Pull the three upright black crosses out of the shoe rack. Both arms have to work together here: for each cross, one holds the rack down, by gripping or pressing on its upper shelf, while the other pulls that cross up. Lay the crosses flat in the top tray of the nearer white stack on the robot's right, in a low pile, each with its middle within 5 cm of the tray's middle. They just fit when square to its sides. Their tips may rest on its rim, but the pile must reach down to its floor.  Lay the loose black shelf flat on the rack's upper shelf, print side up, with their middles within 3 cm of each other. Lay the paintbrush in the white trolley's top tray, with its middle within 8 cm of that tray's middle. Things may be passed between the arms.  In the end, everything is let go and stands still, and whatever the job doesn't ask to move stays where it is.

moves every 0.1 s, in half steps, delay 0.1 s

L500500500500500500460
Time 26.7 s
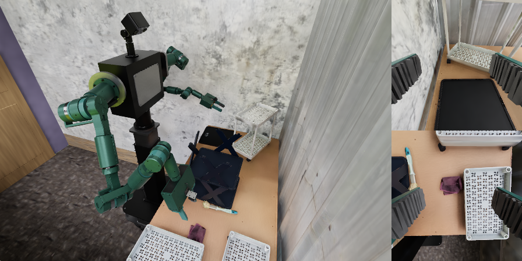C534 R494678364527596489462500408080e428658369 L555679583586536464463495407080e424658637

L500496496499500498460
L500496496499502498460
L500496496500502500460
L500496496500500500460
L500498496500500500463
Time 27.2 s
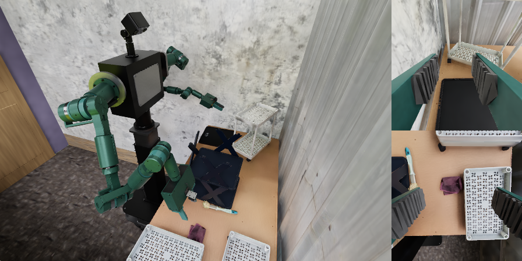C534 R494678364527596489462500408080e428658369 L555679584586537464463495407038e424658637

L499498498500500500474
L500498500500500500485
hold
hold
hold
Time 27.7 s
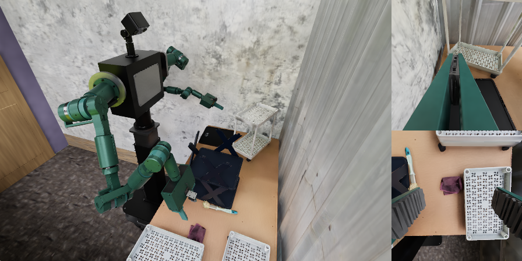C534 R494678364527596489462500408080e428658369 L555679583586537464464495407000e425659636

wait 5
L500504483496502501500e506504498
L499510434491510504500e523518487
L496516371484520508500e548534474
L487514313479528512500e572548458
L471506269477536513500e593552446
L450496241481544511500e610552433
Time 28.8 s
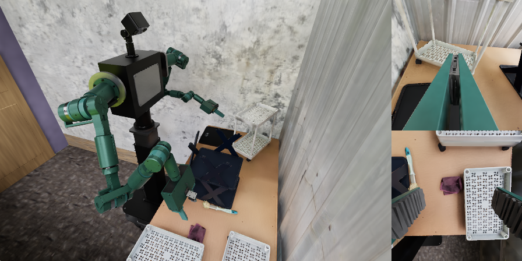C534 R494678364527596489462500408080e428658369 L552682552576537446450480416000e437666630

L428486234489552511500e625544423
L411484245498554505500e637532414
L399488271506552500500e640518411
L398500308515550494500e638500412
L413514349523544487500e630486415
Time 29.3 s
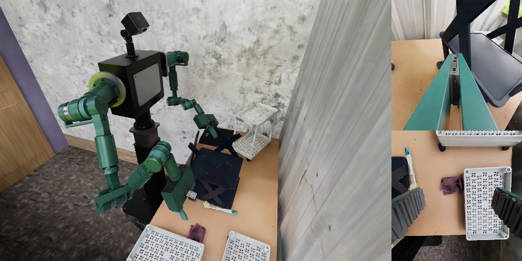C534 R494678364527596489462500408080e428658369 L529681487540540417419473448000e469674609

L437526389528534483500e618476422
L462530422527526481500e600468430
L485528448525518480500e581468444
L499524468520510484500e559472459
L503514486511506489500e534482477
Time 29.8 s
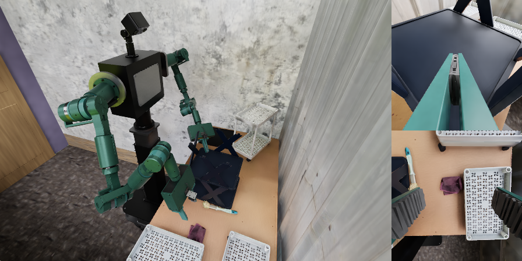C534 R494678364527596489462500408080e428658369 L516688463526554420406496467000e495668592

L503504497e512494493
hold
hold
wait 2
L502504499
L502508499
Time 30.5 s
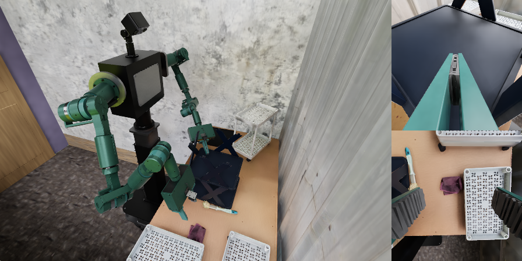C534 R494678364527596489462500408080e428658369 L517689462526556421405500469000e499667590

L500512500
L500512500
L500510500
L500510500
L500510500
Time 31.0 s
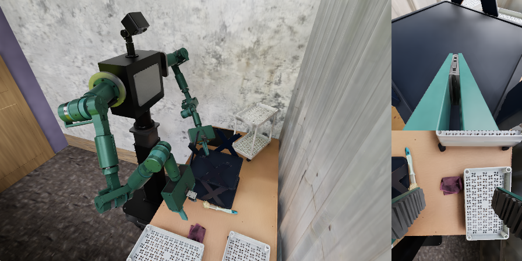C534 R494678364527596489462500408080e428658369 L517692462526556421405500469000e498667590

L500510500
L500500500
L500500500
L500504500
hold
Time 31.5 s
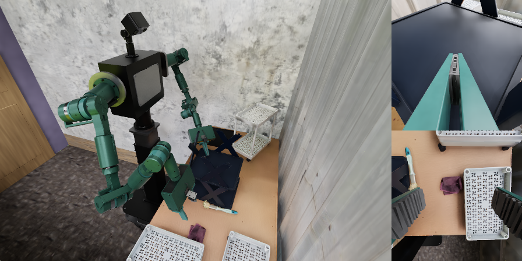C534 R494678364527596489462500408080e428658369 L517692462526555421405500469000e498667590

L500506504
L496510508
L496510508
L498510507
L498508507
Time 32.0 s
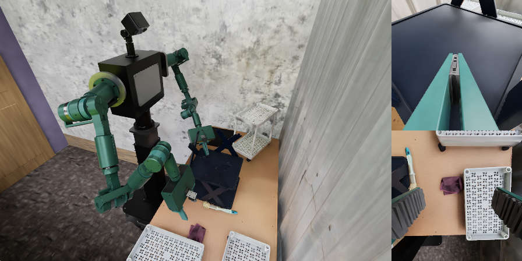C534 R494678364527596489462500408080e428658369 L517692462526554420405501469000e498667591

L500508504
L499508503
L499506503
L500506504
L500508504
L499508503
L499506503
R501504504504502500500e501500502 L499506503
R504512518516506503500e503502507 L499508503
R508522538532510505500e507504514 L499508503
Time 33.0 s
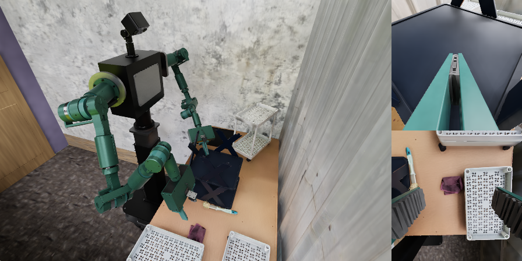C534 R494678365527596490462501408080e428658369 L517692462526554420405501469000e497667591

R510528556547514506500e510508522 L500506504
R517526573560520507500e513508529 L500506504
R520518588572524509500e517508534 L499508503
R526502597581526510500e518508536 L499508503
R529484600588526512500e519508538 L500506504
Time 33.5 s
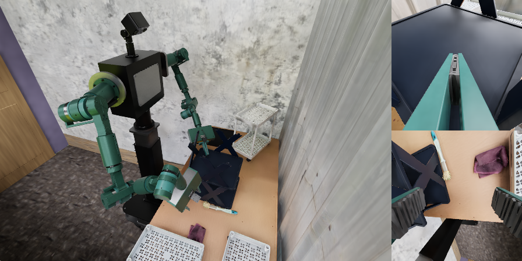C534 R497685383522590538444543429080e432660376 L517692462526554420405501469000e497667591

R533466594592526510500e519506540 L500506504
R535450583592526510500e518506542 L499508503
R536438568590524511500e517504540 L499508503
R535434549583522511500e515502535 L499506503
R530438529574518509500e514502531 L499506503
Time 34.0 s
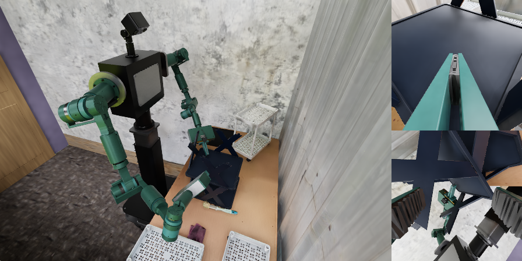C534 R506674404530538588428569496080e437662386 L517692462526554420405501469000e497667591

R525446514562514507500e512502526 L499508503
R517460506547510506500e508500521 L500508504
R510476503527506503500e505500513 L499506503
R504490500509502501500e502500506 L499506503
L499508503
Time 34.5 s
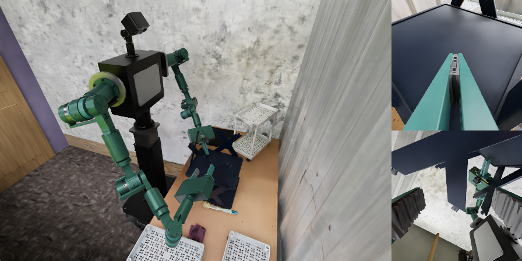C534 R511664408538501592425559530080e439662391 L517692462526554420405501469000e497667591

L499508503
L499506503
L499506503
L499506503
L499506503
L500508504
L500508504
L499506503
R504500511500500500484 L499506503
R508498522500500500484 L499508503
R508496522500500500491 L499508503
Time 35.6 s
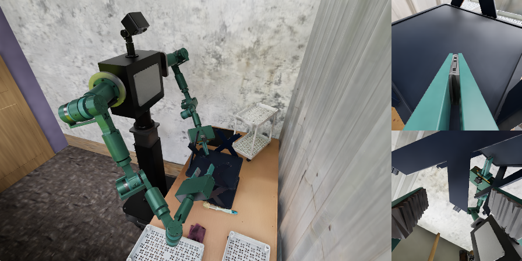C534 R511664409539500592426559531069e439662392 L517692462526554420405501469000e497667591

R508498522 L499506503
R510500526 L499506503
R511500528 L501508504
R507500519 L500508504
R505500513 L499506503
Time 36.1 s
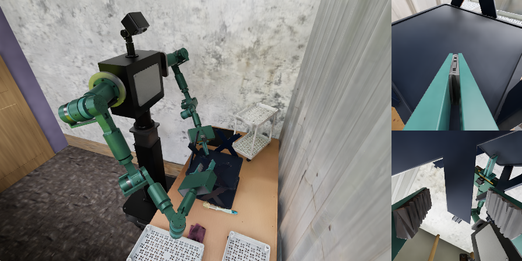C534 R514663415539500592426559531064e440663397 L517692462526554420405501469000e497667591

R507500512 L499506503
R504500509500500500460 L499508503
R501500502500500500460 L499508503
R500500500500500500460 L499506503
R500500500500500500465 L500506504
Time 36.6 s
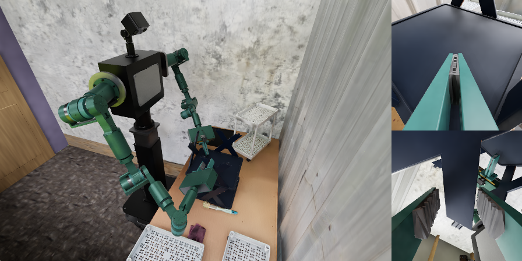C534 R515663417539500592426559531044e440663399 L517692462526554420405501469000e497667591

R502500499500500500477 L500508504
R500500500500500500478 L499508503
R500500500500500500478 L499506503
R500490500 L499506503
R500478500 L500508504
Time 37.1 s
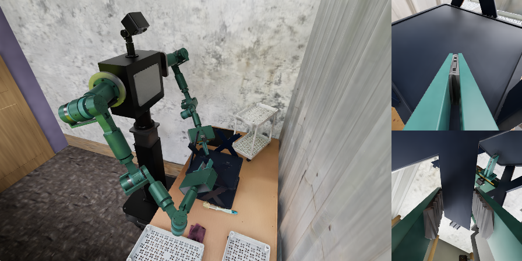C534 R515663418538500592425559531032e440663399 L517692462526554420405501469000e497667591

R500474500 L499506503
R502472499 L499506503
R511470500498506505490 L500508504
R518468502495510510490 L499508503
R527458503491514516490 L499506503
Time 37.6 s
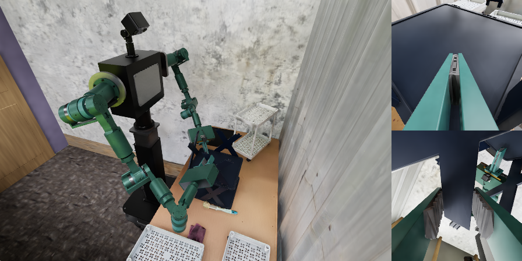C534 R516657417540502592424557532032e442662401 L517692462526554420405500469000e497667591

R535450502489516521490 L500506504
R539446502487518522490 L501508502
R540446504488520524490 L499508503
R540446504488520524490 L500506504
R537446503488518524490 L499506503
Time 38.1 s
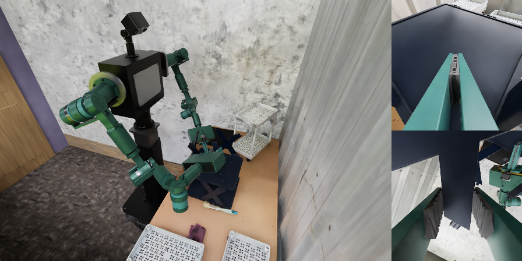C534 R525645418552520583420544540032e449657406 L517692462526554420405500469000e497667591

R533450503488516519490 L499506503
R530458501491514516490 L500508504
R515478501495506508490 L500508504
R504492500 L499506503
L499506503
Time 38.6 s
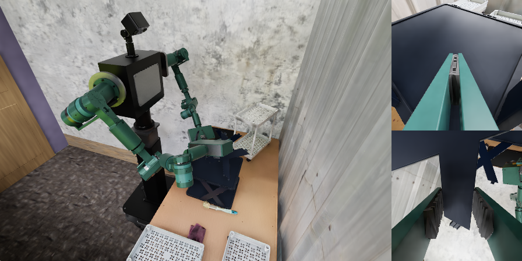C534 R533633418558535573419533548032e458649407 L517692462526554420405500469000e497667591

L500508504
L499508503
L499506503
L500506504
L500508504
R500524489499504509490e493506494 L501508502
R496590456494516534490e475522473 L501506502
R480672413486532565490e451540450 L499506503
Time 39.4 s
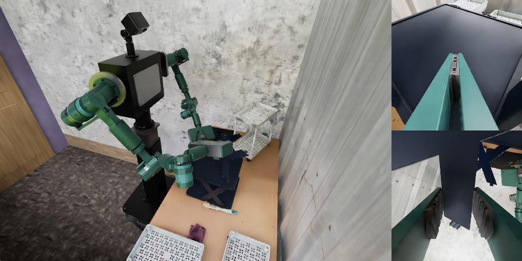C534 R532638416558540571418529550032e456650405 L517692462526554420405500469000e497667591

R449736370479548585490e427552431 L500508504
R406766330469558593490e410554419 L500508504
R431658391478534555490e442530449 L499506503
R406644380474536555490e440522448 L499506503
R351682325459552573490e416526431 L500508504
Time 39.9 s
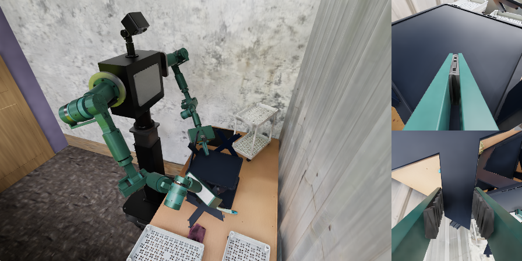C534 R517689385538584539438492578032e440660389 L517692462526554420405500469000e497667591

R389620375469534548490e439516452 L500508504
R397580391471528537490e449510461 L499506503
R376582374464532541490e443506455 L499506503
R396560398472524534490e454504464 L499506503
R462518461490508512490e484500487 L500508504
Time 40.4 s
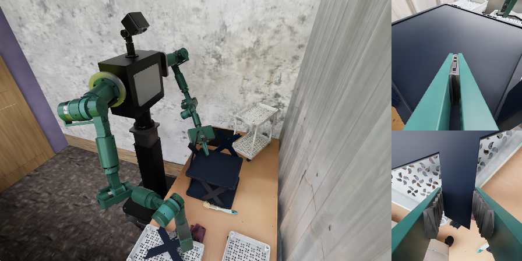C534 R485718351503600503471498596032e425664377 L517692462526554420405500469000e497667591

R493502492 L500508504
L501506502
L499506503
L500508504
L500508504
L499506503
L499506503
L500508504
R501506504499498503490 L500508504
R502512506499494503490 L499506503
R501518504 L499506503
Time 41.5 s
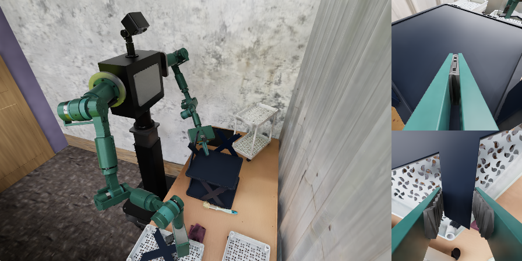C534 R482720348499600499471500596032e424664376 L517692462526554420405500469000e497667591

R500524500 L500508504
R500518500 L500508504
R500510500 L501506502
R500504500500500500514 L501506502
R498502501500500500514 L499506503
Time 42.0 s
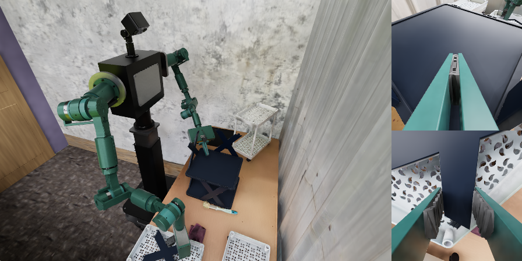C534 R483723348500600499470501595034e423664377 L517692462526554420405500469000e497667591

R500500500500500500510 L500508504
L500508504
L499506503
L499506503
R500472500 L499508503
R500442500 L500508504
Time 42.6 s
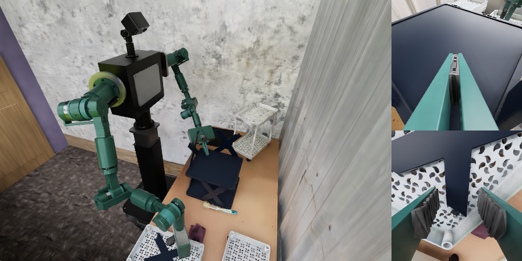C534 R482723349499600500470500595045e423665377 L517692462526554420405500469000e497667591

R510438522503492490519 L500506504
R520442542506486483519 L499506503
R522452552509482478511 L501506502
R525458555510480475500 L500508504
R523460555510480475500 L499508503
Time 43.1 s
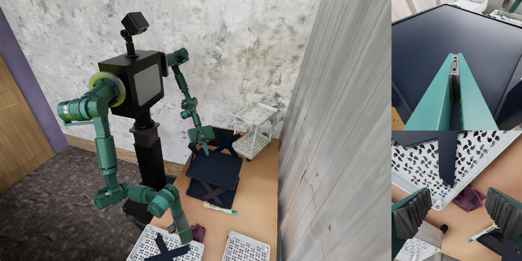C534 R487708357512599504460501592064e422665377 L517692462526554420405500469000e497667591

R525458555510480475500 L501506502
R524460557508480476500 L500506504
R524460557508480476500 L500508504
R524458557510480475500 L499506503
R525458555510480475500 L499506503
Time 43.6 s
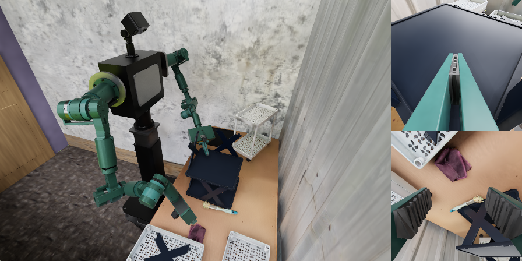C534 R493697372533593517444505582064e419668382 L517692462526554420405500469000e497667591

R522464547507482480500 L500508504
R518468542506486483500 L499506503
R511482524505492490500 L499506503
R502496506 L500508504
L499508503
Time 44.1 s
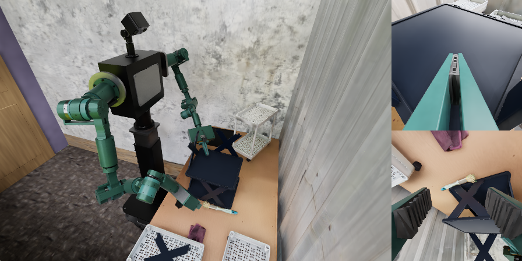C534 R498690382543586527435510575064e419669386 L517692462526554420405500469000e497667591

L499506503
L500506504
L499508503
L499508503
L500506504
R509500514501494497500e502500506 L499506503
R534496551506480487500e508502516 L499508503
R563490598512464474500e512504532 L500508504
R583478642516452462500e519504544 L501506504
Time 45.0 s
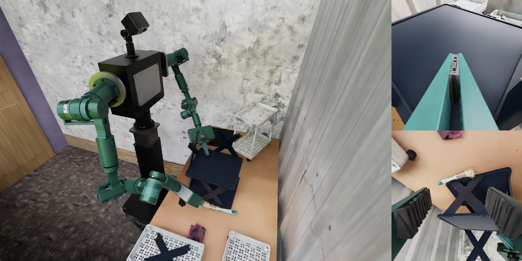C534 R502690388546582534428512568064e420669388 L517692462526554420405500469000e497667591

R594460676520448452500e523502555 L499506503
R593444696525448446500e525500561 L499508503
R582428702526454443500e526498563 L499508503
R569418694526462445500e525494561 L499506503
R555418674527470452500e524492557 L500506504
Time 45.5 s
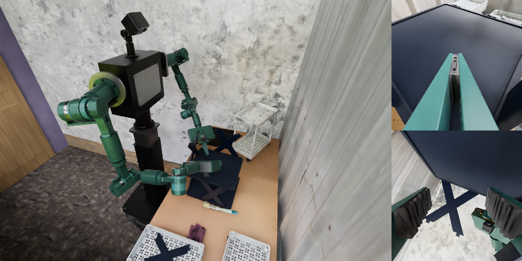C534 R524679431553552567416538538064e425670401 L517692462526554420405500469000e497667591

R541426643523478459500e520492548 L500508504
R527440607517486470500e516492537 L499508503
R513464563509492484500e508496522 L501506502
R505486524504498494500e503498507 L501506504
R500498504 L500506504
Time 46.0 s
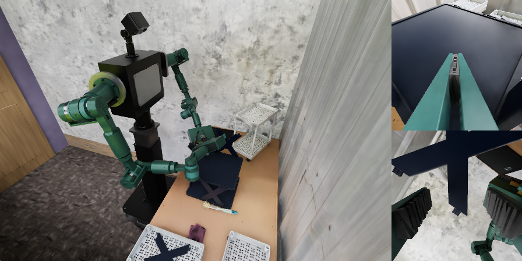C534 R533662465551521583425559531064e430668412 L517692462526554420405500469000e497667591

L499508503
L499508503
L499506503
L500506504
L500506504
L499508503
L499508503
R504502511 L501506502
R508504522 L501506502
R507504519 L500508504
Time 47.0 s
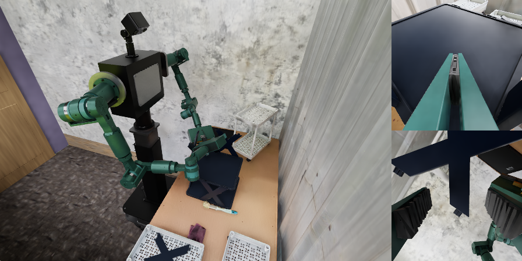C534 R534662465552521583426559532064e430668412 L517692462526554420405500469000e497667591

R510502520499498498500 L500508504
R515504522 L499506503
R515504524 L499506503
R510504515 L500508504
R507502512 L499508503
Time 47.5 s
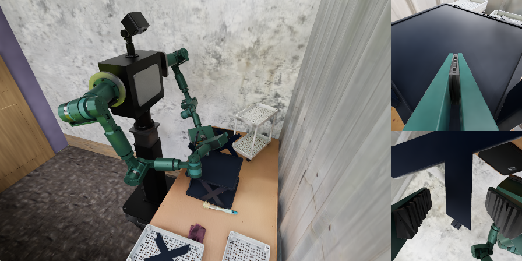C534 R537664471551521583426559531064e432667416 L517692462526554420405500469000e497667591

R507502514 L499506503
R505500509500500500460 L500506504
R501500502500500500460 L499506503
R500500500500500500460 L499508503
R500500500500500500465 L500508504
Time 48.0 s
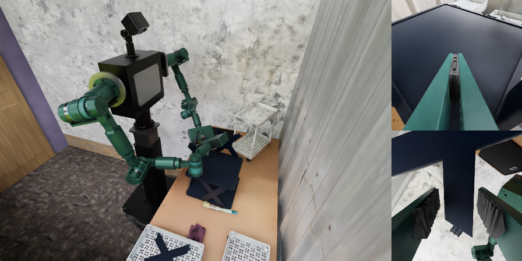C534 R538664473551521584426559531038e433666417 L517692462526554420405500469000e497667591

R500500500500500500476 L501506504
R500500500500500500478 L499506503
R500500500500500500478 L499508503
R500500500500500500478 L500508504
R500488500 L500506504
R500478500 L499506503
R502476499499502503490 L499506503
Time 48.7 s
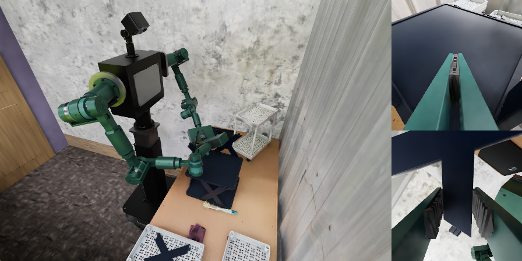C534 R538664474551521583426560530032e433666417 L517692462526554420405500469000e497667591

R501472497 L499508503
R503468484497504503490 L501508504
R503470469494510513490 L501506504
R506466453490514519490 L499506503
R508460441489518521490 L499506503
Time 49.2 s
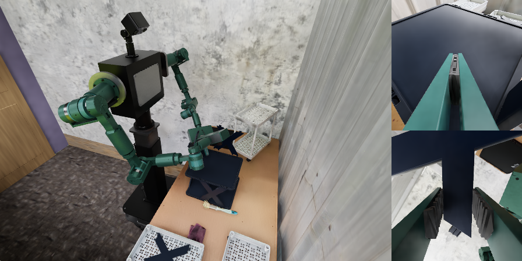C534 R539655469554527580423554533032e437664415 L517692462526554420405500470000e497667591

R510456436488520524490 L500508504
R508456435486520525490 L500508504
R508454435486520525490 L501506502
R508456435488520524490 L501506502
R510454436488518524490 L500508504
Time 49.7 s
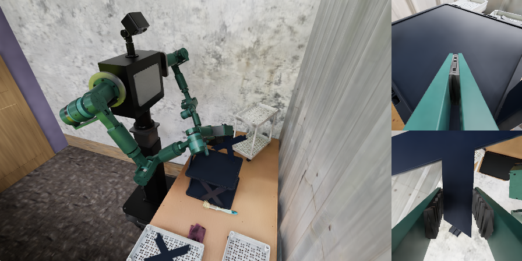C534 R540644453558549565419539543032e449656408 L517692462526554420405500470000e497667591

R508454437488518526490 L500506504
R509456443489518521490 L499506503
R507464450490516519490 L499508503
R503480473495508510490 L501508504
R502492493 L500506504
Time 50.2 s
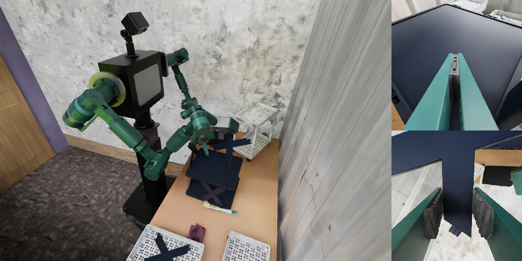C534 R542634438556565551420527553032e462643402 L517692462526554420405500469000e497667591

L499506503
L501508502
L500508504
L500506504
L499506503
L499508503
L501508504
R501526480498506505490e493506494 L499506503
R501594423492520524490e481520477 L499506503
R487680351484538549490e464534456 L501506504
R447742291476552567490e447544439 L500508504
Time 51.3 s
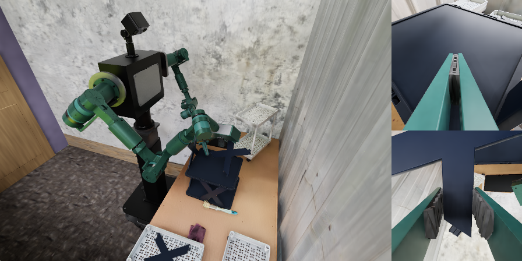C534 R542647427552575542423520560032e460644398 L517692462526554420405500469000e497667591

R454652366484534542490e464528460 L499508503
R418656349482536548490e458528456 L501506502
R349712281471552571490e436536438 L500506504
R381646344478536551490e453524456 L500506504
R368610364481530546490e456518461 L499508503
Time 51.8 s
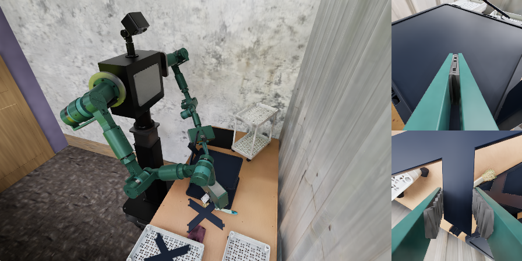C534 R519697380514599510448499586032e447653384 L517692462526554420405500470000e497667591

R315624330473540559490e443520451 L499508503
R300604336471538558490e441520450 L500506504
R376550408483520534490e463510471 L500506504
R451518465494508513490e487502488 L501508502
R493502492 L501508502
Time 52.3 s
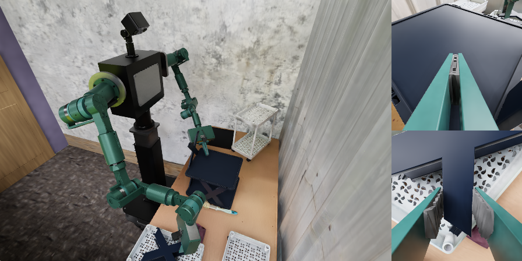C534 R482719348476597492472500596032e437657375 L517692462526554420405500469000e497667591

L500506504
L500506504
L499508503
L499508503
L501506504
L501506504
L499506503
R503506503 L499508503
R505514507499498503490 L500508504
R502522506 L500506504
R501526502 L499506503
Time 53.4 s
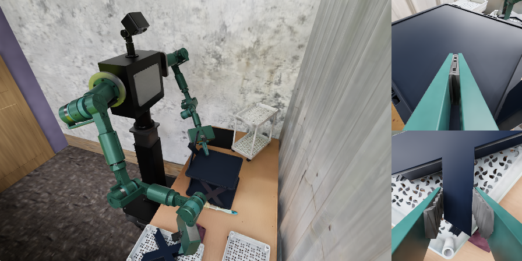C534 R482721348475596492472501596032e437657375 L517692462526554420405500469000e497667591

R500518500 L499506503
R500510500 L501508504
R500506500 L501508504
R498504501500500500515 L499506503
R498502501500500500515 L499506503
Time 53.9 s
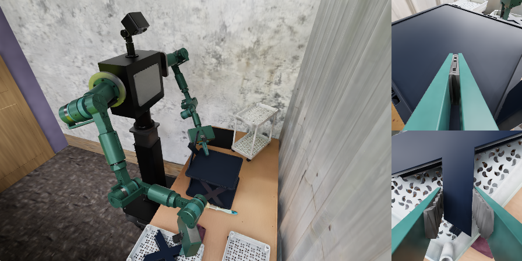C534 R483724348475596492472501596033e437657376 L517692462526554420405500470000e497667591

R500500500500500500510 L500508504
L499508503
L499506503
L500506504
R500474500 L500508504
R500448500 L501506502
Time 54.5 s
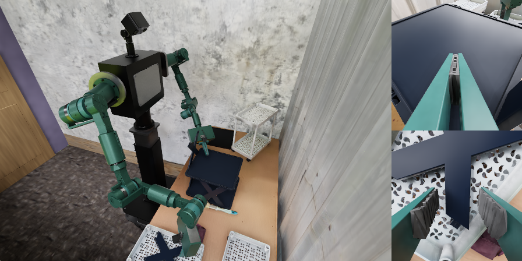C534 R482723348475596492472500596046e437657376 L517692462526554420405500469000e497667591

R507446502505490496518 L501506502
R514452503510480492518 L500508504
R519460506512476491510 L500508504
R519468506512474491500 L499506503
R515476507510478492500 L499506503
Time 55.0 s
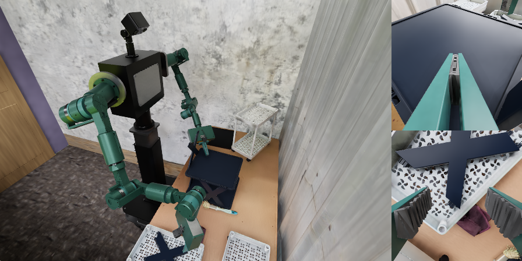C534 R485713350479598495460496592064e437655373 L517692462526554420405500470000e497667591

R513480506511482494500 L501508504
R507490502506490498500 L501508504
R504496499 L499506503
L499506503
L500508504
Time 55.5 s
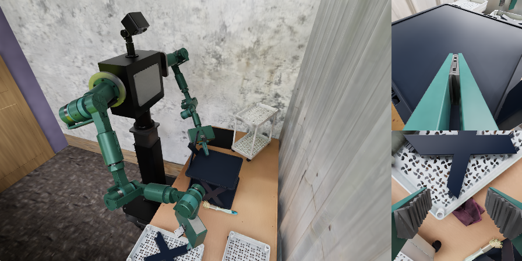C534 R488708350484599499448493585064e437654370 L517692462526554420405500470000e497667591

L500506504
L501506502
L499508503
L500508504
R501500504502496499500e498500501 L500506504
R509498518506490498500e503500501 L499506503
R519496538512480498500e508496504 L499508503
R527492554519468495500e515494507 L500508504
R533488571523460493500e519492510 L501506504
R537482587527454492500e523490511 L501506502
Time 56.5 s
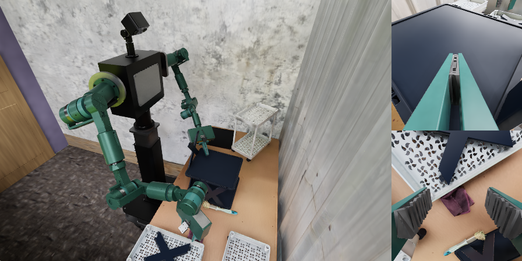C534 R492707359487599506433486573064e440653371 L517692462526554420405500469000e497667591

R539476599530446489500e526486512 L499508503
R538470606534440487500e528484513 L500508504
R534462613537434484500e531482514 L501506504
R531452617538432481500e532480516 L499506503
R525446619539430479500e534478517 L499508503
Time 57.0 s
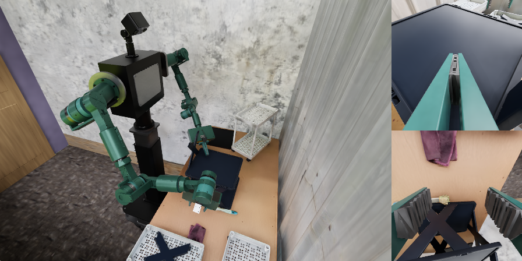C534 R501701383488596527406481528064e446649374 L517692462526554420405500470000e497667591

R518440617539430479500e534476517 L501506504
R510434612540430476500e534474517 L500506504
R504430607540430474500e532474516 L499508503
R497428599540434474500e532474516 L501506502
R493428590540438474500e530474517 L499506503
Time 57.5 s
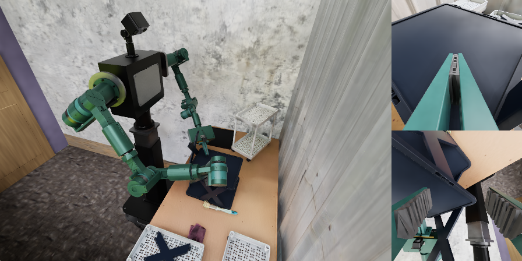C534 R505683415480583552412508454064e455643379 L517692462526554420405500470000e497667591

R490430581537442473500e527476515 L500506504
R486432571535448474500e525476514 L500508504
R484438559532452477500e522476513 L499508503
R484446549529458481500e521476511 L501506502
R488452541524466485500e517480511 L501506504
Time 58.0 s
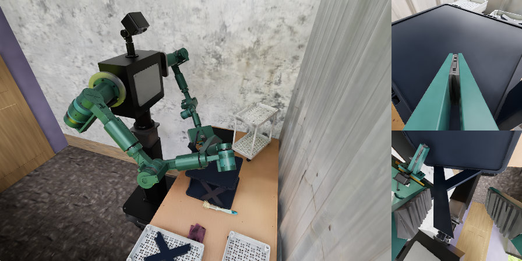C534 R502668433469571563446542427064e461637382 L517692462526554420405500469000e497667591

R489462532520474486500e514484508 L500506504
R491472522515480490500e508490505 L499508503
R495484510509488495500e506492504 L499508503
R500492504e503498501 L500506504
R498498501 L501506504
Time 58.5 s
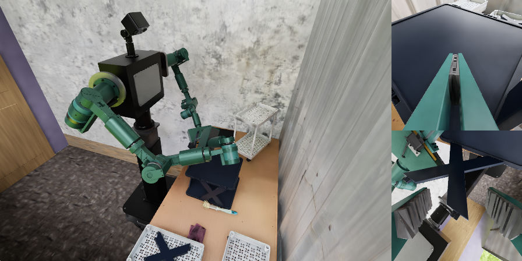C534 R500659441461564567468559425064e464633384 L517692462526554420405500469000e497667591

L501506502
L499508503
L499508503
L500506504
L500506504
L499508503
L499506503
R495506508 L499506503
R487512518 L501508504
R484514521 L501508504
R490508512500502500500 L499506503
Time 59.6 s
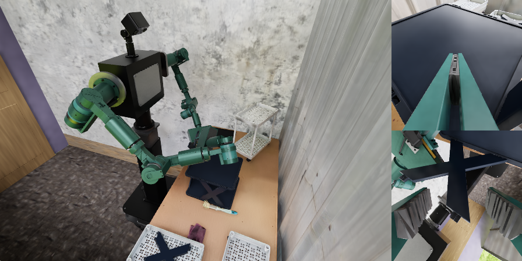C534 R498660442461564567469559425064e464635385 L517692462526554420405500469000e497667591

R492510512 L499506503
R491516516 L500508504
R490520519 L500506504
R492512514 L501506502
R493508511 L499508503
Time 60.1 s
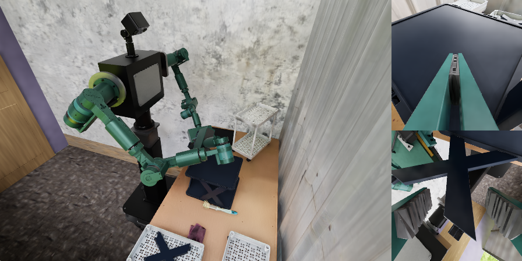C534 R495663447461563567468559426064e461639386 L517692462526554420405500469000e497667591

R493510511 L500508504
R496508506498500501460 L500506504
R500502500498500501460 L499506503
R500500500500500500460 L501508502
R500500500500500500466 L501506504
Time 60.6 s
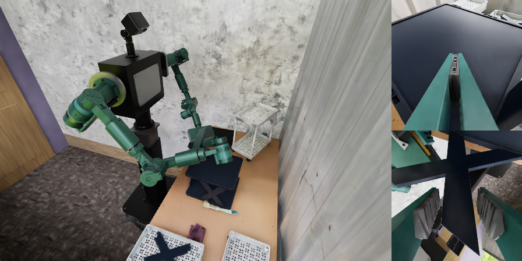C534 R494665449461564567468559425038e460641387 L517692462526554420405500469000e497667591

R500500500500500500477 L500506504
R500500500500502500478 L499508503
R500500500500502500478 L499508503
R500488500 L500506504
R500476500 L501506504
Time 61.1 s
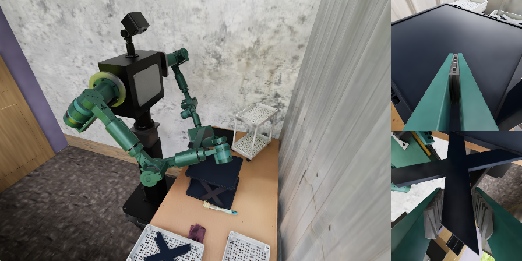C534 R494665449462564566469559425032e460641387 L517692462526554420405500469000e497667591

R499472498500500500490 L499508503
R499468498 L499508503
R489468483505496490490 L501506504
R479464467509494479490 L501506504
R474464459511494472490 L499506503
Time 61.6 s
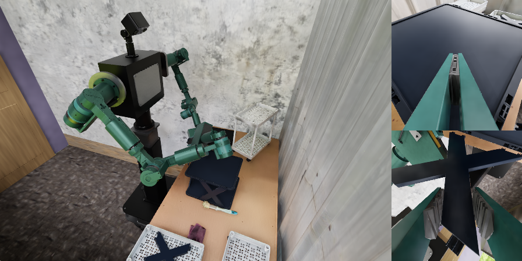C534 R493658448463564567471560426032e461639386 L517692462526554420405500470000e497668591

R472462459514492469490 L499506503
R480472469515494467490 L501508504
R488482479515498467490 L501508504
R493490486515500467490 L499506503
R494492489514500465490 L499506503
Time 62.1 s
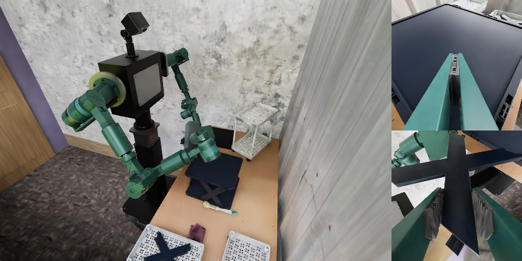C534 R488649439477564573493574433032e453644377 L517692462526554420405500470000e497667591

R495494491514500465490 L500508504
R495494493515502467490 L501508504
R498496494515502467490 L501506502
R499498496515502467490 L499506503
R499498498515502467490 L500508504
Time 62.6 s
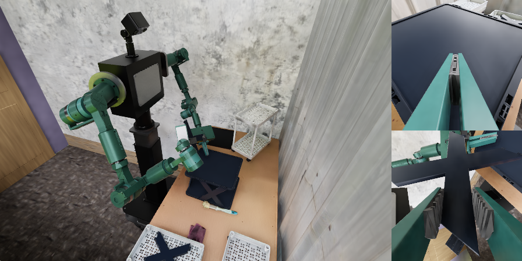C534 R487647437499556583521581445032e439654373 L517692462526554420405500470000e497667591

R497498499515502467490 L501506504
R499498498515502467490 L501506502
R499498498515502467490 L499508503
R500498500515502467490 L500506504
R498498501515502467490 L501506504
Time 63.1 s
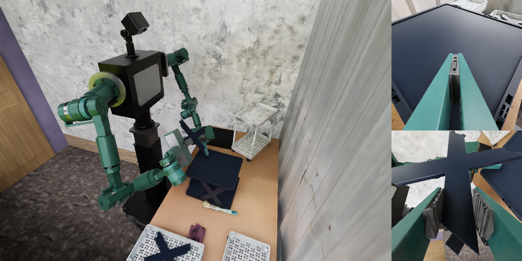C534 R487646437516542590546577456032e426663376 L517692462526554420405500470000e497667591

R498498501515502467490 L499508503
R500498500515502467490 L499506503
R500498500515504467490 L501506504
R500498500515504467490 L501508504
R500498500515502467490 L499508503
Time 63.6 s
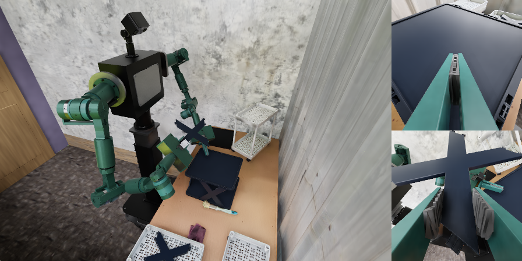C534 R487645437527524593567565464032e415670384 L517692462526554420405500469000e497667591

R500498500516502468490 L500506504
R498498501516502468490 L500506504
R498498501515502467490 L499508503
R500496500513502472490 L501506502
R500496500511502477490 L501506504
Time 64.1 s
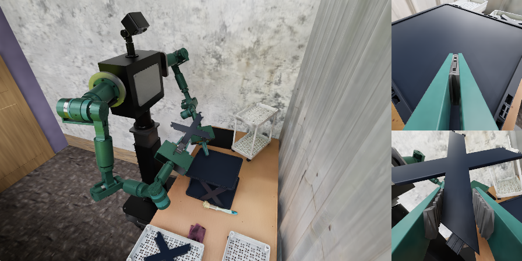C534 R488645437532499595585544472032e408674395 L517692462526554420405500469000e497667591

R500498500506502487490 L500506504
L499506503
L501508502
L501508504
L500506504
L499506503
L499508503
L501506504
R504518483498506501490e487500494 L501506504
R517566438494524507490e452502482 L499508503
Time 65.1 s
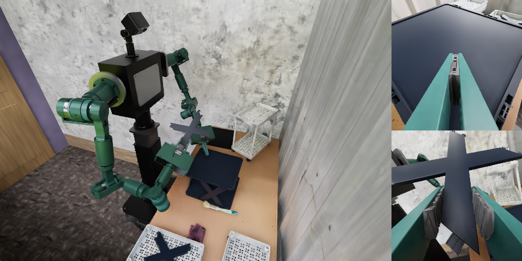C534 R488645436533493594588539472032e405674397 L517692462526554420405500470000e497667591

R524630376484546515490e410502465 L499508503
R507690314468562523490e374494453 L501506504
R465724263452568526490e353478444 L501506504
R463636351468540516490e409482468 L499508503
R431628338462536519490e411472467 L499506503
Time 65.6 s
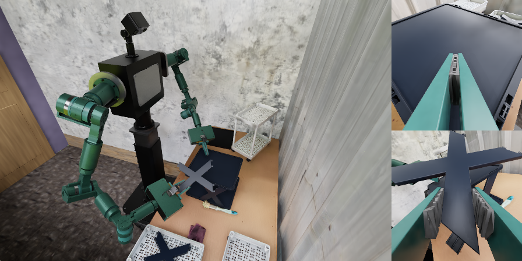C534 R488684396570521568559536428032e380672388 L517692462526554420405500470000e497667591

R383662262439544525490e384454452 L501506504
R407610336459528522490e423466465 L500508504
R406572362462518519490e438466472 L499506503
R385574336452520520490e432458468 L501506502
R402554370464516518490e448464475 L501508504
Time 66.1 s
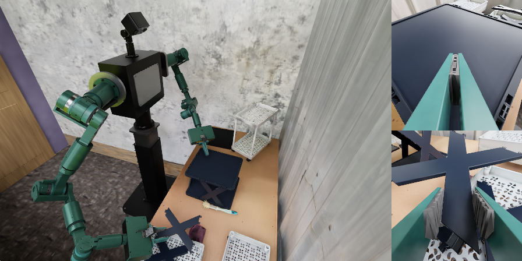C534 R468710357578551536535513407032e361665380 L517692462526554420405500469000e497667591

R463516454488504507490e483486489 L500508504
R495502491 L500506504
L501506504
L499508503
L499508503
L501506504
L501506504
L499506503
L499508503
R499506498 L500508504
R500510496 L501506504
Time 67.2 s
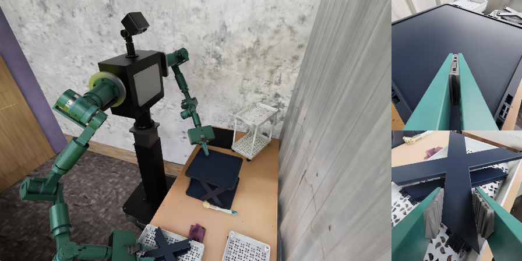C534 R455717340576562522528500404032e355660377 L517692462526554420405500469000e497667591

R499518496 L501506502
R499522498 L499506503
R500516500 L500506504
R501508502 L500508504
R500504500498500501514 L499508503
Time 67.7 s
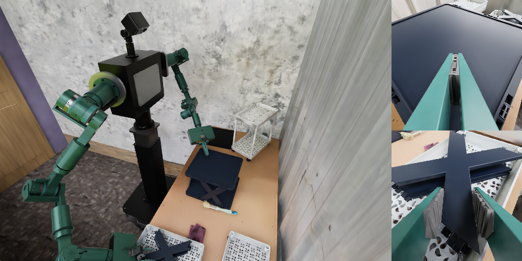C534 R455721339576562522528500404032e357661377 L517692462526554420405500470000e497667591

R500500500498500501514 L501506502
R500500500500500500510 L501506504
L500508504
L499508503
L499506503
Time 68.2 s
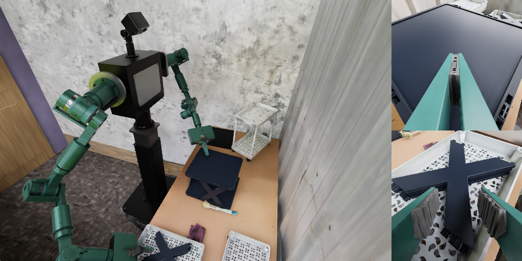C534 R456721339576562522528499404045e356661377 L517692462526554420405500470000e497667591

R500470500 L501506504
R500438500 L501508504
R500416500 L499508503
R500402500 L499506503
R522406507490496491460e471472479 L500506504
R544416515484494485460e481482490 L501508504
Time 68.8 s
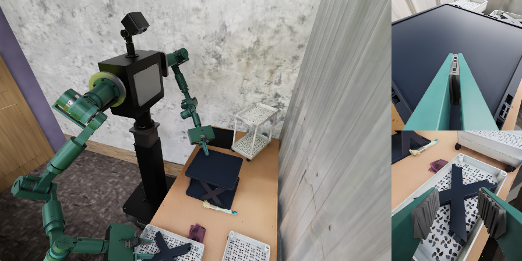C534 R457702340577561521528498404041e351657375 L517692462526554420405500470000e497667591

R560428524480496480464 L501506502
R571436525478498474475 L500506504
R575436529487502471487 L500508504
R578434531495504470500e524524525 L499508503
R566444529503506473500e522520519 L499506503
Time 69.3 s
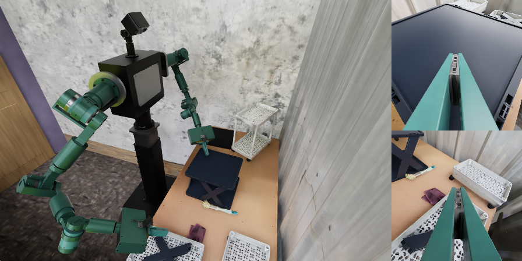C534 R474683346588546514526477406000e353660378 L517692462526554420405500470000e497667591

R554454525506506476500 L501506504
R528476513503504486500 L501508504
R508492504 L499506503
L499506503
L501508504
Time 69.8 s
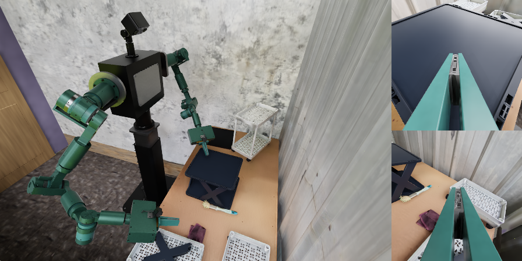C534 R483675350594533512521476405000e357663382 L517692462526554420405500470000e498667592

L501508504
L499506503
L499506503
L500508504
L500478511500500500534
L498448518500500500534
L506430534502500499527
L515418546500500500516
L518428547
L515438541
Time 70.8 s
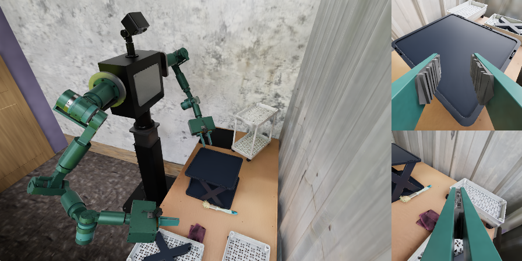C534 R483675350594533512521476405000e357663382 L518678471526556421405500469034e502666594

L508466522
L505492507
L500500500
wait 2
L512512508501494504500e491504505
L539546530504476509500e470516518
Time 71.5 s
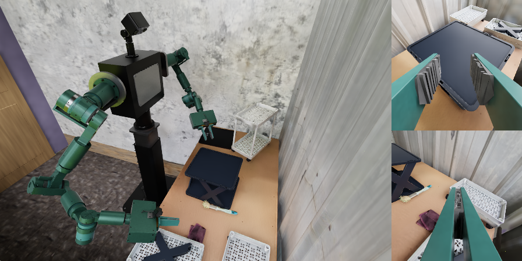C534 R483675350594533512521476405000e357663382 L520672475526555421405500469034e506665595

L569590564506454517500e443530536
L584630605508438521500e418536554
L580658645512430521500e401536567
L562670677517428517500e391528569
L536662692519434512500e393518568
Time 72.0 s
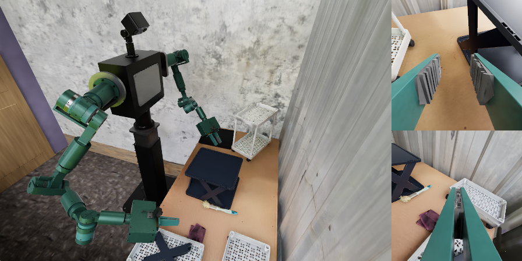C534 R483675350594533512521476405000e357663382 L539702501551567446434490426034e487672607

L510640686522446507500e404508562
L496606653518460504500e424500548
L491560595511476500500e453498528
L494522536504492499500e481498511
L498504505
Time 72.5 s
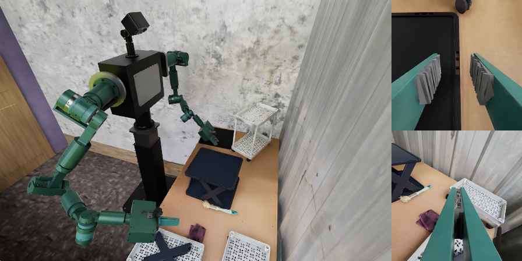C534 R483675350594533512521476405000e357663382 L542730538563575478467500406034e468674620

hold
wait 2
L502504499
L502508499501498502500
L499510498
L499508498
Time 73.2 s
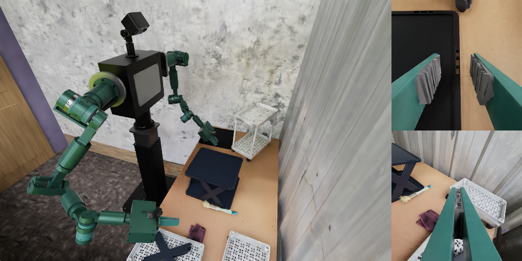C534 R483675350594533512521476405000e357663382 L541731538563575478467501406034e467674620

L500510500
L500510500
L500510500
L500510500
L499510498
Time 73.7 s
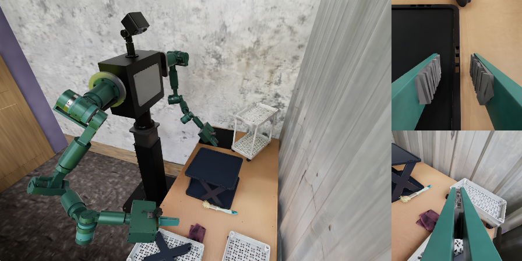C534 R483675350594533512521476405000e357663382 L541733538563575479467500405034e467674619

L500500500
L500500500
L498504501
L498500501
hold
L498502501500500500466
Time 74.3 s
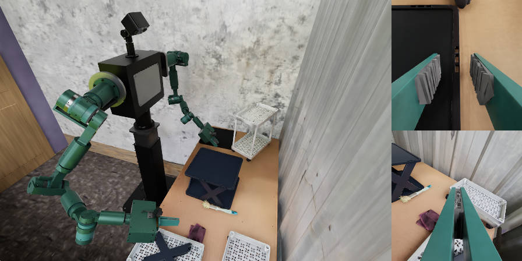C534 R483675350594533512521476405000e357663382 L542733538563574478467500406034e468674619

L500502500500500500466
L499500498500500500475
L497502499500500500486
L495502498501500502489
L497500499500500500489
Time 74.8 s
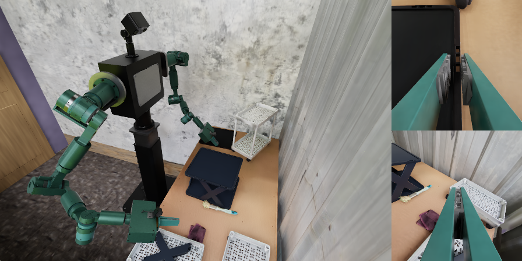C534 R483675350594533512521476405000e357663382 L542733538564574478467501406012e468674619

L498500501500500500489
hold
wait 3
L489494504
L479488512498500501490
L474474510496502501490
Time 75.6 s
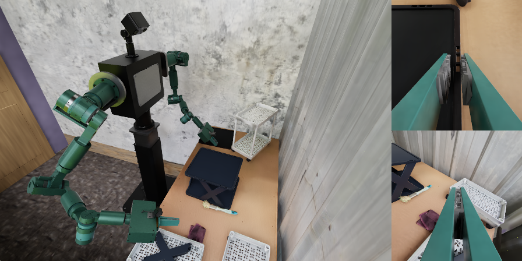C534 R483675350594533512521476405000e357663382 L541733538563574479467501406012e467674620

L474462504
L461452481488506502490
L445444456480510503490
L435438445476512505490
L431434442474512505490
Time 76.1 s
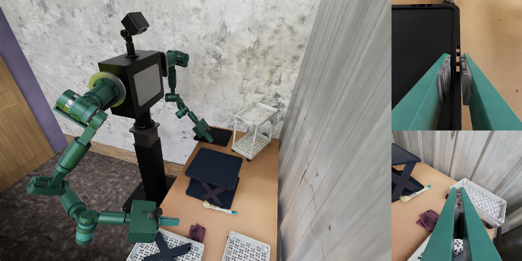C534 R483675350594533512521476405000e357663382 L529721534559573467463489408012e460673624

L431432442474512505490
L431432442474514505490
L434432439475516503490
L436432438475516503490
L441430434479520501490
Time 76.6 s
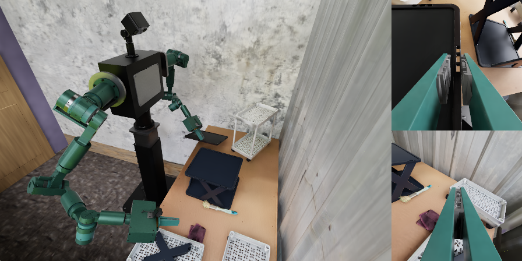C534 R483675350594533512521476405000e357663382 L511704518550565444453466419012e454672625

L444430431481524501490
L454428428484530497490
L462428427488534496490
L476432430493536492490
L484438434496536491490
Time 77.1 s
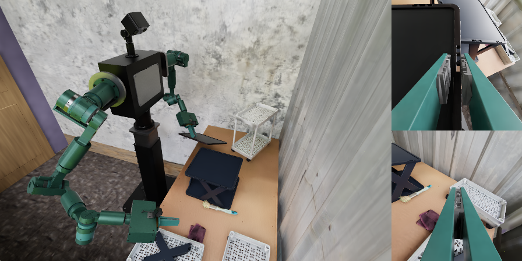C534 R483675350594533512521476405000e357663382 L497686499532556424434455439012e462673619

L492444439498536488490
L495448442500536487490
L501452446501536487490
L506454447503536486490
L509458450503534486490e596468436
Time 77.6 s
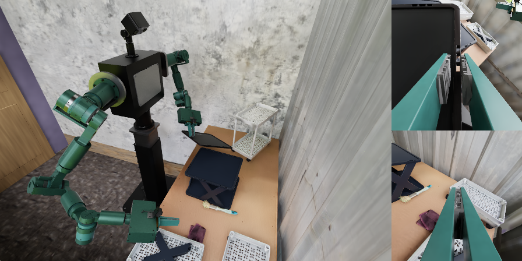C534 R483675350594533512521476405000e357663382 L495672484510554416414463466012e488672604

L510458452503534486490e590460438
L511460451505534485490
L511460451505534485490
L512458453505534485490
L512458453505534485490
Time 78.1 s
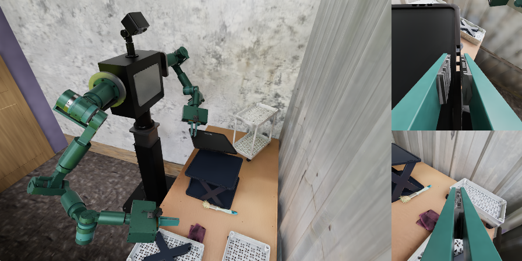C534 R483675350594533512521476405000e357663382 L496663471490558419403475494012e512660589

L510458452505534485490
L510458452505534485490
L508464459504530488490
L508468465503526490490
L504482482500514494490
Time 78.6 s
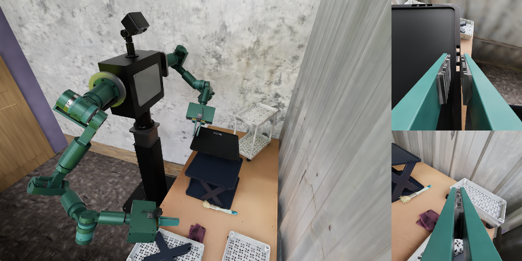C534 R483675350594533512521476405000e357663382 L499655460474565428403486522012e527642575

L502490493
hold
hold
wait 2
L497518493501502497490e499498496
L490566480506510493490e494498489
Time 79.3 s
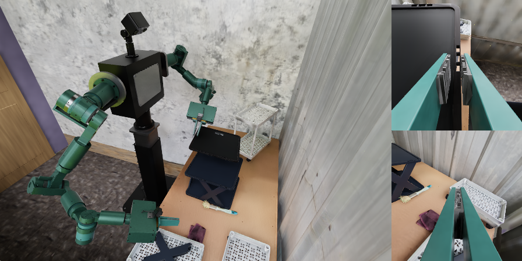C534 R483675350594533512521476405000e357663382 L499653459473565429404487526012e529639572

L487616471510516488490e491496482
L491638471513516482490e489494476
L504628477510514481490e490494478
L506584487506510487490e493496486
L505532496502504495490e496500495
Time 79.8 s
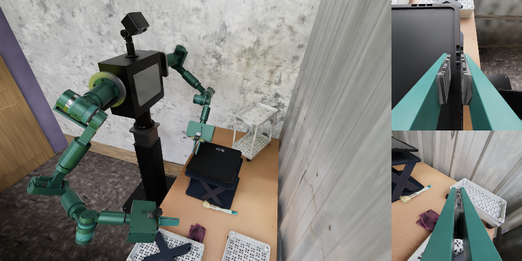C534 R483675350594533512521476405000e357663382 L498683452473574438407498537012e526637568

L502504499
hold
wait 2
L498506501497500499490
L496512501497502499490
L496520501
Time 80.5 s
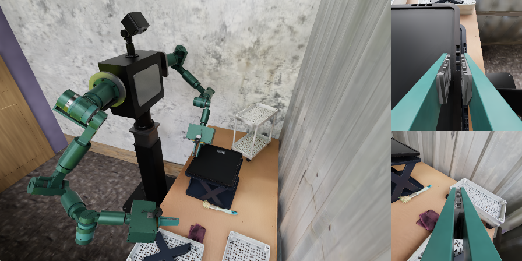C534 R483675350594533512521476405000e357663382 L498685452474574438408500539012e526638567

L500524500
L500516500
L500508500
L500504500500500500522
L500502500500500500522
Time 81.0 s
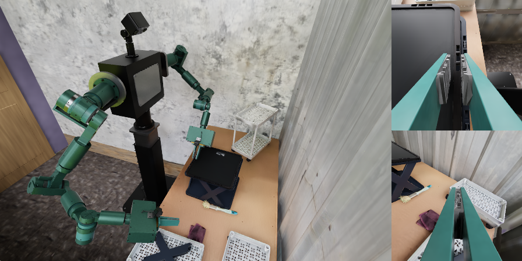C534 R483675350594533512521476405000e357663382 L498689452473574439408499539012e525640568

L500500500500500500517
L500500500500500500505
hold
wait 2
L500472504500498500500
L498444507499494498500
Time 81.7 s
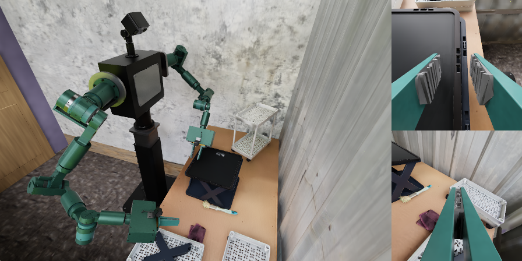C534 R483675350594533512521476405000e357663382 L498688452473574438408500539033e525640569

L498444524495482498500
L497458542490472497500
L496468551490470497500
L496466551490470497500
L496466551490468497500
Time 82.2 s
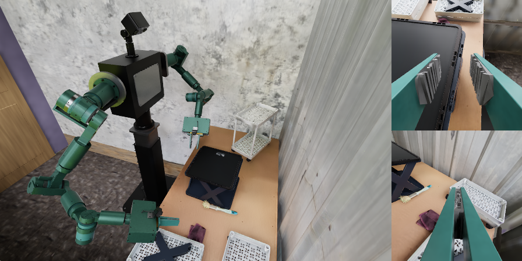C534 R483675350594533512521476405000e357663382 L496675461489570430402503519033e525645576

L494466552490468497500
L495470544490474497500
L495474538493478498500
L497488520497486499500
L498498505
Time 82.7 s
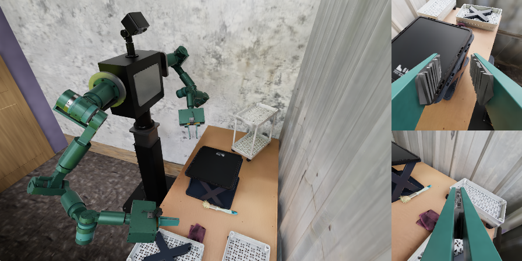C534 R483675350594533512521476405000e357663382 L496668472508565424400505494033e517654582

hold
hold
hold
L506506504501496502500e499502503
L522522519504484505500e489512511
L542544544509466507500e477522517
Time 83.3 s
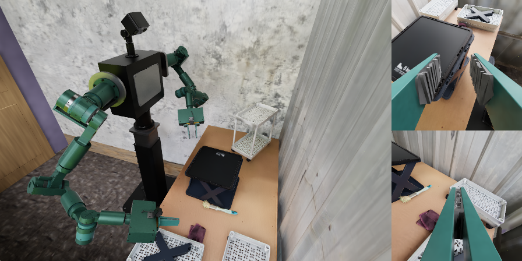C534 R483675350594533512521476405000e357663382 L496669473510565425401505490033e515656583

L558560568514450510500e467530525
L566568591514438510500e458536531
L567568611512428508500e450538538
L564564630509422507500e446538544
L555554640507422506500e444536545
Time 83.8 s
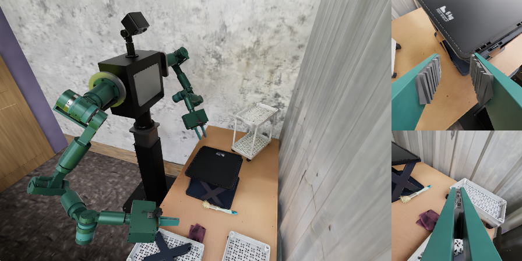C534 R483675350594533512521476405000e357663382 L513684496541575447421500439033e506663591

L542542645503424503500e444530545
L529530639500428500500e449526541
L516520622499440496500e455520534
L505512594499456496500e466514528
L502506557499474498500e480508514
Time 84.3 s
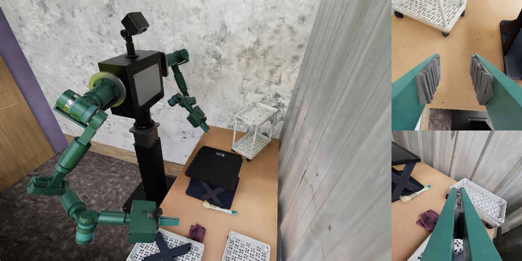C534 R483675350594533512521476405000e357663382 L522693528562575480469500405033e494670600

L501502521500490500500e493502505
hold
hold
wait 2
R506506500e507502495
R523526498499498503500e524510495
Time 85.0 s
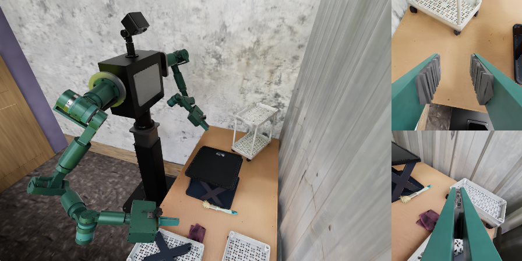C534 R483675350594533512520476405000e358664382 L522693535565575487480500402033e491671602

R544552498496496506500e548520497
R568572504492496507500e570528499
R589590520488492509500e588530501
R607602539485484512500e607528500
R621606559480478514500e624522500
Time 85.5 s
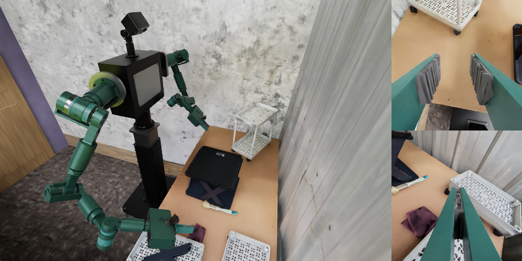C534 R496691351591539513526472408000e370669382 L522693535565575487480500402033e491671602

R629602577474472516500e634514499
R630594594468464518500e640502499
R626582602463456516500e644488497
R617568601458452514500e640476497
R601552588454452513500e632466498
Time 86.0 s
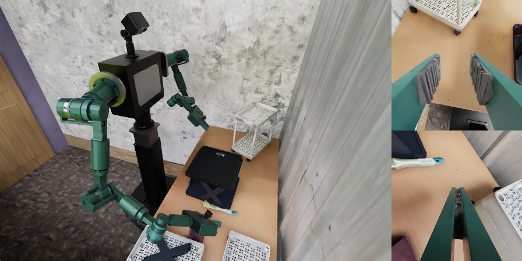C534 R531720375576560526559454434000e408670382 L522693535565575487480500402033e491671602

R584536571451452512500e621458497
R570522549452454509500e606454499
R557512528455460506500e591454498
R545504513461468504500e571458497
R531500503470476505500e552466497
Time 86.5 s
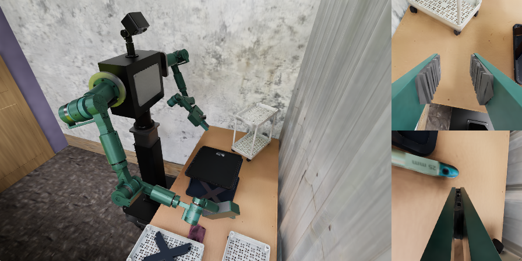C534 R548729389559577525580444481000e435660381 L522693535565575487480500402033e491671602

R519498499482486503500e532478499
R508498499494494500500e511492500
hold
hold
hold
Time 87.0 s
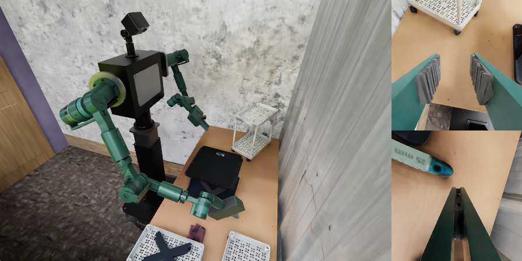C534 R553729389555581520583444500000e442655381 L522693535565575487480500402033e491671602

hold
R498502501
R496504501
R498504501
R498504501
R497504503
R497504503
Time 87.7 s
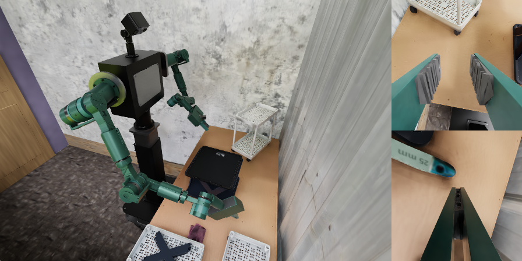C534 R552730389555581520583444500000e442656381 L522693535565575487480500402033e491671602

R496504501
R498504501
R498504501
R499504503500502500500
R496504501
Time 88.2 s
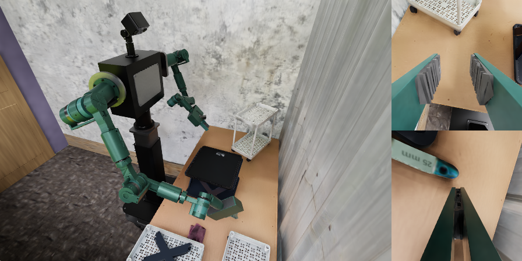C534 R551731390555581520583444500000e441656381 L522693535565575487480500402033e491671602

R496506501
R498504501
R496504501
R496504501
R498506501
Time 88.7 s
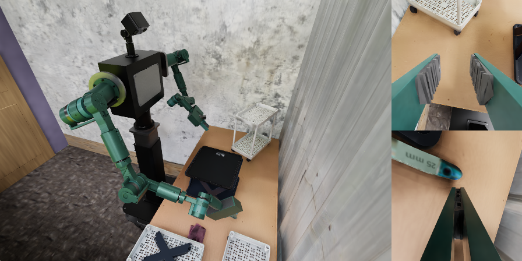C534 R551732390555581519583444499000e440657382 L522693535565575487480500402033e491671602

R500504500
R500504500
R500506500
R500506500
R500504500
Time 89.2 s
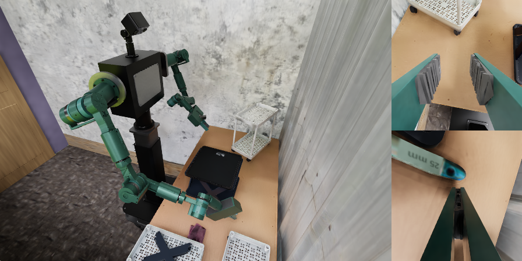C534 R550734391555581519583444499000e440657382 L522693535565575487480500402033e491671602

R500504500
R500504500
R500504500
R500506500
R500506500
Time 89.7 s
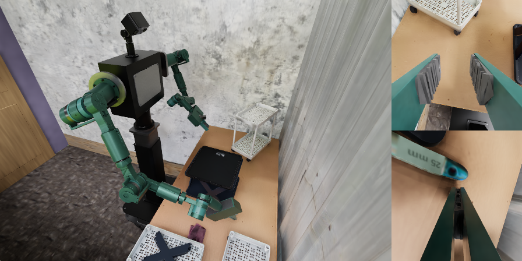C534 R550734391555581519583444499000e441657383 L522693535565575487480500402033e491671602

R500504500
R500504500
R500506500
R500506500
R500500500
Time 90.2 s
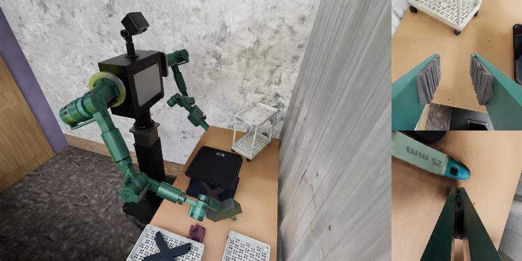C534 R551736391555581519583444499000e441657383 L522693535565575487480500402033e491671602

R500500500
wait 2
R501496504
R503492507
R504496509
R504500511
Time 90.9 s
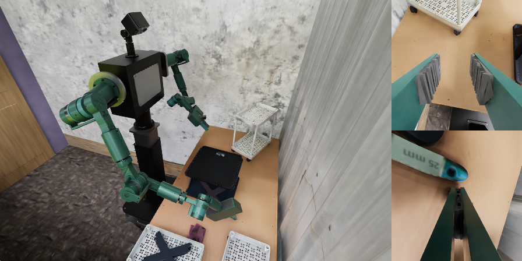C534 R551735391555581519583444499000e441657383 L522693535565575487480500402033e491671602

R507500512
R506500511
R505500509
R505500509
R504500509
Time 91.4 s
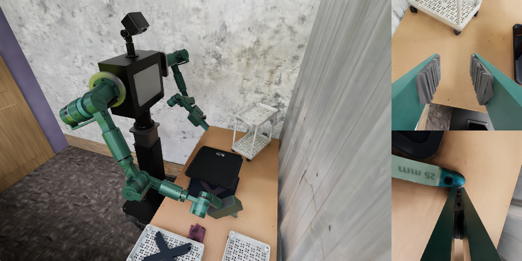C534 R552735394555581519583444499000e442656385 L522693535565575487480500402033e491671602

R503500507
R502500506
R502500506
R502500506
R502500506
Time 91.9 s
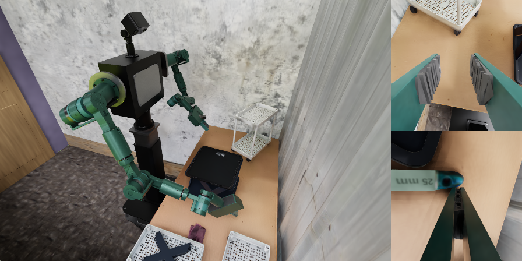C534 R553735395556581519582443499000e443656386 L522693535565575487480500402033e491671602

R501500504
R501500504
R504500505
R504500505
R501500504
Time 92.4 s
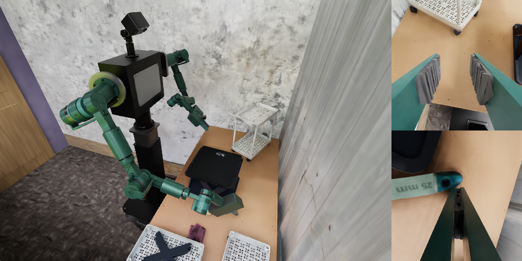C534 R554735397556581519583443499000e444656387 L522693535565575487480500402033e491671602

R501502504
R502502506
R502500506
R501500504
hold
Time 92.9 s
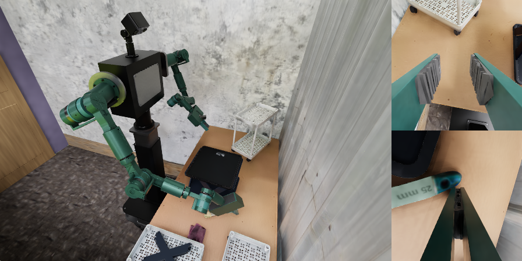C534 R555735398556581519582443499000e444656387 L522693535565575487480500402033e491671602

hold
hold
hold
hold
R498472490
R498444477501502497500
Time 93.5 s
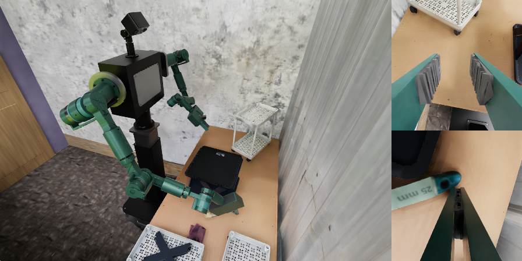C534 R554734398555581520583444499000e443657387 L522693535565575487480500402033e491671602

R492454473508508486500
R483474478516514479500
R468482482518520480540
R462474484519522482540
R449464483520524490540
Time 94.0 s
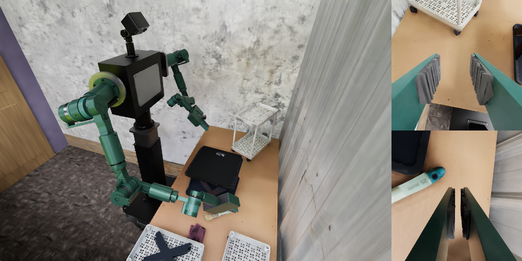C534 R551723394568570521573434483013e429663383 L522693535565575487480500402033e491671602

R434456484520528497529
R439458485515524499518
R444466487511520502506
R470482494505510502500
R491498499
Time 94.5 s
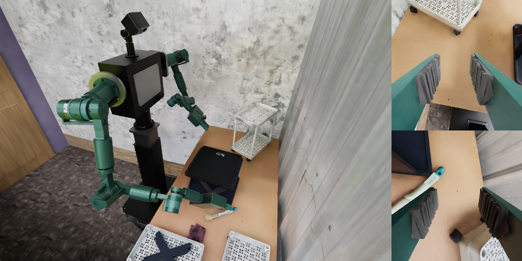C534 R537713389574565515564436458048e411670384 L522693535565575487480500402033e491671602

hold
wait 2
R496506506513510501500e496506517
R484520519547532506500e484518555
R464540530583556510500e471528599
R447554529599568512500e460526622
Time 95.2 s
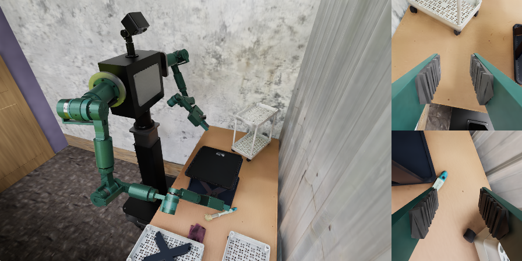C534 R535715392576563518557451434048e409672391 L522693535565575487480500402033e491671602

R439556521590564511500e462516615
R455540511560544507500e474506578
R481518505525518503500e489502532
R496502501505504502500
hold
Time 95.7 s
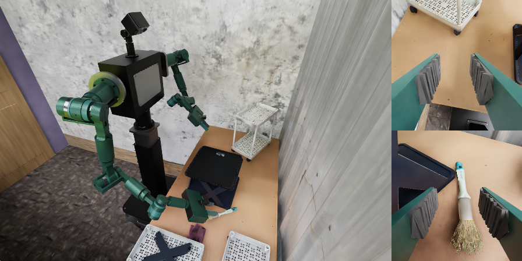C534 R524725396579558522527500404048e402676411 L522693535565575487480500402033e491671602

hold
hold
hold
R506508493499498498500
R510516488499496498500
R510514486500496500500
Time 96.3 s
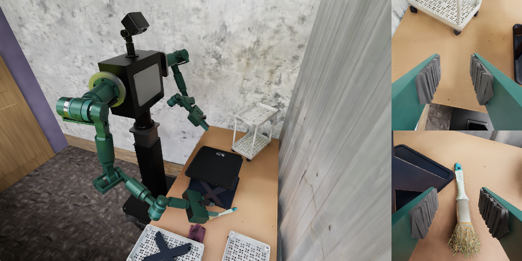C534 R525726394579557522527500404048e403676410 L522693535565575487480500402033e491671602

R509516495500496500500
R509524501
R507522502500496500500
R506514500
R504510500
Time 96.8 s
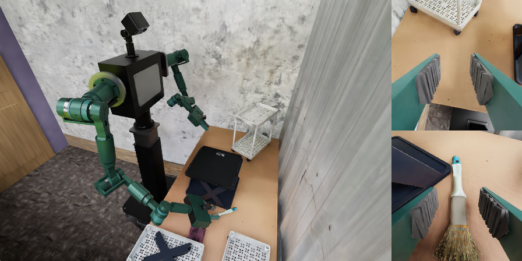C534 R527731394578557525530500405048e406675407 L522693535565575487480500402033e491671602

R503506501500500500460
R502502499500500500460
R500500500500500500461
R500500500500500500473
R500500500500500500480
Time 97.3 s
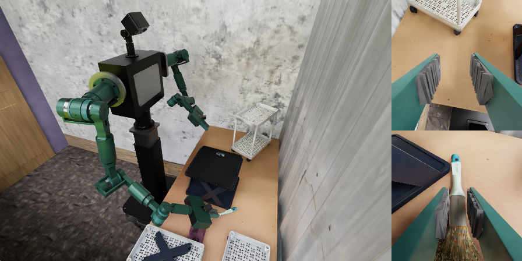C534 R528732393578557525531500405020e407675407 L522693535565575487480500402033e491671602

R500500500500500500480
R500500500500500500480
R500480500500506500490
R501458497500512500490
R512448493501500502490
R520446486501486502490
R533434473501478502490
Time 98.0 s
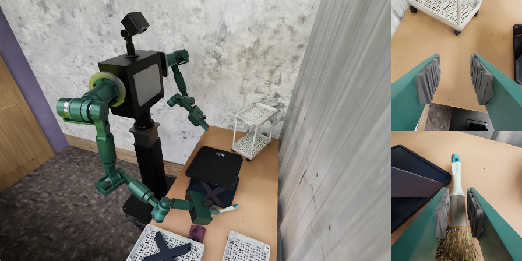C534 R529724393578558525530501405020e408674406 L522693535565575487480500402033e491671602

R543424467501474504490
R547416465501470504490
R546414470501470502490
R544410479500470500490
R540408492502468499490
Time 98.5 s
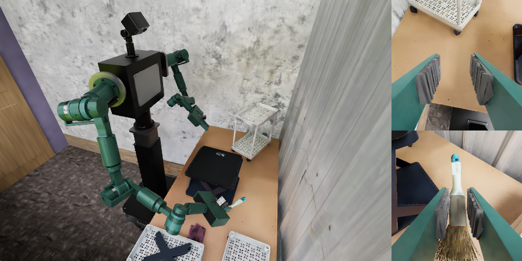C534 R540704386567559544553503415020e426666384 L522693535565575487480500402033e491671602

R536406504502468495490
R533406513502468493490
R526420518502472495490
R521432516502478495490
R510464509501488497490
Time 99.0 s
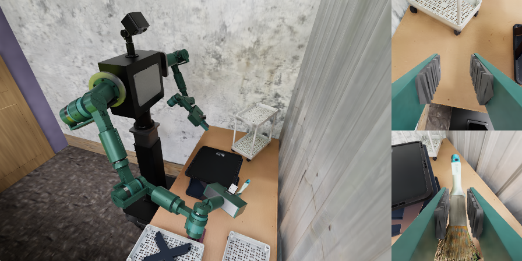C534 R547682388555556562574502433020e444651373 L522693535565575487480500402033e491671602

R503488503
hold
hold
hold
R493508543500488500490e510500515
R468518649499454503490e535498553
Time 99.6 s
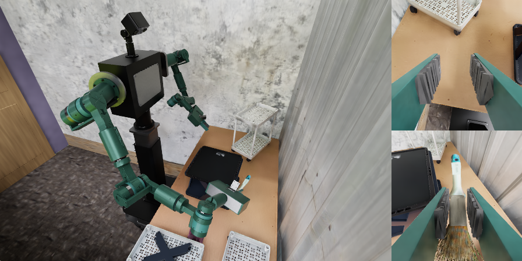C534 R548679390552556565577501437020e448647374 L522693535565575487480500402033e491671602

R430516753499418503490e559490595
R398494786499400498490e568480618
R389478745499406496490e559474610
R418476652499436496490e539476575
R467486559499474498490e515490533
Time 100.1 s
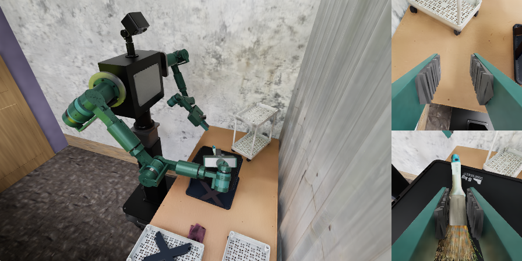C534 R527680448497557582600500503020e460644395 L522693535565575487480500402033e491671602

R495496510
hold
hold
hold
L505484479502510499515
L510470458503520501515
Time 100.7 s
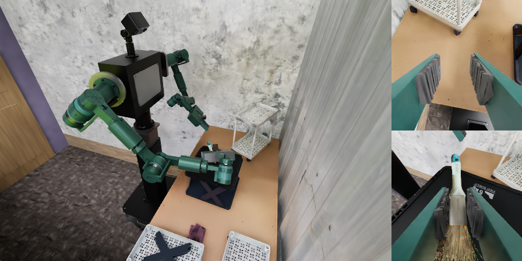C534 R524679452492558581599500510020e462643398 L522693535565575487480500402033e491671602

L515454437501526504507
L518446427502532506500
L520440422502534506500
L520440422502534506500
L518442423500534504500e537470450
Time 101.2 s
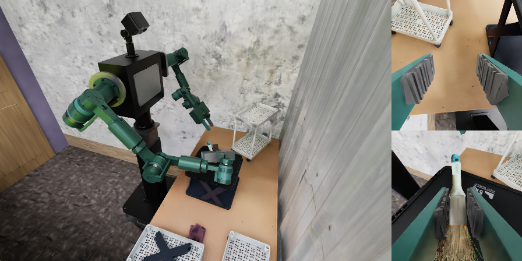C534 R524679452492558581599500510020e462643398 L527680517556578472453502412048e502665590

L518444427497534503500e533470458
L515450432493532505500
L515452439491532504500
L513458448485530501500
L513462455481528501500
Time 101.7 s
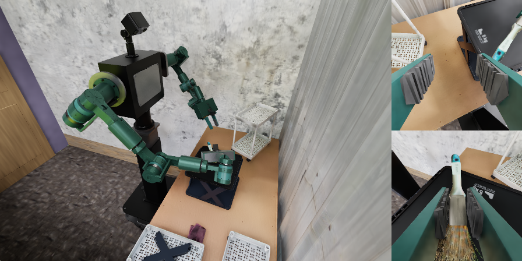C534 R524679452492558581599500510020e462643398 L530667499541577452428495430048e512658583

L510472464479526501500
L507478472477524500500
L504482477477524500500
L506482481475524501500
L506486483477518500500e491516550
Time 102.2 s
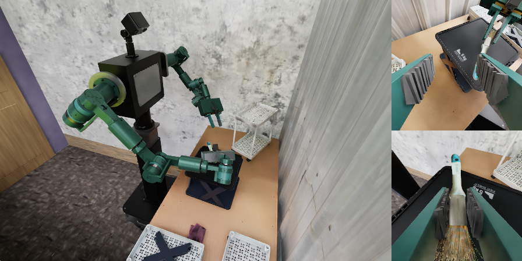C534 R524679452492558581599500510020e462643398 L532660490527565429414483452048e517658594

L504490488481514501500e489514538
L502494493492508501500
hold
hold
hold
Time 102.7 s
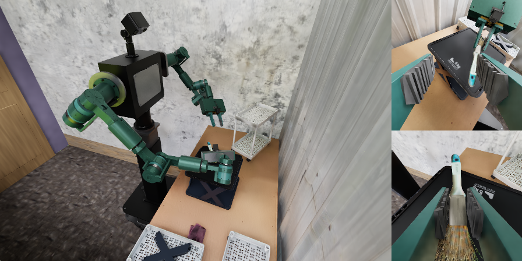C534 R524679452492558581599500510020e462643398 L533658488520557421410479462048e516660601

hold
L493510488500506496500e498500501
L476534458502518489500e500498494
L459560430505528479500e503496484
L450576423505534474500e502494478
L454574434504532477500e501494480
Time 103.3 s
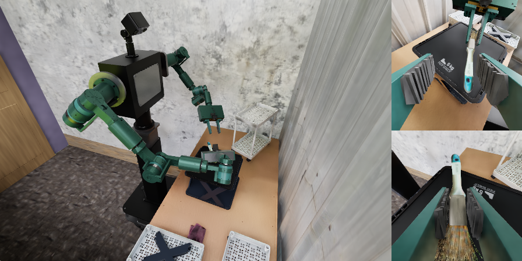C534 R524679452492558581599500510020e462643398 L528665480515557419405487473048e516660600

L470552460503520484500e501496487
L487520483502508493500e502498493
L499502496
hold
hold
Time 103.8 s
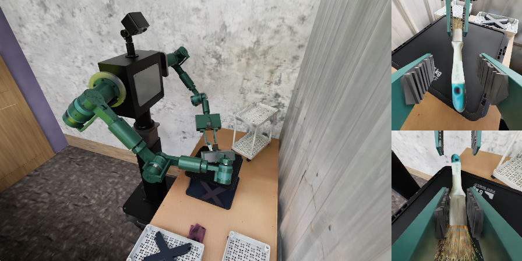C534 R524679452492558581599500510020e462643398 L522676471509558419401499488048e517659597

hold
L497512497
L496522495
L497516497
L499512496
L500514494
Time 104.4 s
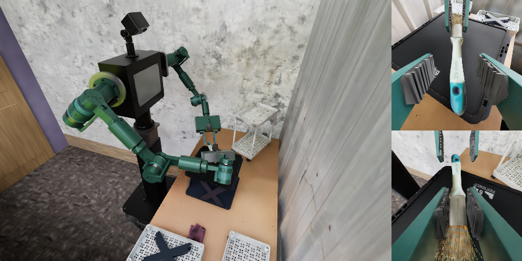C534 R524679452492558581599500510020e462643398 L521678470509558419401499488048e515660597

L500514496
L500510496
L500510496
L499506498
L499506498
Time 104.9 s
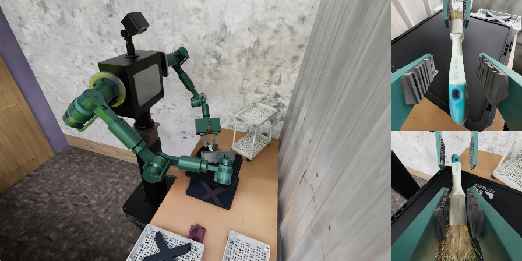C534 R524679452492558581599500510020e462643398 L521682469509558419401499488048e514661597

L501508497
L499508498
L499502498500500500460
L499500498500500500460
L500500500500500500461
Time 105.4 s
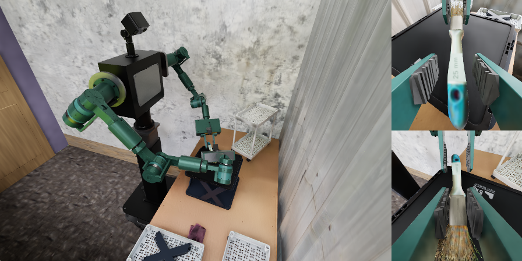C534 R524679452492558581599500510020e462643398 L521683468509558419401499488034e514661597

L500500500500500500472
L500500500500500500481
L500500500500500500481
L500500500500500500481
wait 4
R500500500500500500530
R500500500500500500530
R500500500500500500524
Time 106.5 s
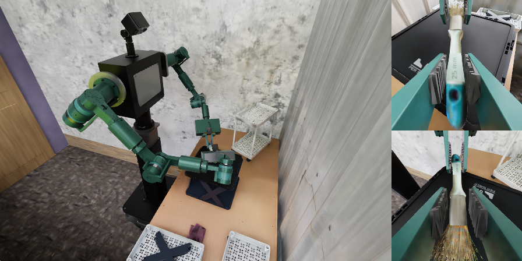C534 R524679452492558581599500510025e462643398 L521683468509558419401499488020e514661597

R500500500500500500513
hold
hold
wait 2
R502472493
R501446485
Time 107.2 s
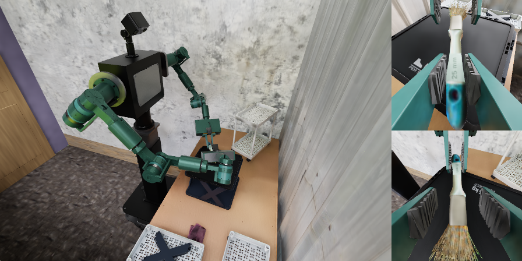C534 R524678452492558581599500510049e462642397 L521683468509558419401499488020e514661597

R504432460
R507432438
R510436424
R508438420
R508440420
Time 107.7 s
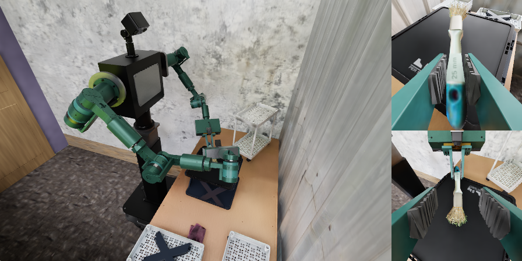C534 R525661439492558581599500510049e466635390 L521683468509558419401499488020e514661597

R510438419
R507446429
R507454440
R505474468
R503490490
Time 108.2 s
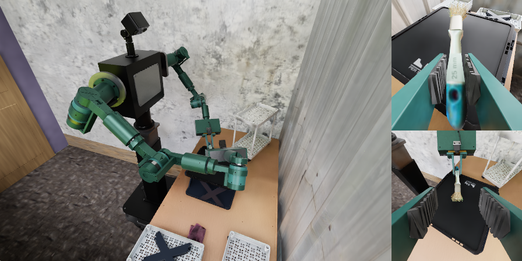C534 R527649422492558581599500510049e469623380 L521683468509558419401499488020e514661597

hold
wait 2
L521484511503490503490
L542466521508480505490
L562450528511474507490
L571442531511470507490
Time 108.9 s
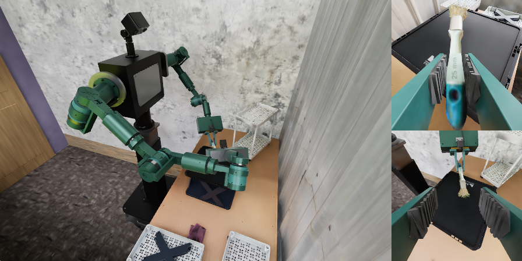C534 R528647420493558581600499509049e470621379 L527679472515562423402497478020e515659594

L573440530510466503490
L571442529509464501490
L566444529507464497490
L564446529504466494490
L559450527501466491490
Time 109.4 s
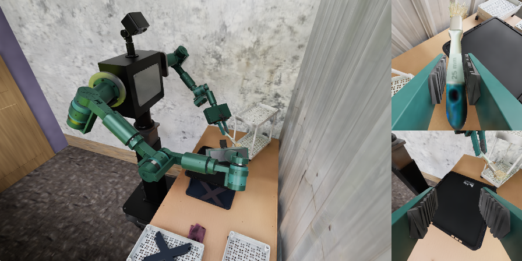C534 R528647420493558581600499509049e470621379 L546665480537568437415499448020e520653585

L558452523500464489490
L553454523500466487490
L552456523499468485490
L551458522498466484490
L551458522498466484490
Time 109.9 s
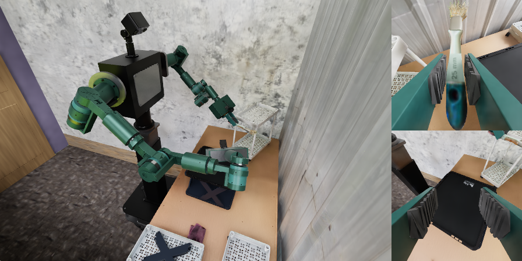C534 R528647420493558581600499509049e470621379 L559654486560563451433506426020e521649577

L543464518500472487490
L536468516500476489490
L519482510500488494490
L504494500
hold
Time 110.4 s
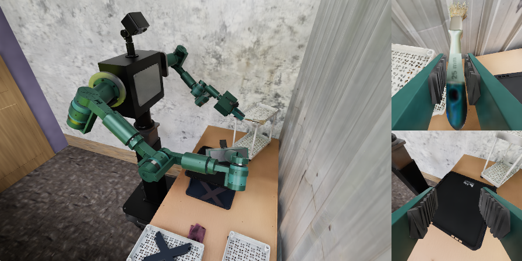C534 R528647420493558581600499509049e470621379 L570645490576556466453512413020e522645571

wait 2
L523504521498486501490e500500500
L581510579491452505490e502498499
L624520643486418507490e504496499
L623526680487402505490e506496498
L588526672490410502490e505494496
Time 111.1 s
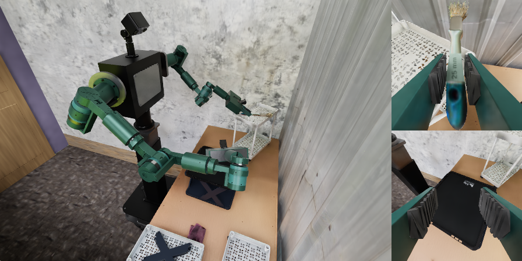C534 R528647420493558581600499509049e470621379 L588649511582557497493504400020e522645571

L546518617494440500490e504496499
L515506546498476501490e502498499
L503500507
hold
hold
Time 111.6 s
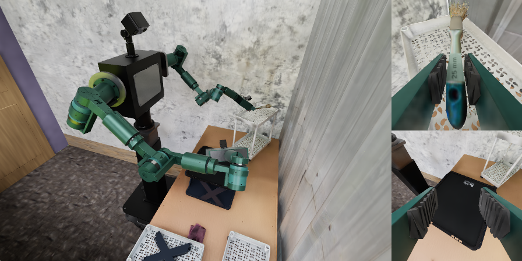C534 R528647420493558581600499509049e470621379 L597652531578558524529500404020e522644571

hold
L500512500502502499490
L500524500
L500538500
L500548500
L498536501
L499520503
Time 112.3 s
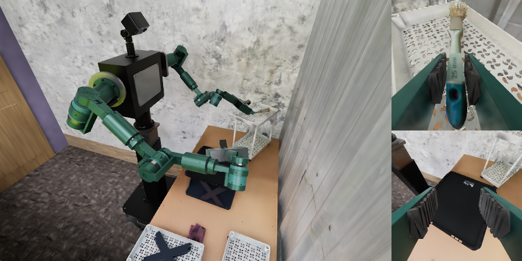C534 R528647420493558581600499509049e470621379 L596660531578558523528501404020e520647572

L500506500499500498521
L500502500500500500521
L500500500500500500516
L500500500500500500505
hold
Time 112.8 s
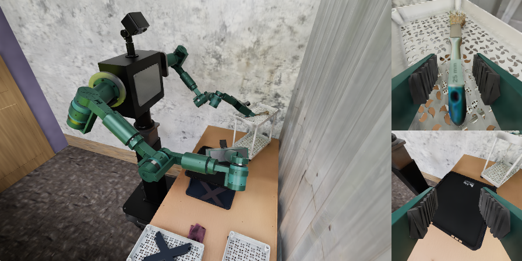C534 R528647420493558581600499509049e470621379 L596661531578558523528500404040e520648573

hold
hold
L500474500
L500446500
L476432492
L451434484
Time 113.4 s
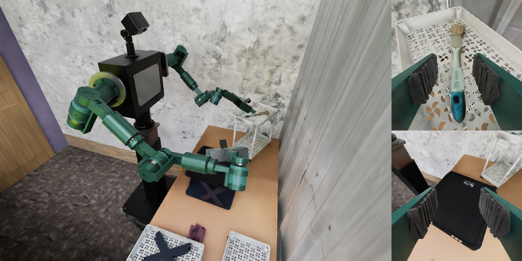C534 R528647420493558581600499509049e470621379 L597656531578557524529501404040e521646572

L437438479
L430442477
L437450479
L447458484e502472471
L473478491e508480488
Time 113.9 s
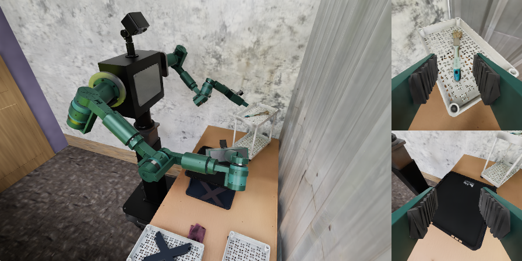C534 R528647420493558581600499509049e470621379 L580640526578558524529501404040e519640562

L495492498
hold
hold
hold
hold
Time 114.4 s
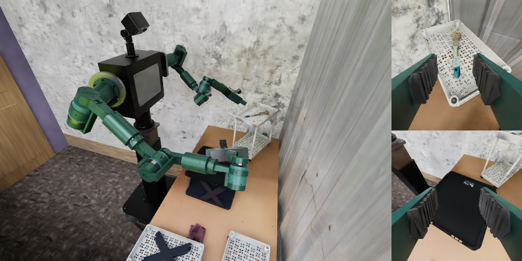C534 R528647420493558581600499509049e470621379 L577638525578557523528500404040e520638561

hold
hold
hold
hold
hold
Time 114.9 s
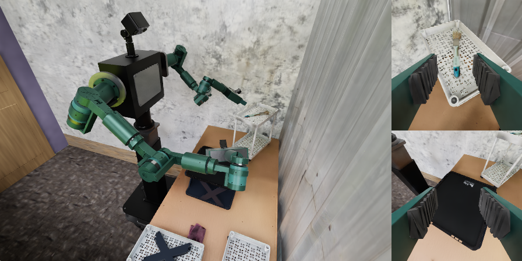C534 R528647420493558581600499509049e470621379 L577638525578557523528500404040e520638561

hold
hold
hold
hold
hold
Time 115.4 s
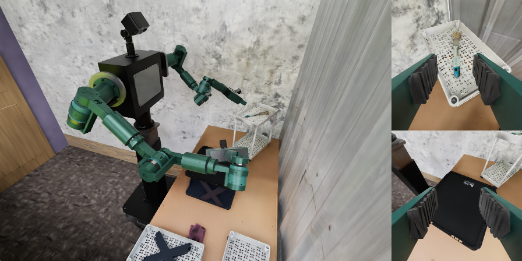C534 R528647420493558581600499509049e470621379 L577638525578557523528500404040e520638561

done
